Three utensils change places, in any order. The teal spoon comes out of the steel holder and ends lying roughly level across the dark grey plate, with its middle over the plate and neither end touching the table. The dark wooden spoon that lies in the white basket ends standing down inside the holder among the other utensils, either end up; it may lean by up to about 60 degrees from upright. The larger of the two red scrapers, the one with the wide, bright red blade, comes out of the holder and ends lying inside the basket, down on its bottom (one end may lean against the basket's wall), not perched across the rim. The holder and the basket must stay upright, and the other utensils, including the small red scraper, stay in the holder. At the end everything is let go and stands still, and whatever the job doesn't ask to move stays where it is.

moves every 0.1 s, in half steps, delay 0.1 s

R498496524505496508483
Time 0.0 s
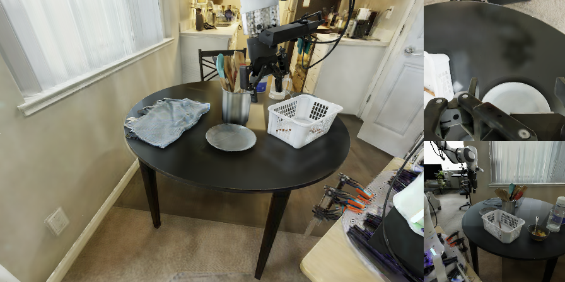C534 R541559387523597491415516451088e624449339

R498490548509494513483
R497482577512490521486
R500474594516486525500
R503470602518486526500
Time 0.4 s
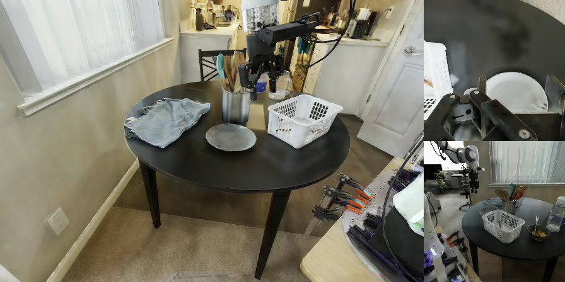C534 R539558393517598494415512449071e625449340

R501466600519484528500
R499464597519484528500
R496462595519484528500
R500472564514488521500
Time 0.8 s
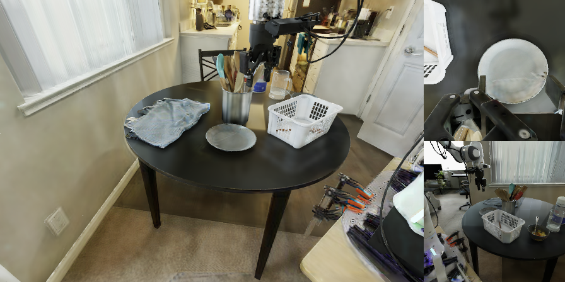C534 R537554409504600503417505444071e627449339

R497474560512488521500
R490474565512488525500
R485470578513486529500
R486468588513486529500
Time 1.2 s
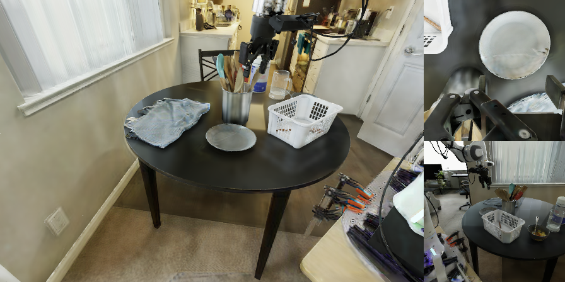C534 R535550420492599510420500440071e628448340

R484472592515486529500
R478476594515486529500
R482486566510488521500
R478490568510488519500
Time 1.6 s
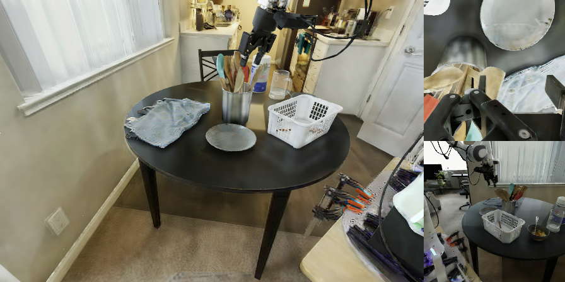C534 R532546432478596516425493434071e629449342

R473488577510488521500
R466484593512488525500
R475490577510490519500
R473494583512490517500
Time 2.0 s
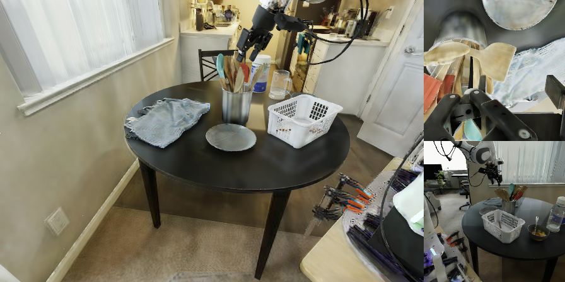C534 R529544442467593519429489430071e627449345

R470494587512490519500
R463492600514490523500
R473494581512492517500
R471500585511492515500
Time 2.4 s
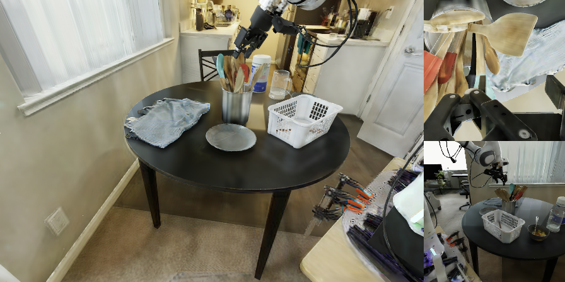C534 R526543452458588522433486427071e624451351

R468502589514492517500
R464500594514492519500
R469500579511492515500
R468506571511494513500
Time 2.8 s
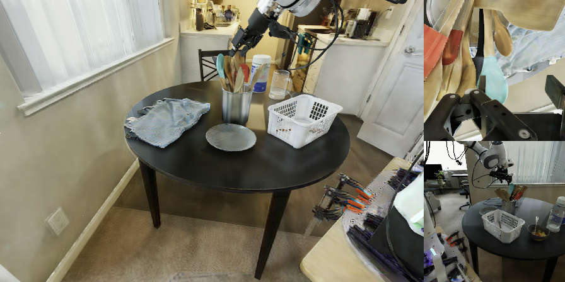C534 R523544463451583525437485424071e621454357

R467506561511494511500
R467508553511494511500
R470506547509496511500
R476504542507496509500
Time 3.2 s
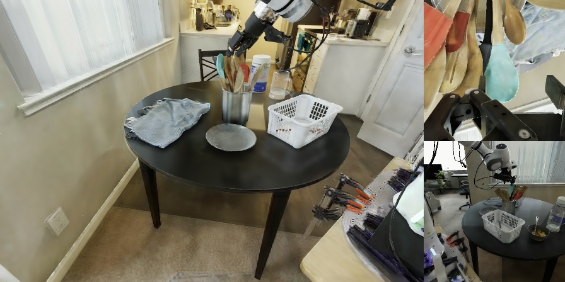C534 R520546470447580527439486422071e618457363

R479502538507496507500
R483500536507496507500
R483500534507498507500
R483500532507498507500
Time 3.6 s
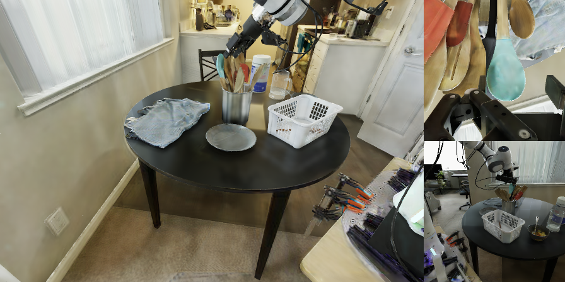C534 R518548474444578527441485421071e616459367

R485500529507498507500
R486498525507498505500
R490496521505498506500
R491494517
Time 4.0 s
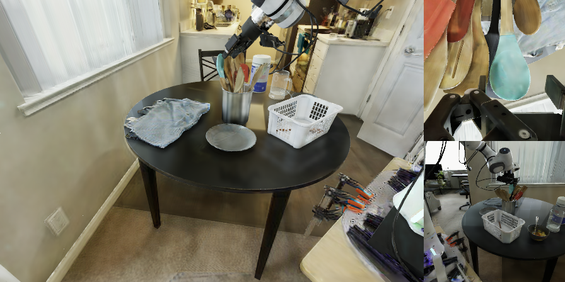C534 R517549476443577528441485420071e615460369

R493492515
R495492512
R495492512
R497494510
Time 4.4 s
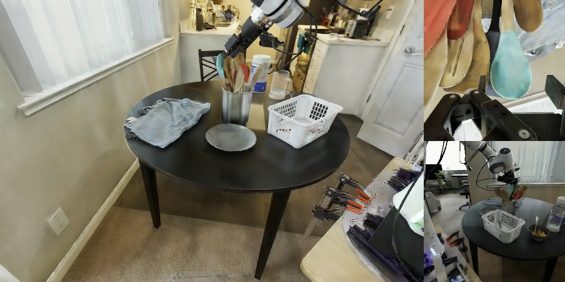C534 R516548477442576528442485420071e615460369

R497498508
R498500504
hold
hold
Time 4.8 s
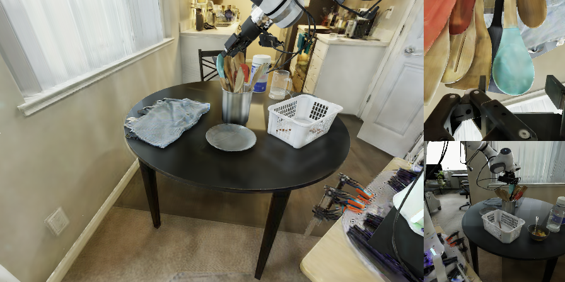C534 R516548478441575529442485420071e615461370

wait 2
R492510501502502498500
R484520503
R473532508
R465542511
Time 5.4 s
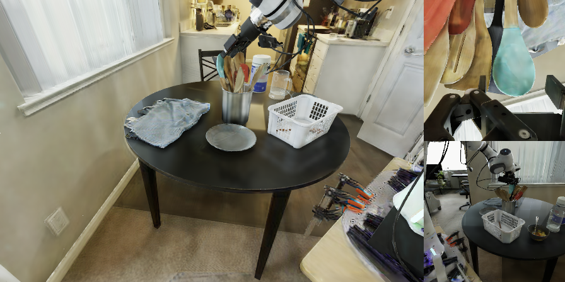C534 R515549478441575530442486420071e615462371

R463544515
R464544519
R473530516
R481518512
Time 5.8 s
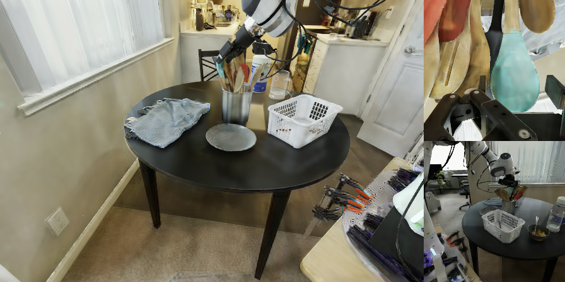C534 R511555480441575530442486420071e612465374

R489506507
R492498503
R494498501
R496500498
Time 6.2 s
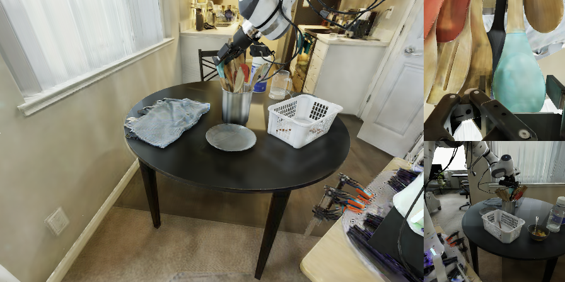C534 R509556481441575530442486420071e610467376

R498502498500500496460
R500504500500502498460
R502502502500502498460
R502502502500500498460
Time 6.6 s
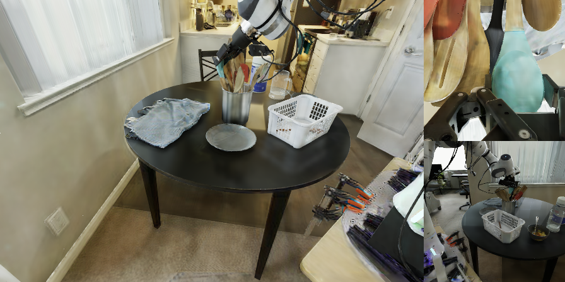C534 R508556481442575530442487420059e610467376

R502502502500500498460
R502502502500500500460
R502488504
R501472508502500502490
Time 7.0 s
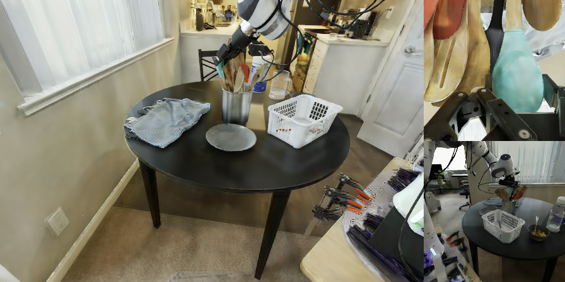C534 R508556481442576530441487420059e610467376

R493446517
R486424521
R480410524
R476404524
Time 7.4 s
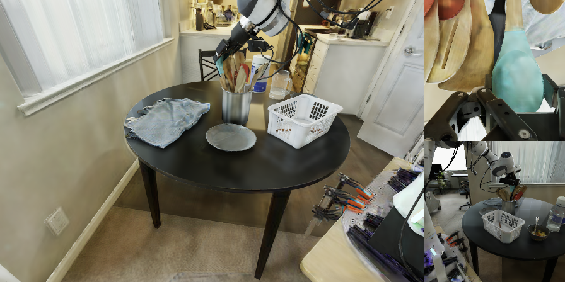C534 R507551484442575532440488421059e609467376

R478402524
R478404524
R480404524
R480404522
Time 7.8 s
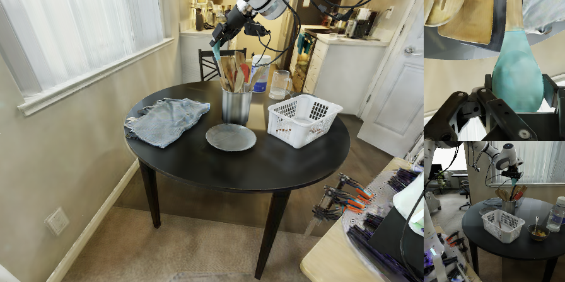C534 R503537489442574533441489420059e609467375

R483398516498496502490
R485392511
R490384505500498502490
R494376499500498502490
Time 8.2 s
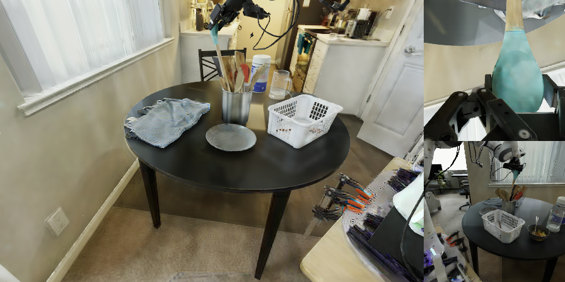C534 R501522492441573534441489420059e609467375

R499410492
R503446488
R505478486
R505494486496496498490
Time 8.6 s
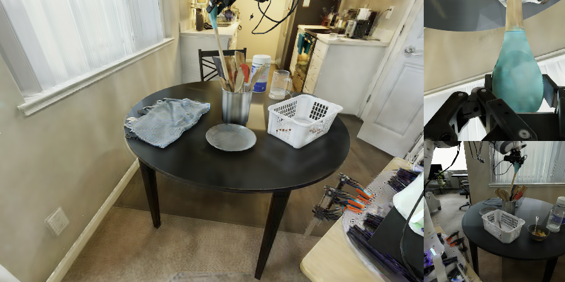C534 R500509494439571535441490420059e609466375

R505498486496496498490
R505498486
R505496488
R505492490
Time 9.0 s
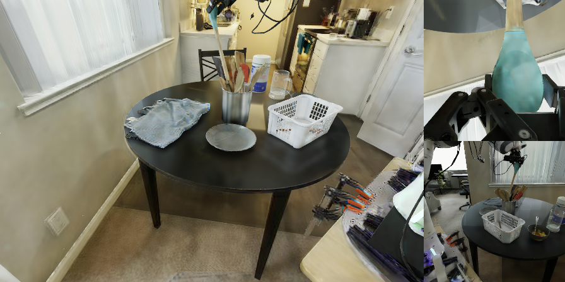C534 R500509493440572534441489420059e609466375

R505492493
R506494495
R504498498
hold
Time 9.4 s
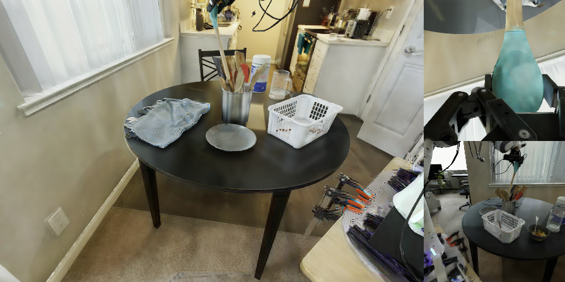C534 R500508492440573533442489419059e609466374

hold
hold
hold
hold
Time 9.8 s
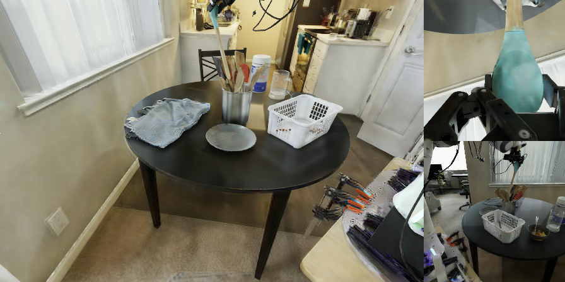C534 R501508492440573533442489419059e610466374

hold
hold
hold
hold
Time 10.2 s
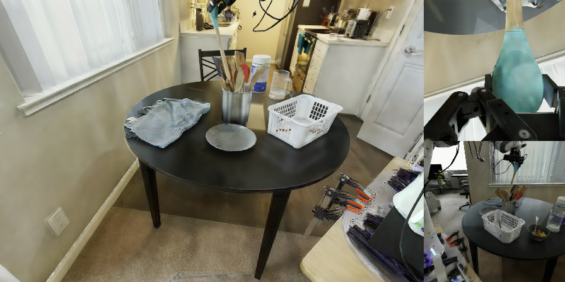C534 R501508492440573533442489419059e610466374

hold
R504488498501494494490
R510478495505488486490
R530470481510482473490
R552464471515476465490
R569472458519478462490
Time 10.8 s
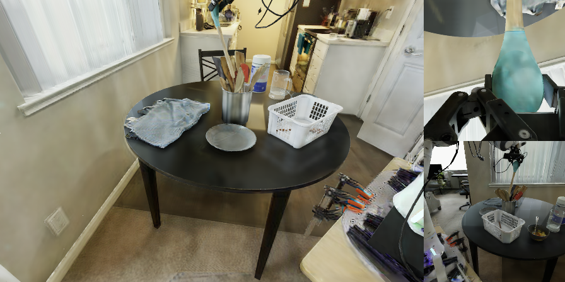C534 R502506489442576531447494415059e611464373

R580484449521480462490
R578498449519484466490
R581514441517486466490
R583522434517486466490
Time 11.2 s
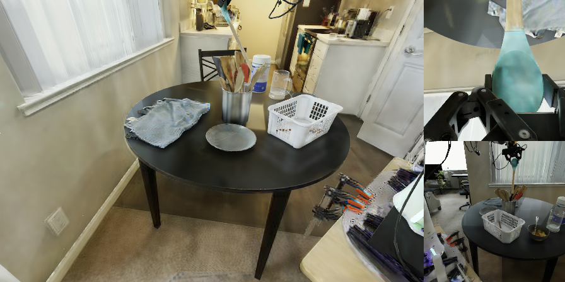C534 R511503483451581532458510410059e615459367

R584526430519486466490
R564520448514490477490
R560520447516492478490
R559524445518490478490
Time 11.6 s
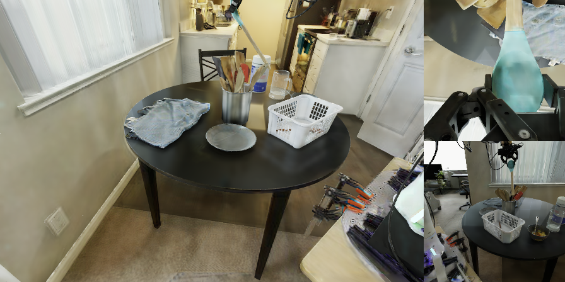C534 R520506473461586534467521408059e621454357

R563530440522488476490
R548522452519490482490
R544524448519490482490
R541526444521488482490
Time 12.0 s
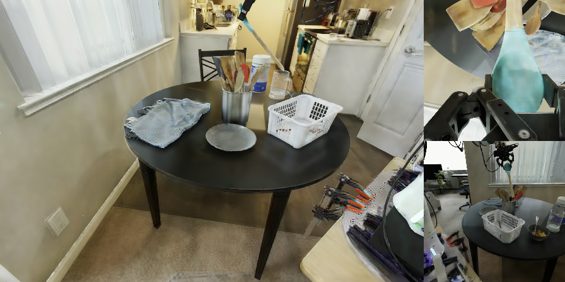C534 R528511464468588537476530408059e626450349

R541532436520484478490
R532524449517488484490
R523526446517486484490
R521530444517484482490
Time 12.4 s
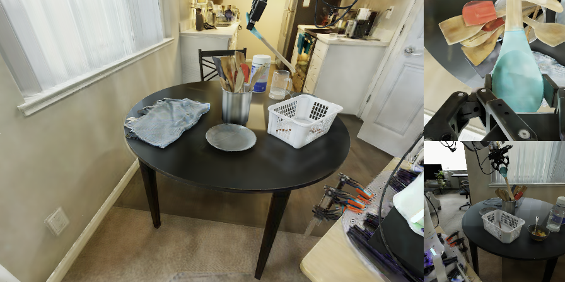C534 R533517455475588539486537408059e630448342

R518538436518482480490
R510526451515486487490
R504528449513486487490
R499532448513486485490
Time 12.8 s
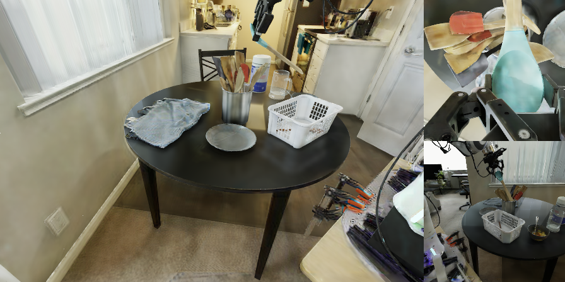C534 R537524445481589541499542409059e634448336

R495540442512482481490
R490528455511486487490
R484530455509486487490
R478532456509486485490
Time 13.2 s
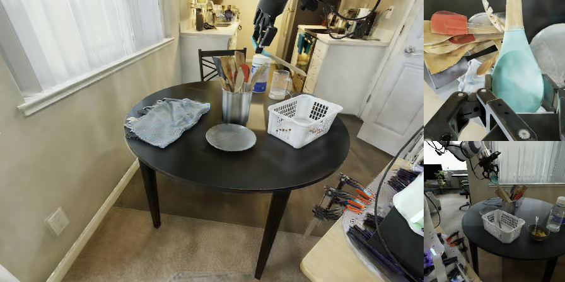C534 R537532436487590542512544411059e635447333

R474540450508484481490
R474530460507488485490
R468536461505488484490
R463540463502488482490
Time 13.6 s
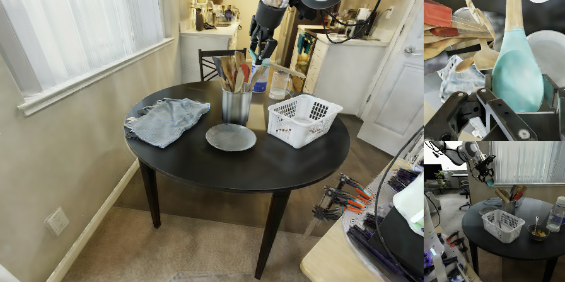C534 R535539427491590543525544414059e634447332

R454550460500486478490
R455540470501490484490
R448542475501488484490
R440542477500488482490
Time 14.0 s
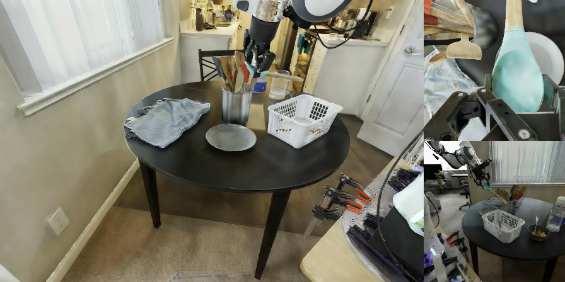C534 R533547418497591541537539416059e631448334

R431548474498486478490
R434536484498490482490
R429540486498490482490
R425544489498490482490
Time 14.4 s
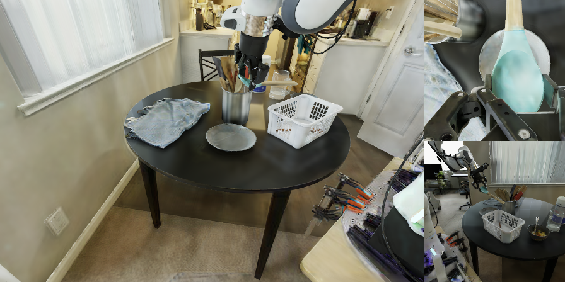C534 R528555412503592539548533419059e625449338

R420552485496488480490
R427542490497490484490
R423548493497490484490
R421552495496490482490
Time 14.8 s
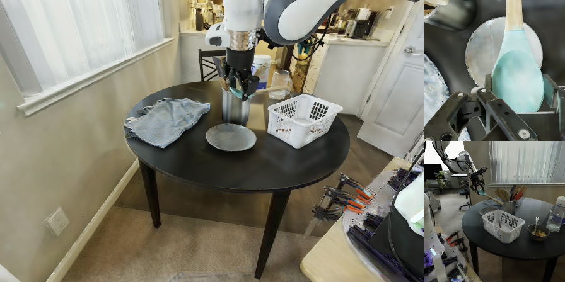C534 R522563406510593536556525421059e617452345

R417560493496488480490
R426550499497490484490
R424556501497490486490
R426562505497492484490
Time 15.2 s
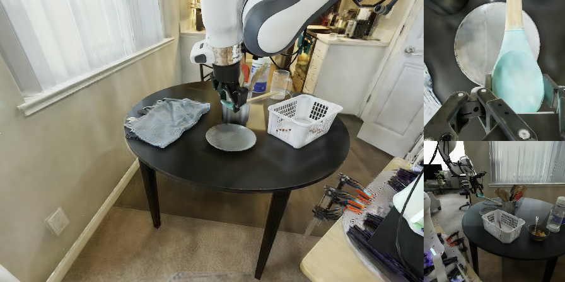C534 R515572402516593533563516424059e608456351

R422570503497490484490
R430558504499494488490
R432568506499496490490
R439574509499496490490
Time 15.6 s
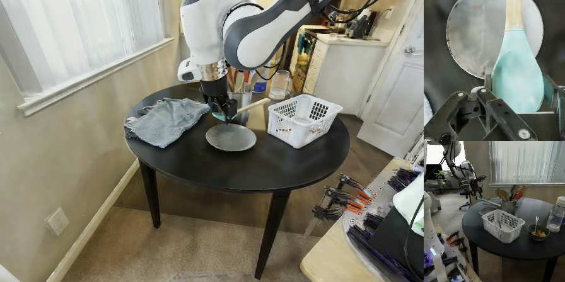C534 R509581399521593530568508427059e599463357

R439582511499496490490
R445568513501498492490
R451570516
R460566520
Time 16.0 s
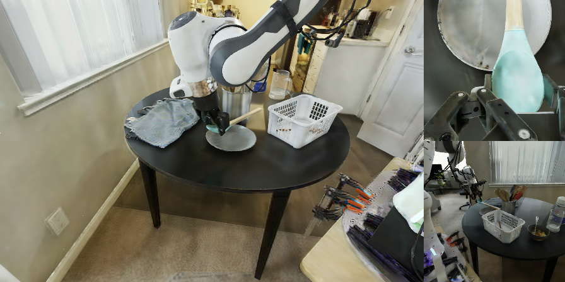C534 R505592398525593527570503428059e592470361

R464562521506502499490
R466556523506504501490
R466548523508506503490
R464538523508506505490
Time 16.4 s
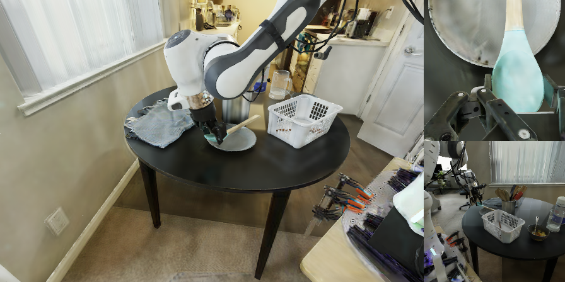C534 R504600397527593526570499429059e587475364

R466532521508504505490
R466530521509504507490
R466530521511504507490
R468530521511504507490
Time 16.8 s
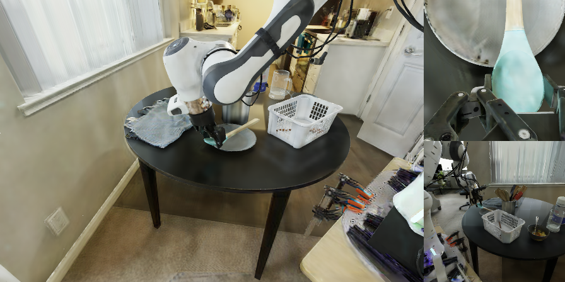C534 R503604397528593525570498429059e586478365

R468530521511504507490
R468528521511504507490
R468524521511504507490
R468518521511502507490
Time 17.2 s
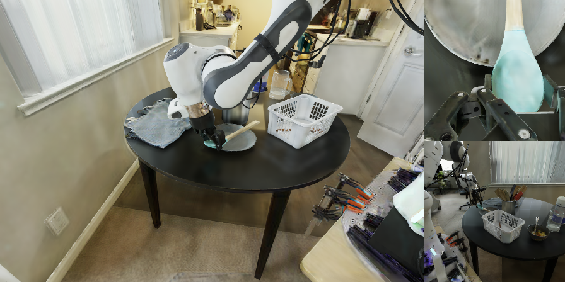C534 R503607397528593525570499428059e585479365

R468514521511502507490
R468510521509504507490
R470510521509504507514
R470510521508504505513
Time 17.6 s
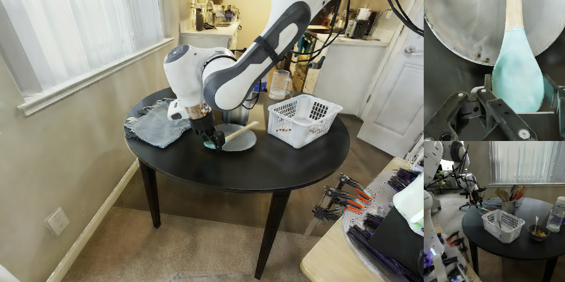C534 R503607398527593526570499428059e584480365

R475512516508502505513
R483510510506502503508
R490508505
R496504502
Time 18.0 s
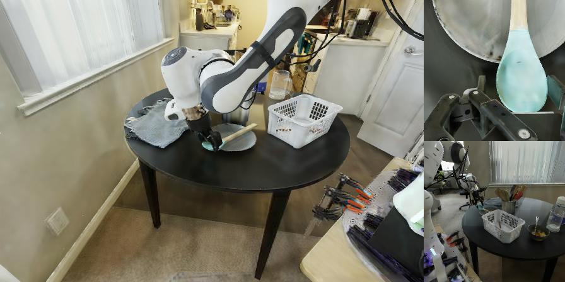C534 R500609400525592529569504428072e583481365

hold
R502496502
R502496500
R504498500
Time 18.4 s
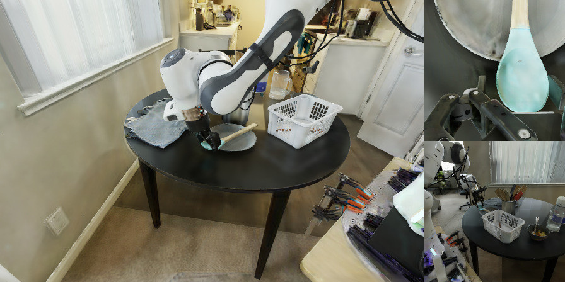C534 R499609400525592529569504427072e582482365

R504498500
R504498500
R504498500
R504498500
R504498500
R504498500
R504498500
R504498500
R504498500
R504498500
R504498498
R504498498
R504498498
R504498498
R502496498
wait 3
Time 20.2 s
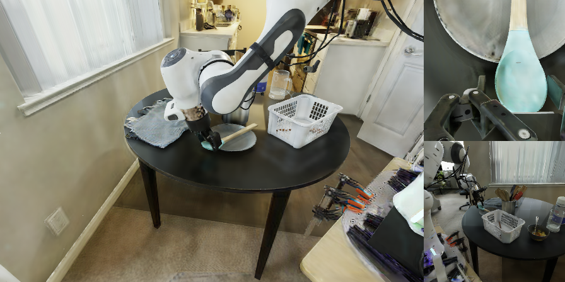C534 R499609400525592529569504427072e582482365

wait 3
R496482496
R493464493
R516440499496504502500
R541424506492510505500
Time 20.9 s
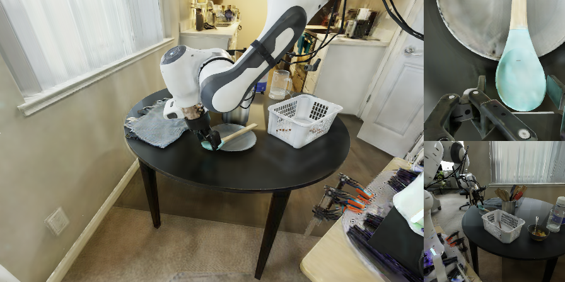C534 R498607400524592530569505428072e584480365

R574430516491514507500
R592442522491516507500
R602456523491516509500
R581474511493512507500
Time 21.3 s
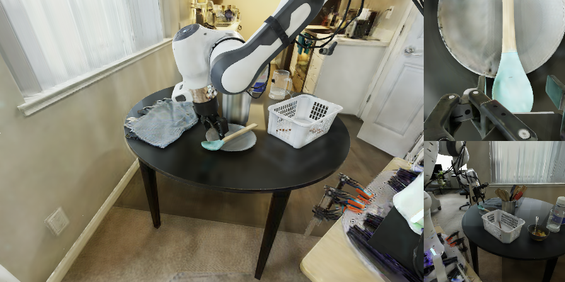C534 R506597404523594526564505423072e591472364

R579478507493510509500
R577476507493510509500
R583472511491512511500
R567474510493510509500
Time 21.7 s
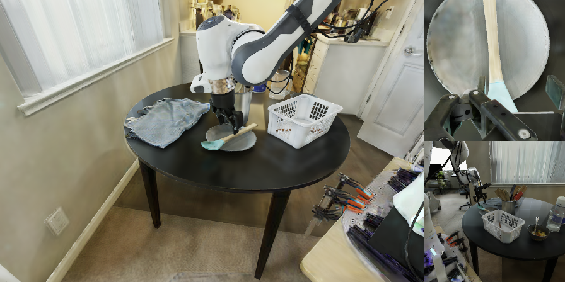C534 R518594407520595522559505420072e600465363

R569472514493510509460
R572472516493512511460
R578470517491514511460
R564474514493510511466
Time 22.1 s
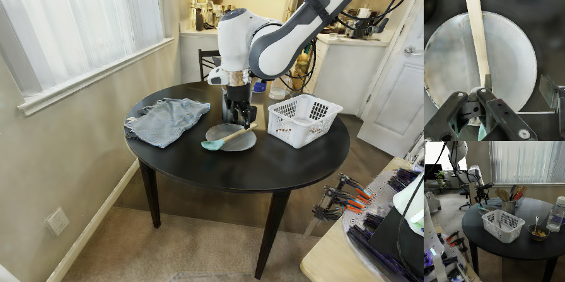C534 R530591410518597518555505416054e608459360

R566472518493510511475
R568472518493512511485
R576470521491514511494
R558474519493510511500
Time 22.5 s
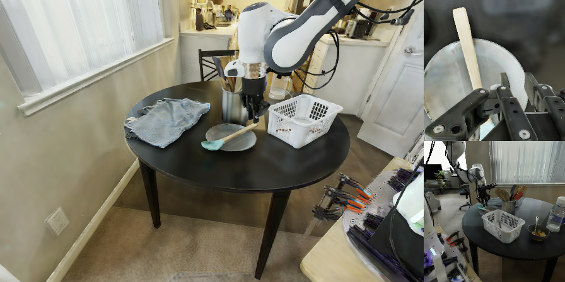C534 R541588414515598513549504413025e615455357

R560474523493512511500
R565476526493514513500
R573476530491516513500
R559480527493512511500
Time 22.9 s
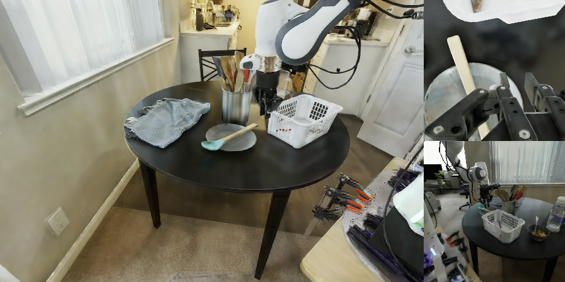C534 R552586418512599508543503410025e621452353

R559480529493512513500
R561484529493514513500
R569484534491516515500
R555486529493512513500
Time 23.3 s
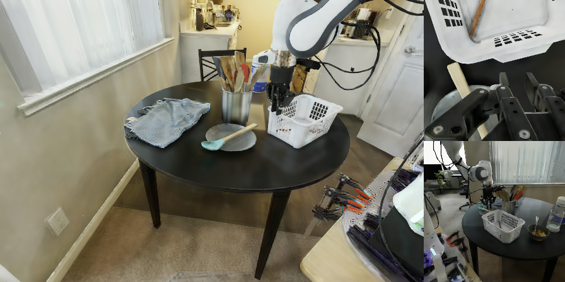C534 R563584422508600504536501407025e625450350

R555490531493514513500
R557494533491516513500
R565496536491518515500
R549496532493514513500
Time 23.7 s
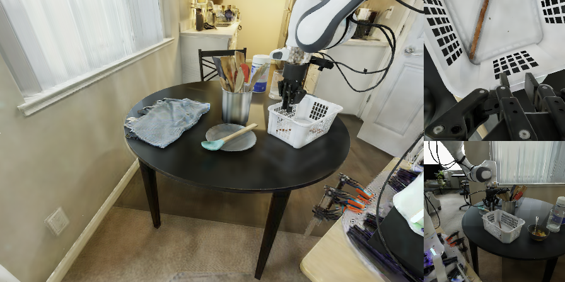C534 R574584427503600499528498404025e628450348

R553500533493514513500
R553504535491516515500
R562510541491518515500
R547508536493514513500
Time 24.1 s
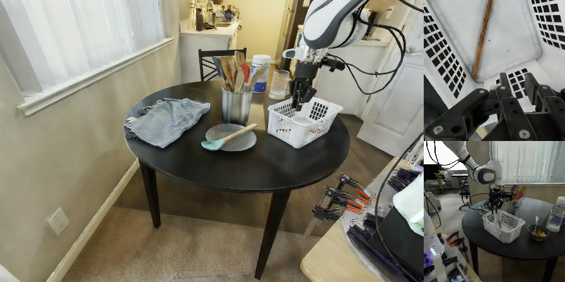C534 R584585431498600495520496402025e630449349

R550514538493514513500
R550522540491516515500
R554528543489516515500
R544526540491514513500
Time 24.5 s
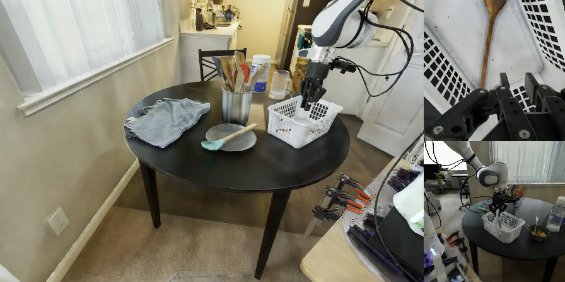C534 R595587435492599492512493401025e632450351

R536530539493512513500
R521528538493510511500
R515526539495510510500
R511524539495508510500
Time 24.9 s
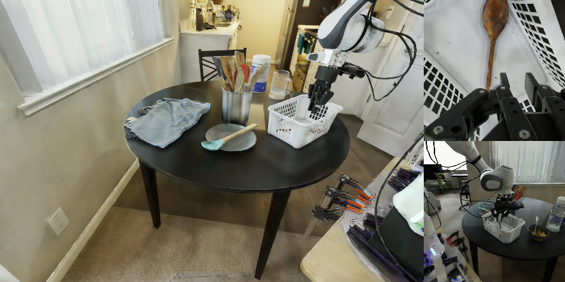C534 R603590437487599489505490401025e633451355

R508522539495508508500
R505518538497506508500
R501516536497506508500
R501514534497504508500
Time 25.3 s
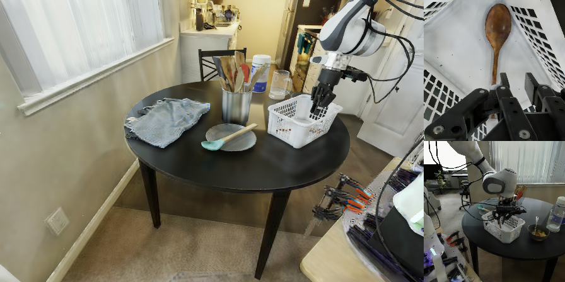C534 R607593439484598488502488401025e634452358

R501514534497504508500
R501514534497504506500
R497510530499504506500
R493508529
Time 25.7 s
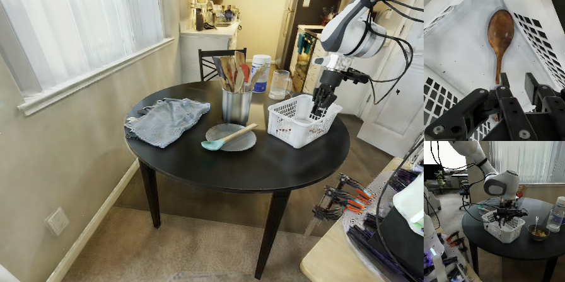C534 R609595440482598488499487401025e634452360

R488504527
R488504525
R488502525
R488504525
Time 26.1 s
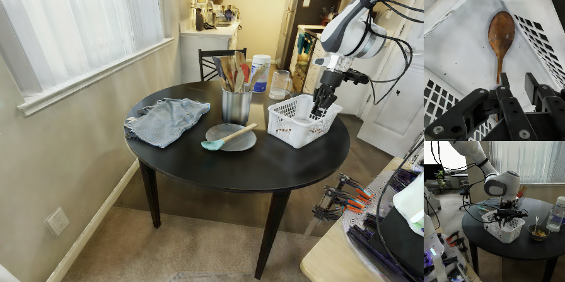C534 R609595440482598488499487401025e634453361

R490504523
R491504515
R495504507
R496500500
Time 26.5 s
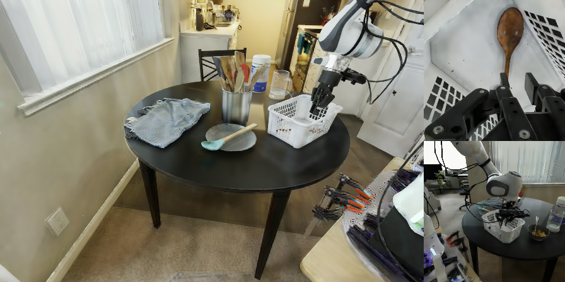C534 R608596444480597488499488401025e634453363

R496498496
R497496494
R497494494
R499496494
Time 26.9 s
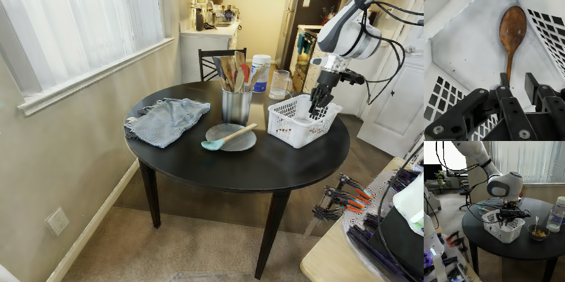C534 R608596444480597488499488401025e634454364

R501496494
R501496494
R501494494
R500494496
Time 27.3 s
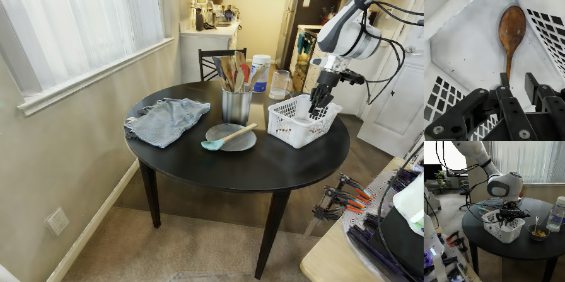C534 R608596444480597488499487401025e634454364

R500494496
R500496498
R500496498
hold
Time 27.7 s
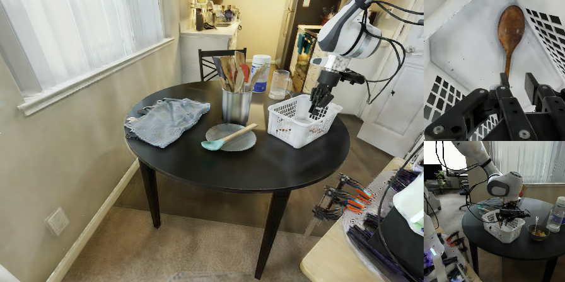C534 R608596444480597487499487401025e634454364

hold
hold
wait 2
R498518496
R495534494
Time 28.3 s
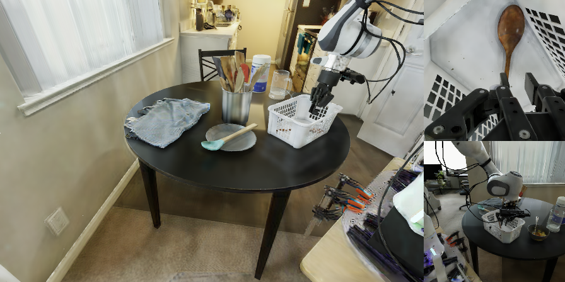C534 R608595444480597487499487401025e634454364

R489562493
R484586497
R482596502
R482598506
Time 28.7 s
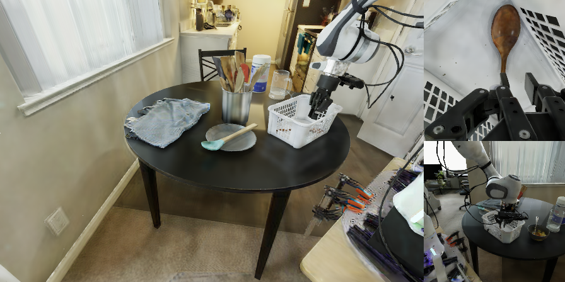C534 R607601441479597486498485401025e633455367

R483588508
R485578509
R487556513
R489538517
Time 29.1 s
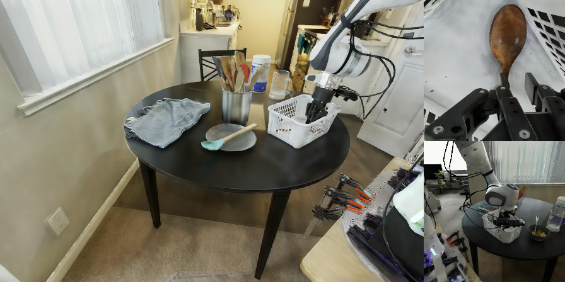C534 R605612439480597485498485401025e631459374

R492524521
R494518521
R495516516
R497512512
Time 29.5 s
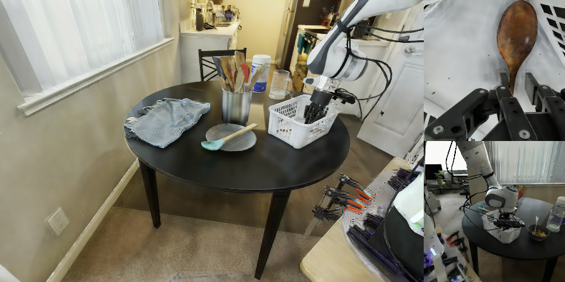C534 R604614440480597487499486401025e630460376

R499508508500498500474
R500502504498500500474
R502500500498500500477
R502498498498500500487
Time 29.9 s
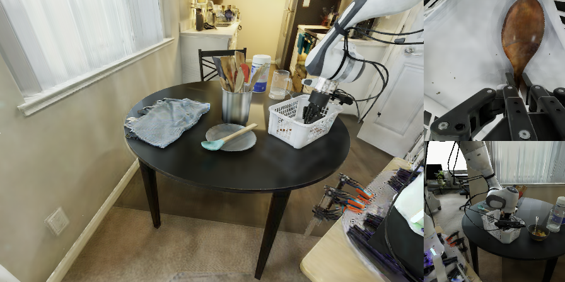C534 R603616442480597488499487401011e630462378

R504498496498500500491
R504500496498500500491
R506486497498500500491
R508472499
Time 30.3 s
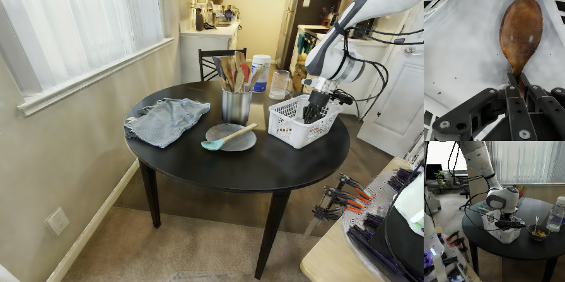C534 R604616442480597488499487401008e630462378

R508436499
R508398499
R506360497
R507334491
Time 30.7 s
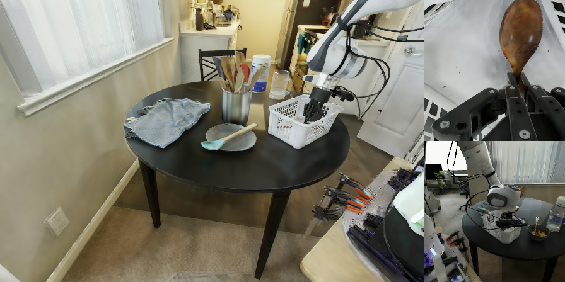C534 R604610443479597487500487401008e631459374

R507324487
R508322481
R508372481
R510422479
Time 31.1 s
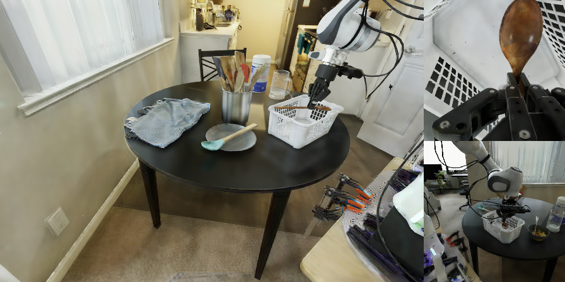C534 R604588444479597487501487401008e634452361

R510466481
R510490479496502496491
R512498481495502494491
R511496483496502496491
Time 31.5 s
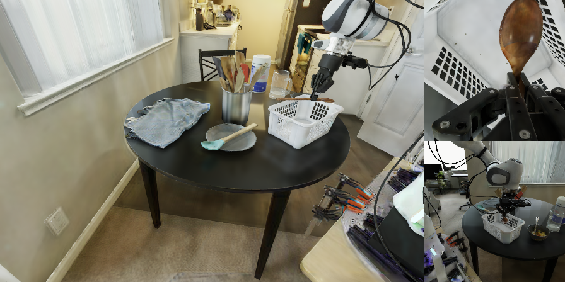C534 R604581444478597488501488401008e635450355

R507494487
R503492490
R499492492
R497492494
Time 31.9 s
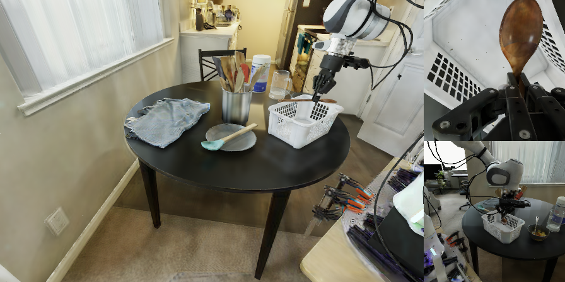C534 R605581443480597486499486401008e635450354

R496494496
R498496498
hold
hold
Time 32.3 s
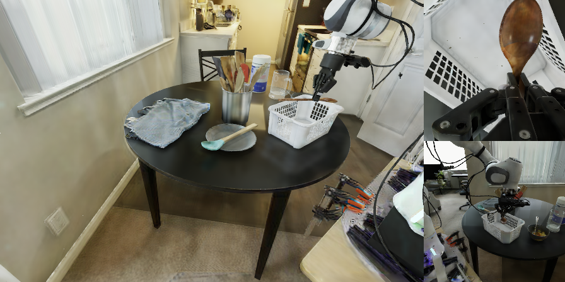C534 R605580442480597486499486401008e635450353

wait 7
R498496502494506499491
R496488502486512497491
R491474507475522494491
R485464517467530493491
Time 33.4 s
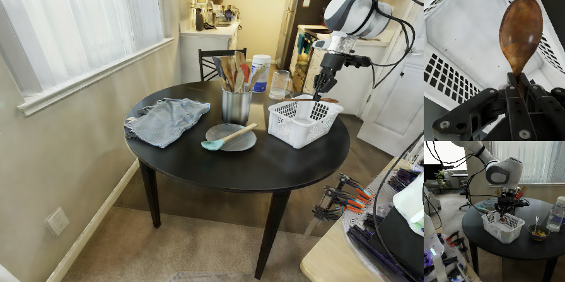C534 R605579440480597483496482402008e635450353

R478460528463534491491
R473464535459536492491
R467468539459538492491
R464472543457538492491
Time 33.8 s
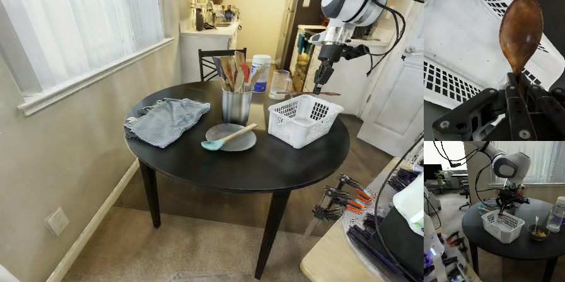C534 R602572440480593470479465409008e635451357

R460472546457538492491
R454470548457538494491
R448468549457538496491
R446466549457540496491
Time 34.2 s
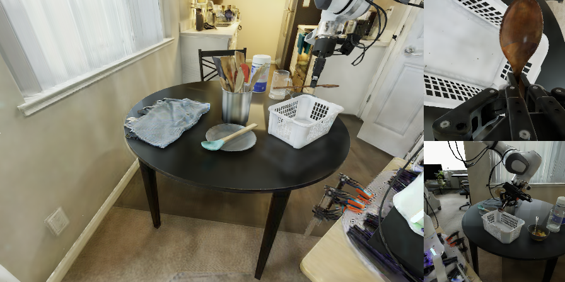C534 R598566443478587455461450423008e633455367

R444466549457540496491
R444466549457540496491
R444464549457540496491
R444464549456540498491
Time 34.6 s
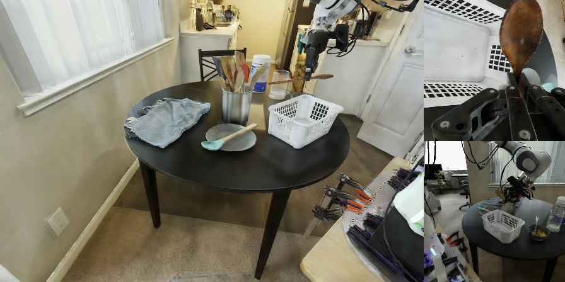C534 R592560447472577443445439444008e632461377

R444464549456540498491
R446464549456540498491
R446464549458540498491
R446464547458538498491
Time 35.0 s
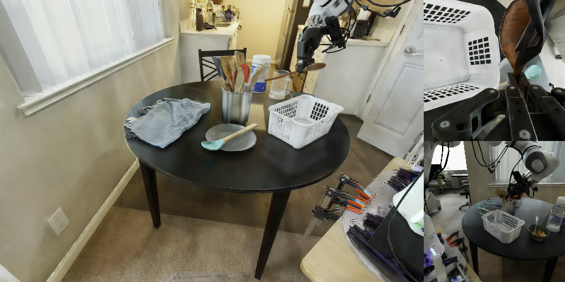C534 R585554451463566434433432469008e632468386

R446462547457538496491
R446462545455538496491
R444462543456538498491
R444464543456540498491
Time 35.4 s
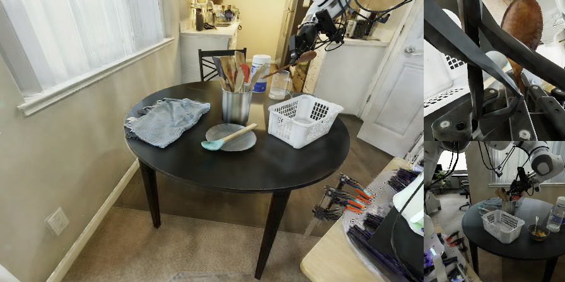C534 R578548454452554430427431497008e632474392

R441464541456540498491
R441464539456538498491
R441464535456538498491
R439466536456538498491
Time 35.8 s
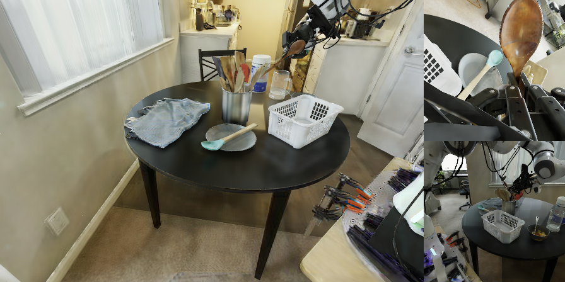C534 R570543458441541431427437525008e632477396

R439468534456538498491
R437472534456540498491
R437478532456540498491
R440486529460540498491
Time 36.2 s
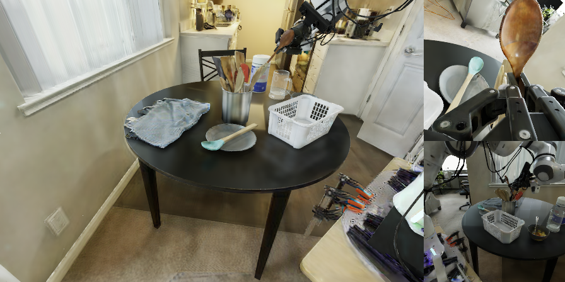C534 R562537461430530434431447549008e632479397

R452492524468534499491
R458496522472532498491
R463496517474530498491
R465494515476530498491
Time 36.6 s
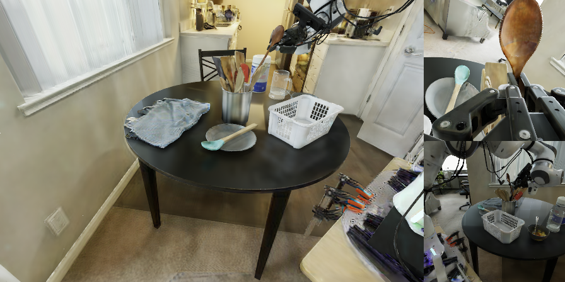C534 R556537463423521440437458566008e632479396

R469492513478528498491
R471494509476528498491
R471498509474530498491
R470502507472532496491
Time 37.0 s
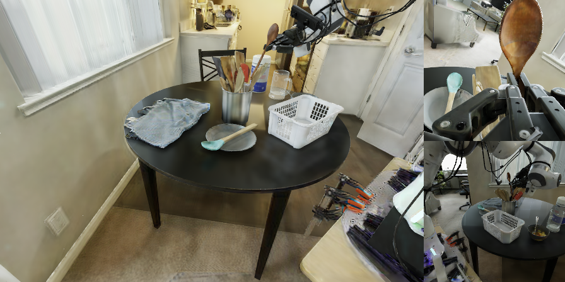C534 R552536464418517446443466575008e632477395

R476502506478528498491
R482500506486522497491
R488498505492516499491
R491496507494512499491
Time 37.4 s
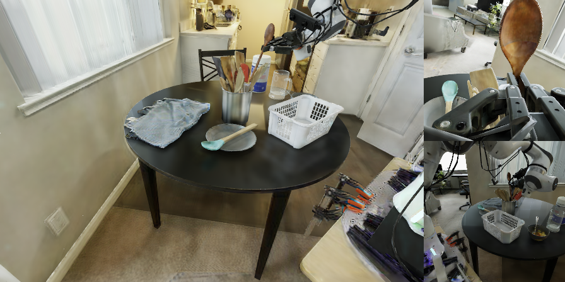C534 R550537464414513451449474582008e632475393

R489496509496512500491
R489498511496512500491
R493500507498508500491
R496500502
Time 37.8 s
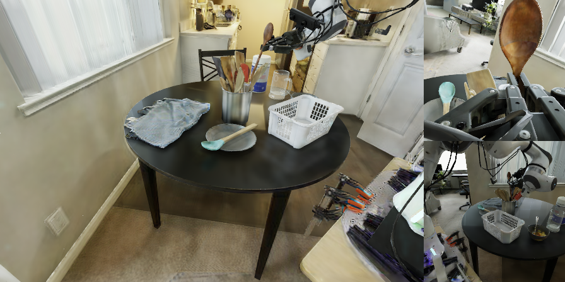C534 R549536465412513454452476584008e632473392

hold
hold
R502498504
R502498504
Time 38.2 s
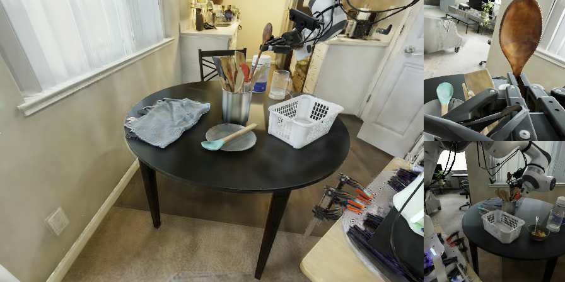C534 R549536465411513455454476585008e632473391

hold
hold
hold
hold
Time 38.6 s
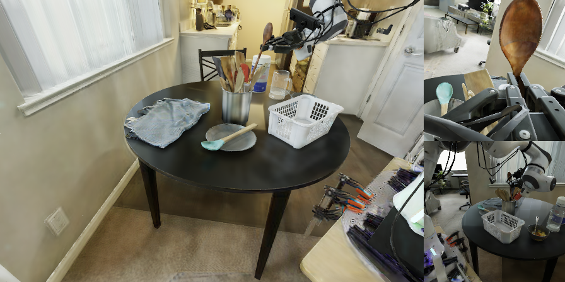C534 R549536465411513456454476585008e632473392

R498516504
R497532508
R495558514500502500491
R492582519
R488596521
R484602524
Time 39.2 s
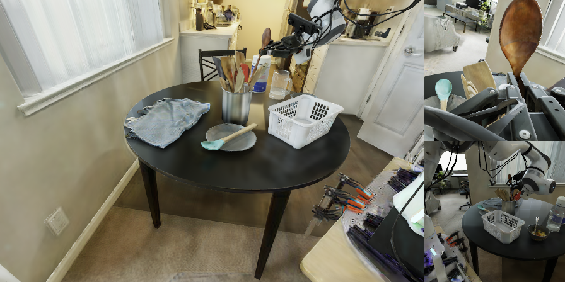C534 R549542466411513457455478587008e632475393

R482602528504498504491
R479600530506498503491
R479594530506496503491
R478584528506496503491
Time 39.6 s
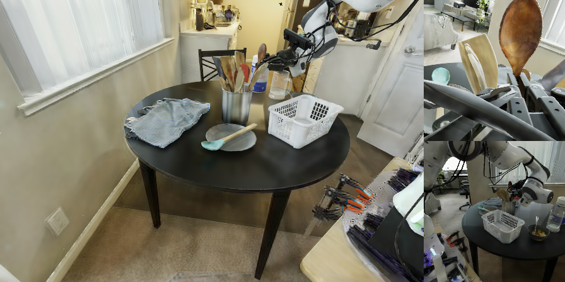C534 R547556469410513458456478587008e631482399

R480572524506496501491
R484552520506496501491
R485544515506496501491
R487540515506496501491
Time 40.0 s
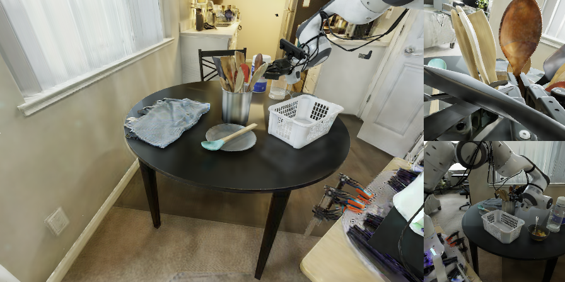C534 R545564471410512458456478587008e630488403

R487540513506496501491
R487540511506496501491
R489540509506496501491
R489540509506496499491
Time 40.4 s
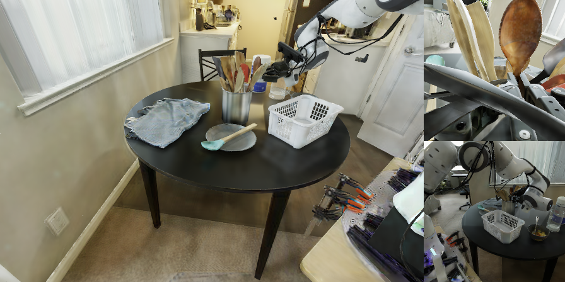C534 R545567472410512458457478587008e630491404

R489538509506496499491
R489536507506496499491
R490530505506494499491
R492526505506494501491
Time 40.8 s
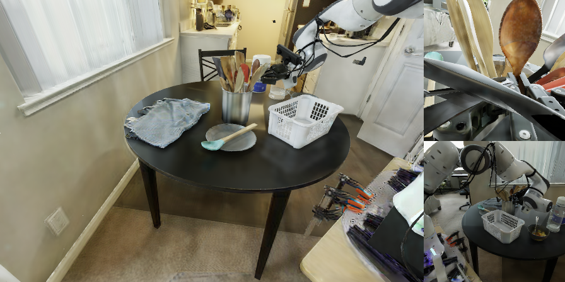C534 R544570473410512458457478587008e629493405

R494524503506496501491
R494522503506496499491
R496520500506496499535
R496518500506496499535
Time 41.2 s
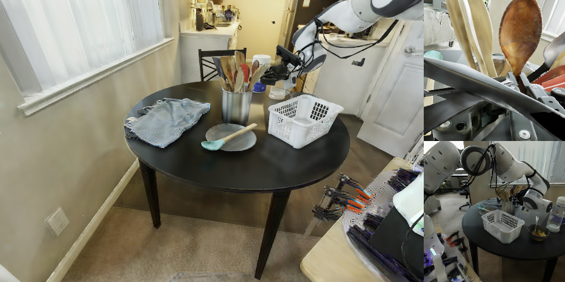C534 R544571473410512458457477587008e629494406

R496518500504496500535
R498516500504496500532
R500512500502496498523
R504506500502496498514
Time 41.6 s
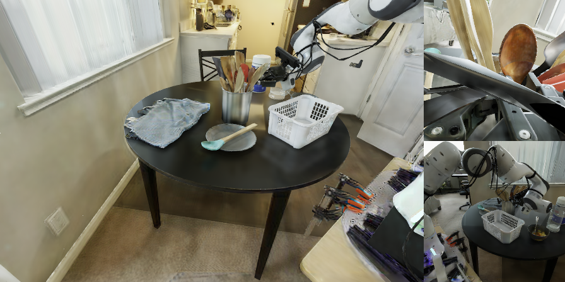C534 R543572474410512458456475586034e629496406

R504500498500498498505
R506500495
R506500495
R506500495
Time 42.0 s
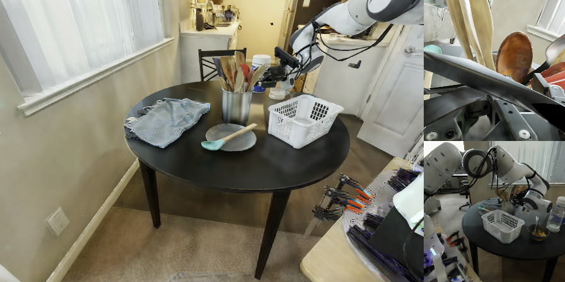C534 R542573474411513457455475586044e628497407

R506500495
R506500495
R504500496
R502500496
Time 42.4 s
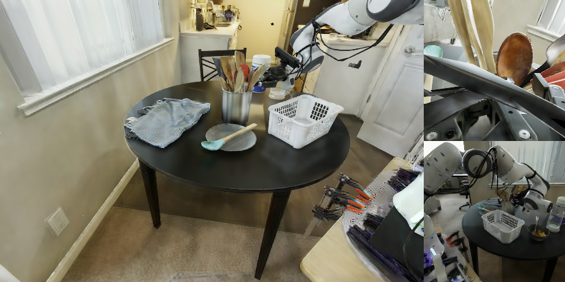C534 R543573474411513457455475586044e628497407

hold
R498500496
R498498496
R496498496
R496498496
R496498496
R496498496
R496498496
R496498496
R496498498
R498498498
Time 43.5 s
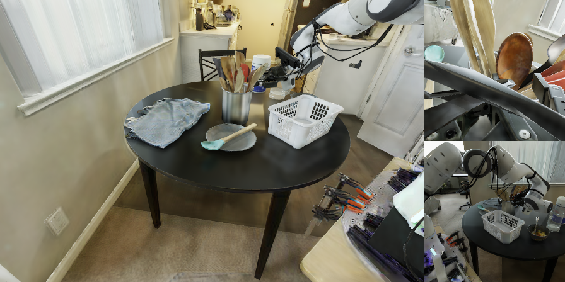C534 R543573474411513456454476586044e628497407

hold
hold
hold
hold
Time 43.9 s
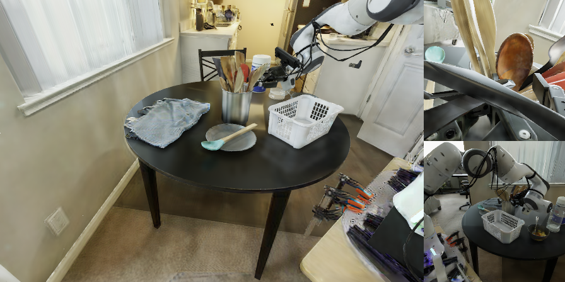C534 R543573473411513456454476586044e628497407

hold
R500500504
R517494513
R534488521
R553482529508498499500
R567476536514496499500
R559472531530488495500
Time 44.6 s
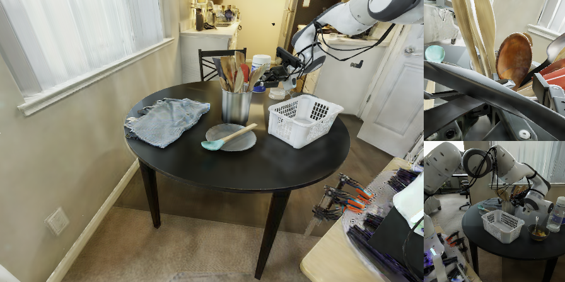C534 R546573475411514457455475586044e629496407

R544470522539482492500
R525472514547478490500
R513474511551476489500
R505482512553476487523
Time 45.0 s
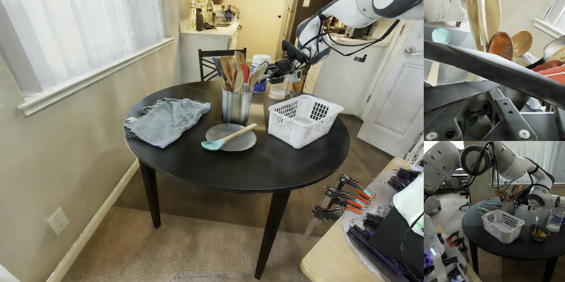C534 R552569477414524455449463577044e631494406

R501488514555478487523
R501492516555478485520
R502492518557478485511
R502492518555478487500
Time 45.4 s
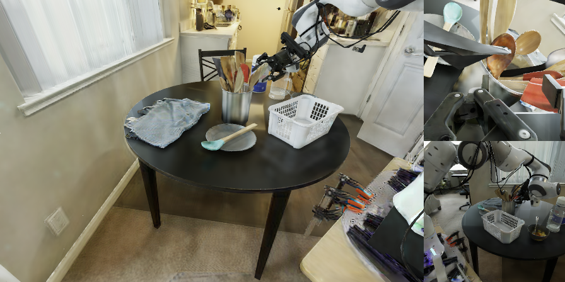C534 R551567478421541454439448560065e627489402

R501492516555478487500
R501492514555480487500
R501494512555480487500
R501492510555480487500
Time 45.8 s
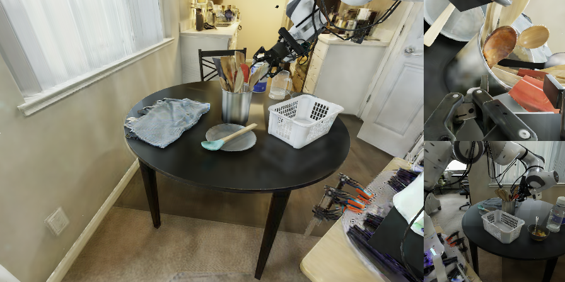C534 R549566481428557460430439538066e624483398

R503492508555478485500
R503490508553478485500
R503490510553478485500
R501490510553478487500
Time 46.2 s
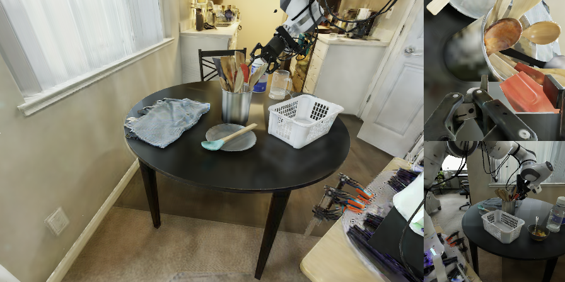C534 R547565482436571470424437514066e621477393

R501490512553478487500
R501490510553478487500
R501490510553480485500
R507492507539484489500
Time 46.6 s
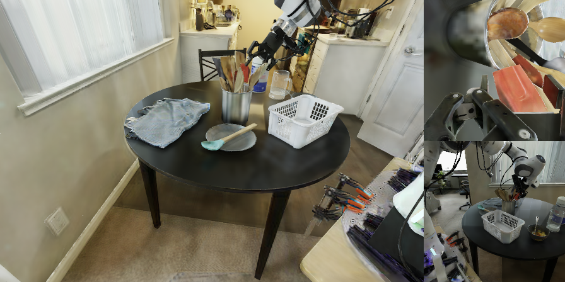C534 R544564484443581484420441490066e618471386

R507492505539484489500
R507494509543482488500
R505498512549480488500
R503502508551478487500
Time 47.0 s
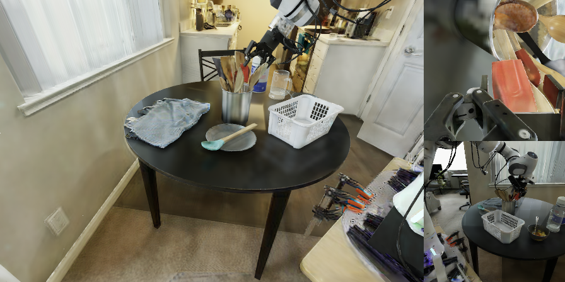C534 R543564485448585498418449473066e617467381

R504500504537484491500
R508498501522488494500
R510494503512494495500
R511492509508496497500
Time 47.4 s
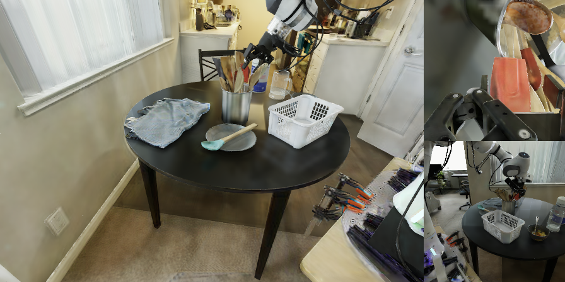C534 R542565485451587509419458460066e616465377

R509492509506496497500
R507492509
R505494508
R505496508
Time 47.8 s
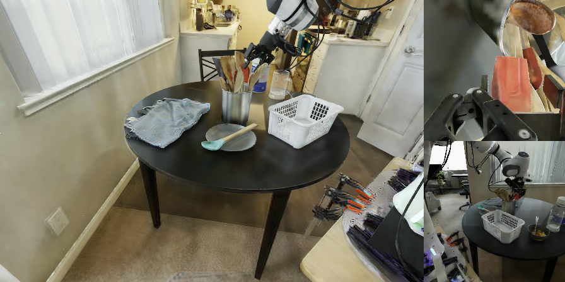C534 R543564485452587510419460458066e617464377

R503498506
R502500504
hold
hold
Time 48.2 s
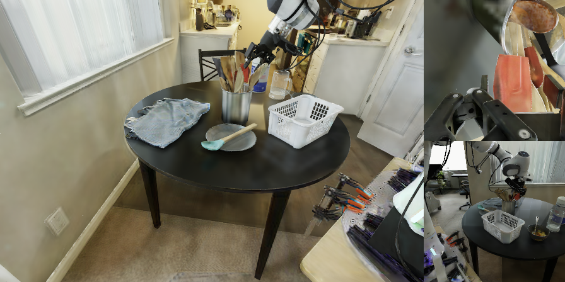C534 R544564486452587510419461457066e617464377

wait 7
R490512503
R482524504498500502500
R472540506
R463554509
R459558514
R457556516
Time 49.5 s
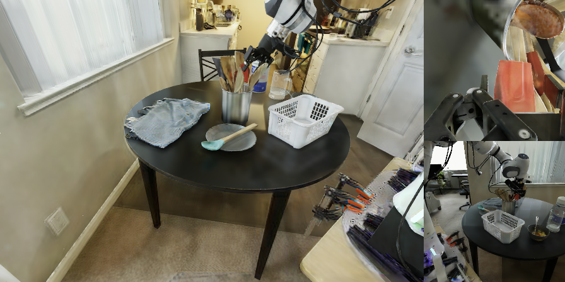C534 R542568485453588509419461457066e616466378

R465540515
R473524512
R479510512
R483502510
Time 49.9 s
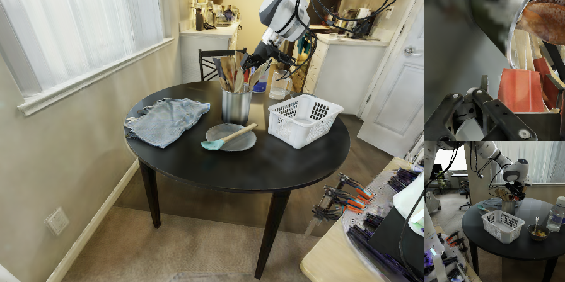C534 R539574486453588509419461457066e614469381

R485500507
R484502505
R486506505498502504460
R490506503498500502460
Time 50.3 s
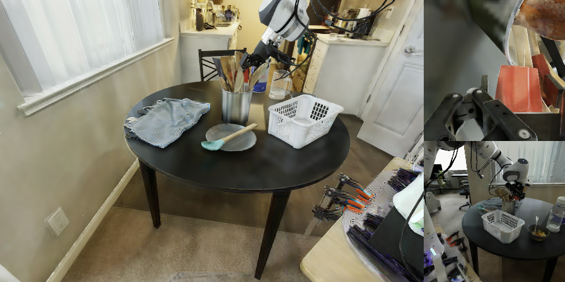C534 R538574487452587509419460457065e613469381

R494506503500500502460
R498502502500500500460
R500502500500500500460
R500502500500500500460
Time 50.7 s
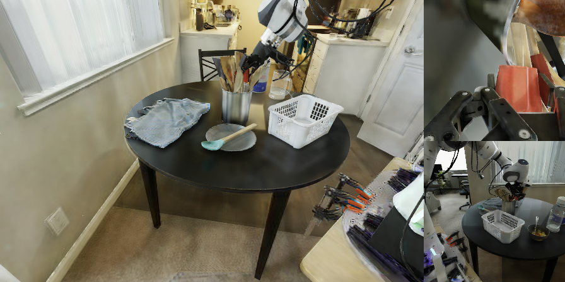C534 R537574487451587509420459457053e613470382

R505488506502502502460
R509474511504504504490
R512450527506504503490
R516428543506504503490
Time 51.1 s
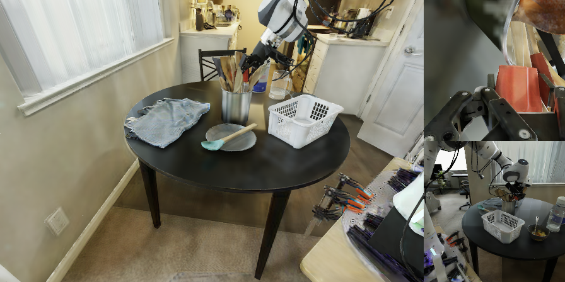C534 R537574488451586510420459457053e613470382

R519412553
R523406556
R525402552
R526402548497500494490
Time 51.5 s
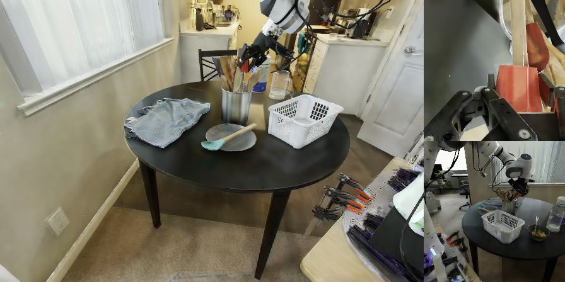C534 R537563496448584515420458456053e614470382

R523396536501498492490
R520390524505498492490
R517382509509498489490
R518372494511498489490
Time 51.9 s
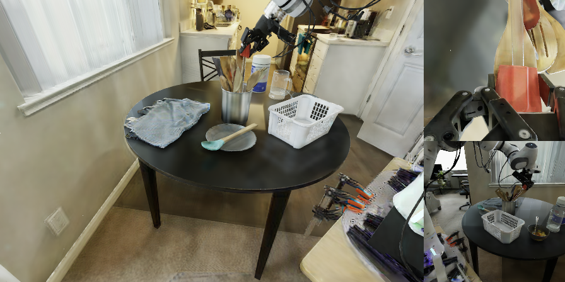C534 R538548504449584518420461454053e615469383

R521402484505500490490
R520438478499500490490
R524474476495502490490
R524494480493502493490
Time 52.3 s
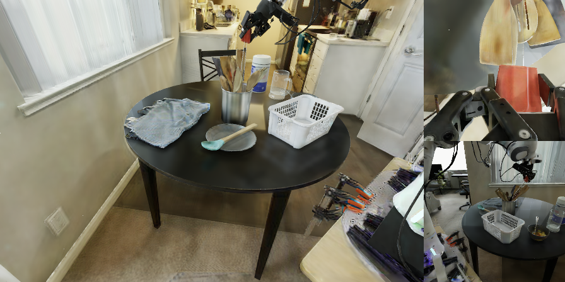C534 R537534505450583523420465451053e616467380

R522500482493502493490
R522500482493502493490
R519496482495502494490
R513492485
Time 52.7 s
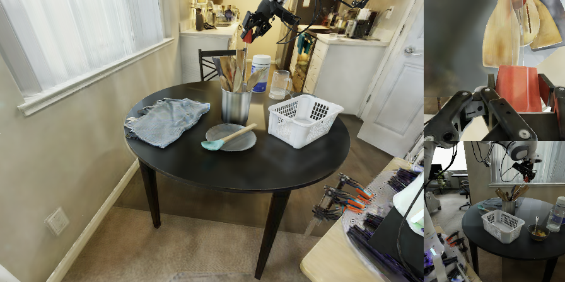C534 R539535504452585522419466452053e616466379

R507492487
R505496490
R503502494
R502504498
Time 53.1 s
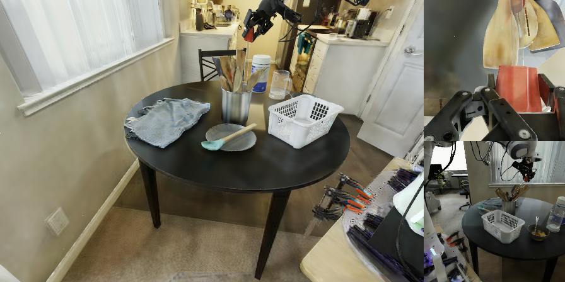C534 R540533503452585521419467452053e617465378

hold
hold
hold
R498498504
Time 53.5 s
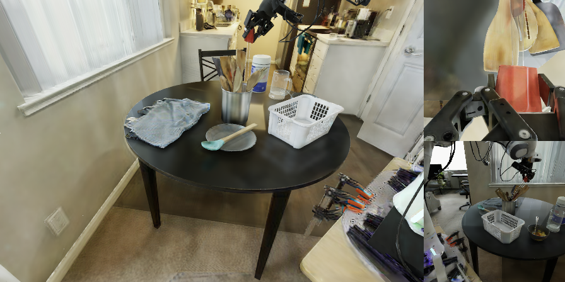C534 R541534502453586521419467453053e617465378

R498498504
R498498504
R498498504
R498498504
R498498504
R516494521504504500490
R534488539508508497490
R559498537504516496490
R579512525497522494490
R587524512491526493490
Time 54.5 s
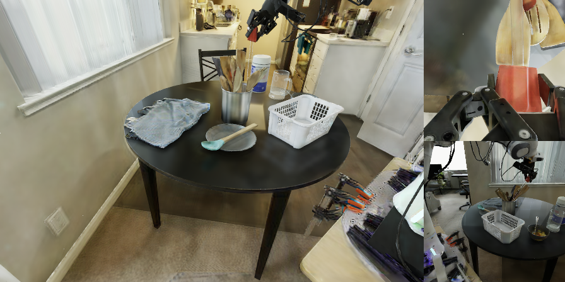C534 R546534506455586524416469455053e618465378

R587534488485526491490
R583540467481526492490
R580542451477526494490
R556532453482520496490
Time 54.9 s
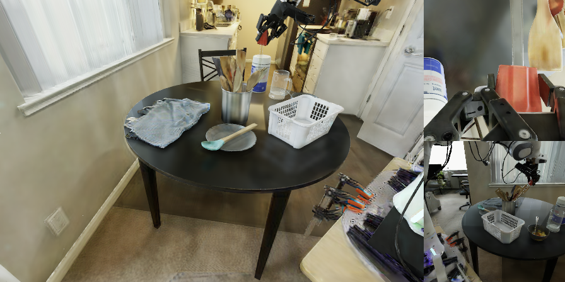C534 R559538506462589525410470468053e620463377

R555532443480518496490
R556534435477520494490
R564540426473522492490
R551530439479516494490
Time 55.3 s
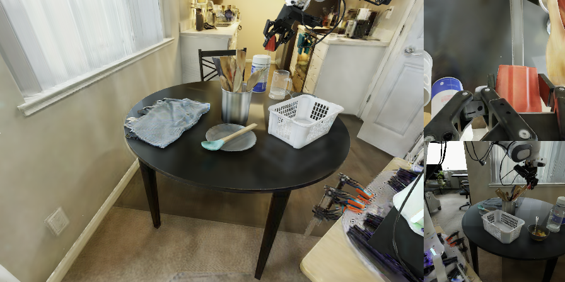C534 R567544501467592521407471480053e622461374

R550530435478518496490
R552534431478520496490
R559540422473522494490
R547530436479516494490
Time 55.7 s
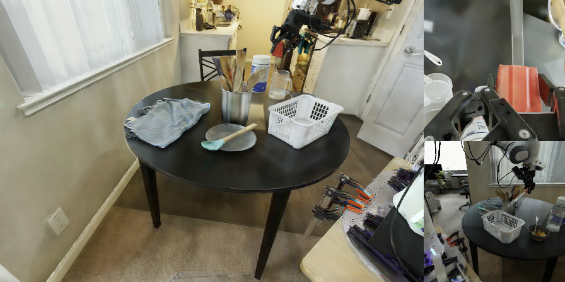C534 R575549493471594515404472492053e624458371

R547530436479516494490
R548532431477518494490
R554538425475522494490
R543530438480518496490
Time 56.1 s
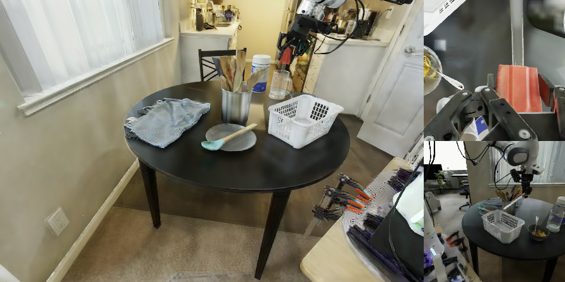C534 R582555486475596508403474503053e626457368

R545530436479518494490
R548532433479520494490
R554538427477522492490
R543528440481518494490
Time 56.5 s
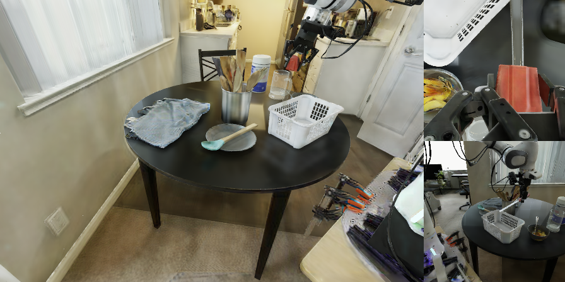C534 R589561478478597502403478514053e627455366

R543530438481518494490
R547534436479520494490
R554540431477524492490
R543530444481518494490
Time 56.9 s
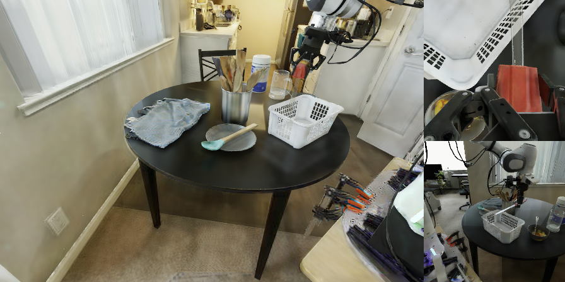C534 R596567470481598495405483525053e629454364

R543534446481520494490
R545538444481522494490
R553546437479524492490
R542534450483518493490
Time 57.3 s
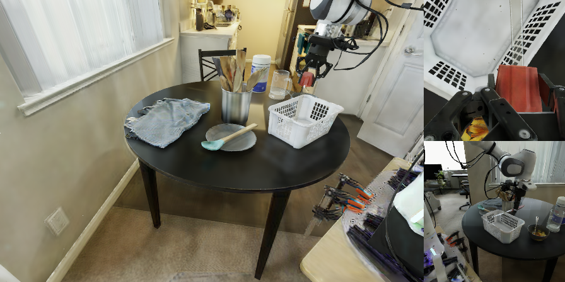C534 R602573463484598489407488535053e630454364

R540540456483520491490
R537550461483524491490
R539564460479528490490
R529582467479522494490
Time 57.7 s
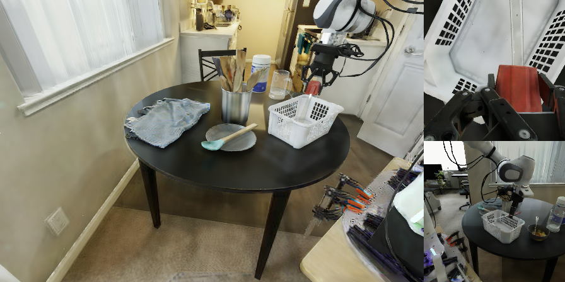C534 R608580456486598483411495545053e630454365

R516590478480514498490
R503578492484508501490
R494572501486506505490
R489562509489504507490
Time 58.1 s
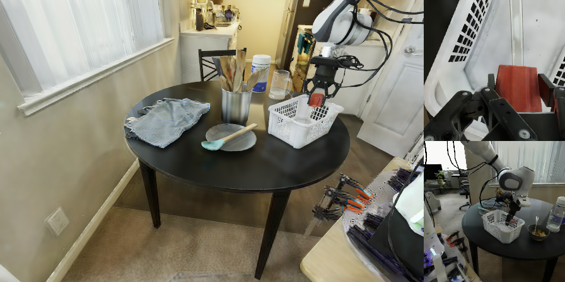C534 R612591450487596475414502551053e628457370

R487554513491502509490
R485548515493502509490
R487534517495500508490
R487530517495500508490
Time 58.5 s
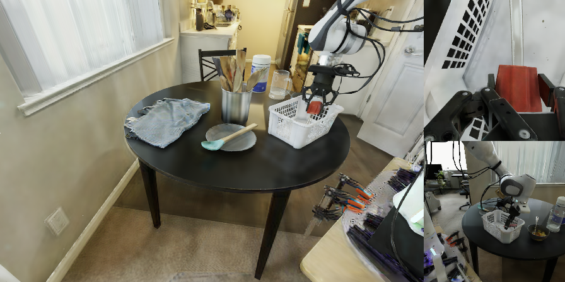C534 R612599449485595471415503552053e626460375

R487526515495500508490
R487524513495500508490
R487526513495500508490
R485526511495500508490
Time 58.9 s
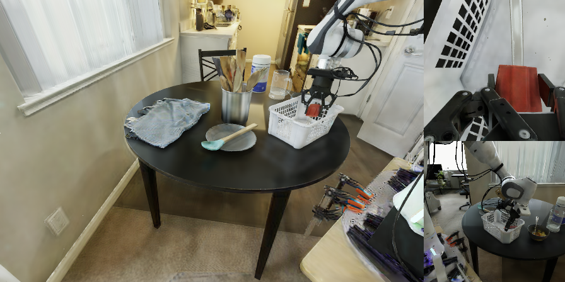C534 R612602450485594469415503552053e626462377

R485524511495500508490
R487518511495500508490
R487514513495500508490
R487510511497502508490
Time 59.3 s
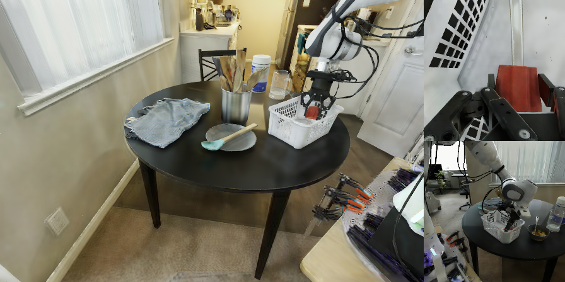C534 R611604450484593468414503552053e625464379

R489508511497502506490
R489506511497502506514
R487506511497500506511
R491506509497500506511
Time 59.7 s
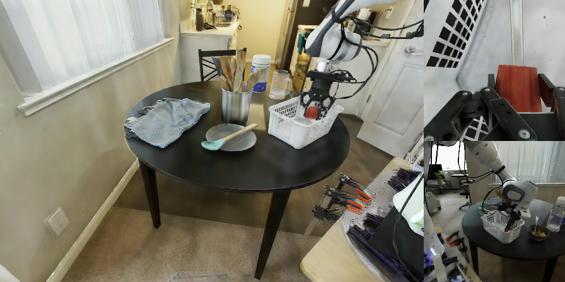C534 R611605450482593468415502552055e625464380

R494504505496500504505
hold
hold
hold
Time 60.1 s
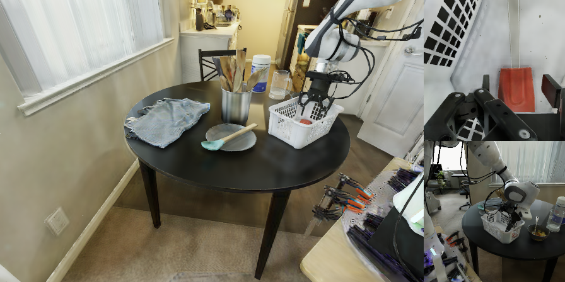C534 R610605451480592467415501552063e625465382

hold
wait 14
R500480498
R500464498
R502428498
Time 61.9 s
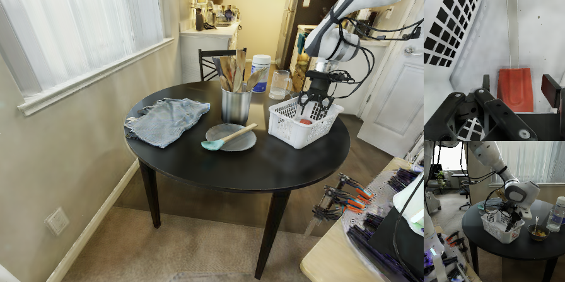C534 R610604451480592467415500552063e626465381

R504400498
R508380497
R508370497
R508370497501502494500
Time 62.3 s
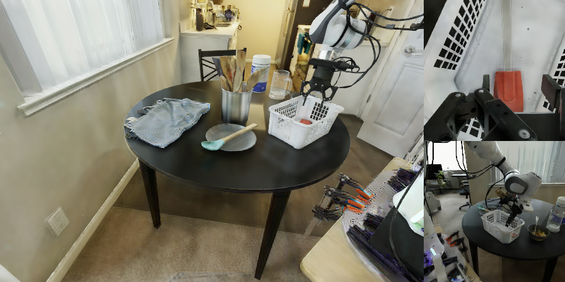C534 R609591451478592466414499552063e628460375

R508372499499502494500
R508414501499502494500
R508454505499500492500
R509488507499500492500
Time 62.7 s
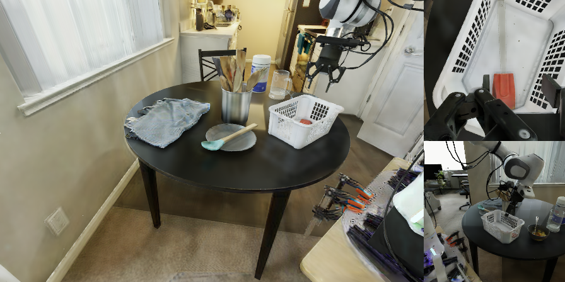C534 R609573450477592467415497552063e632455366

R509506507499500492500
R509510507497502492500
R509510507497502492500
R507510509497500494500
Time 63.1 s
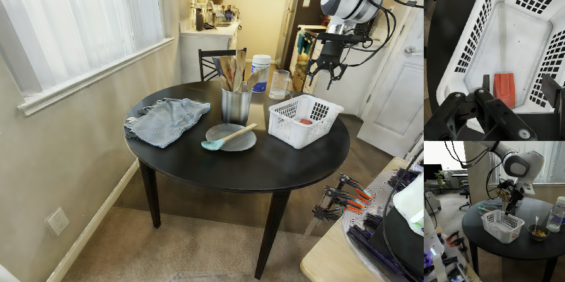C534 R609572450478592467415498552063e633454365

R503508510
R501504510
R501500508
R500498504
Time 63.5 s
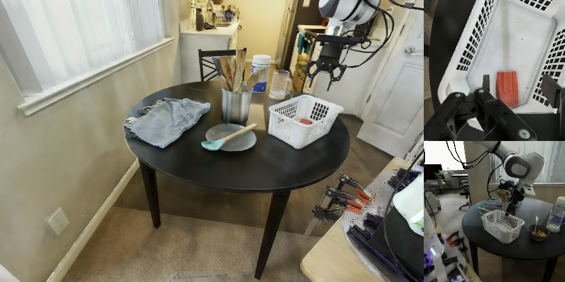C534 R610573451480592466414501552063e632455366

hold
hold
hold
hold
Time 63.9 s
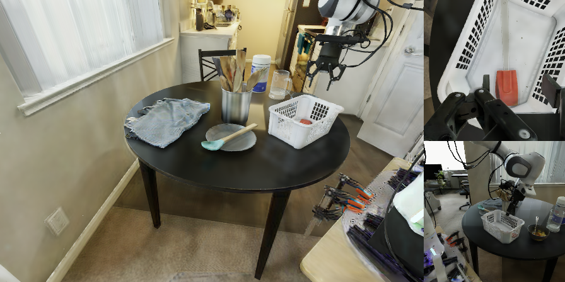C534 R610573451481592466414501552063e632455367

hold
hold
hold
hold
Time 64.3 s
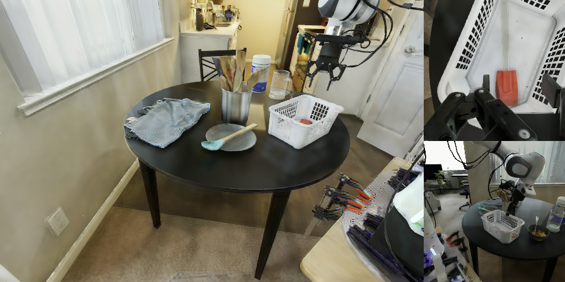C534 R610573451481592466414501552063e632455367

hold
hold
hold
hold
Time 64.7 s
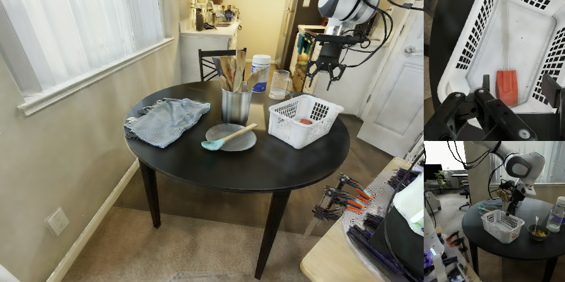C534 R610573451481592466414501552063e632455367

hold
hold
hold
hold
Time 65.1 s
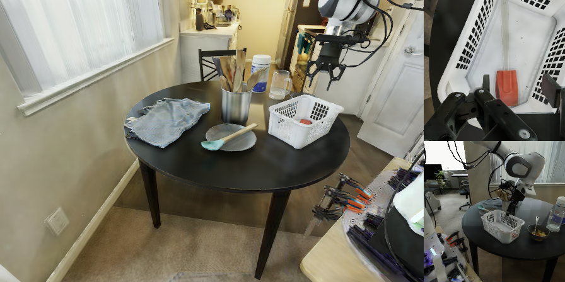C534 R610573451481592466414501552063e632455367

done
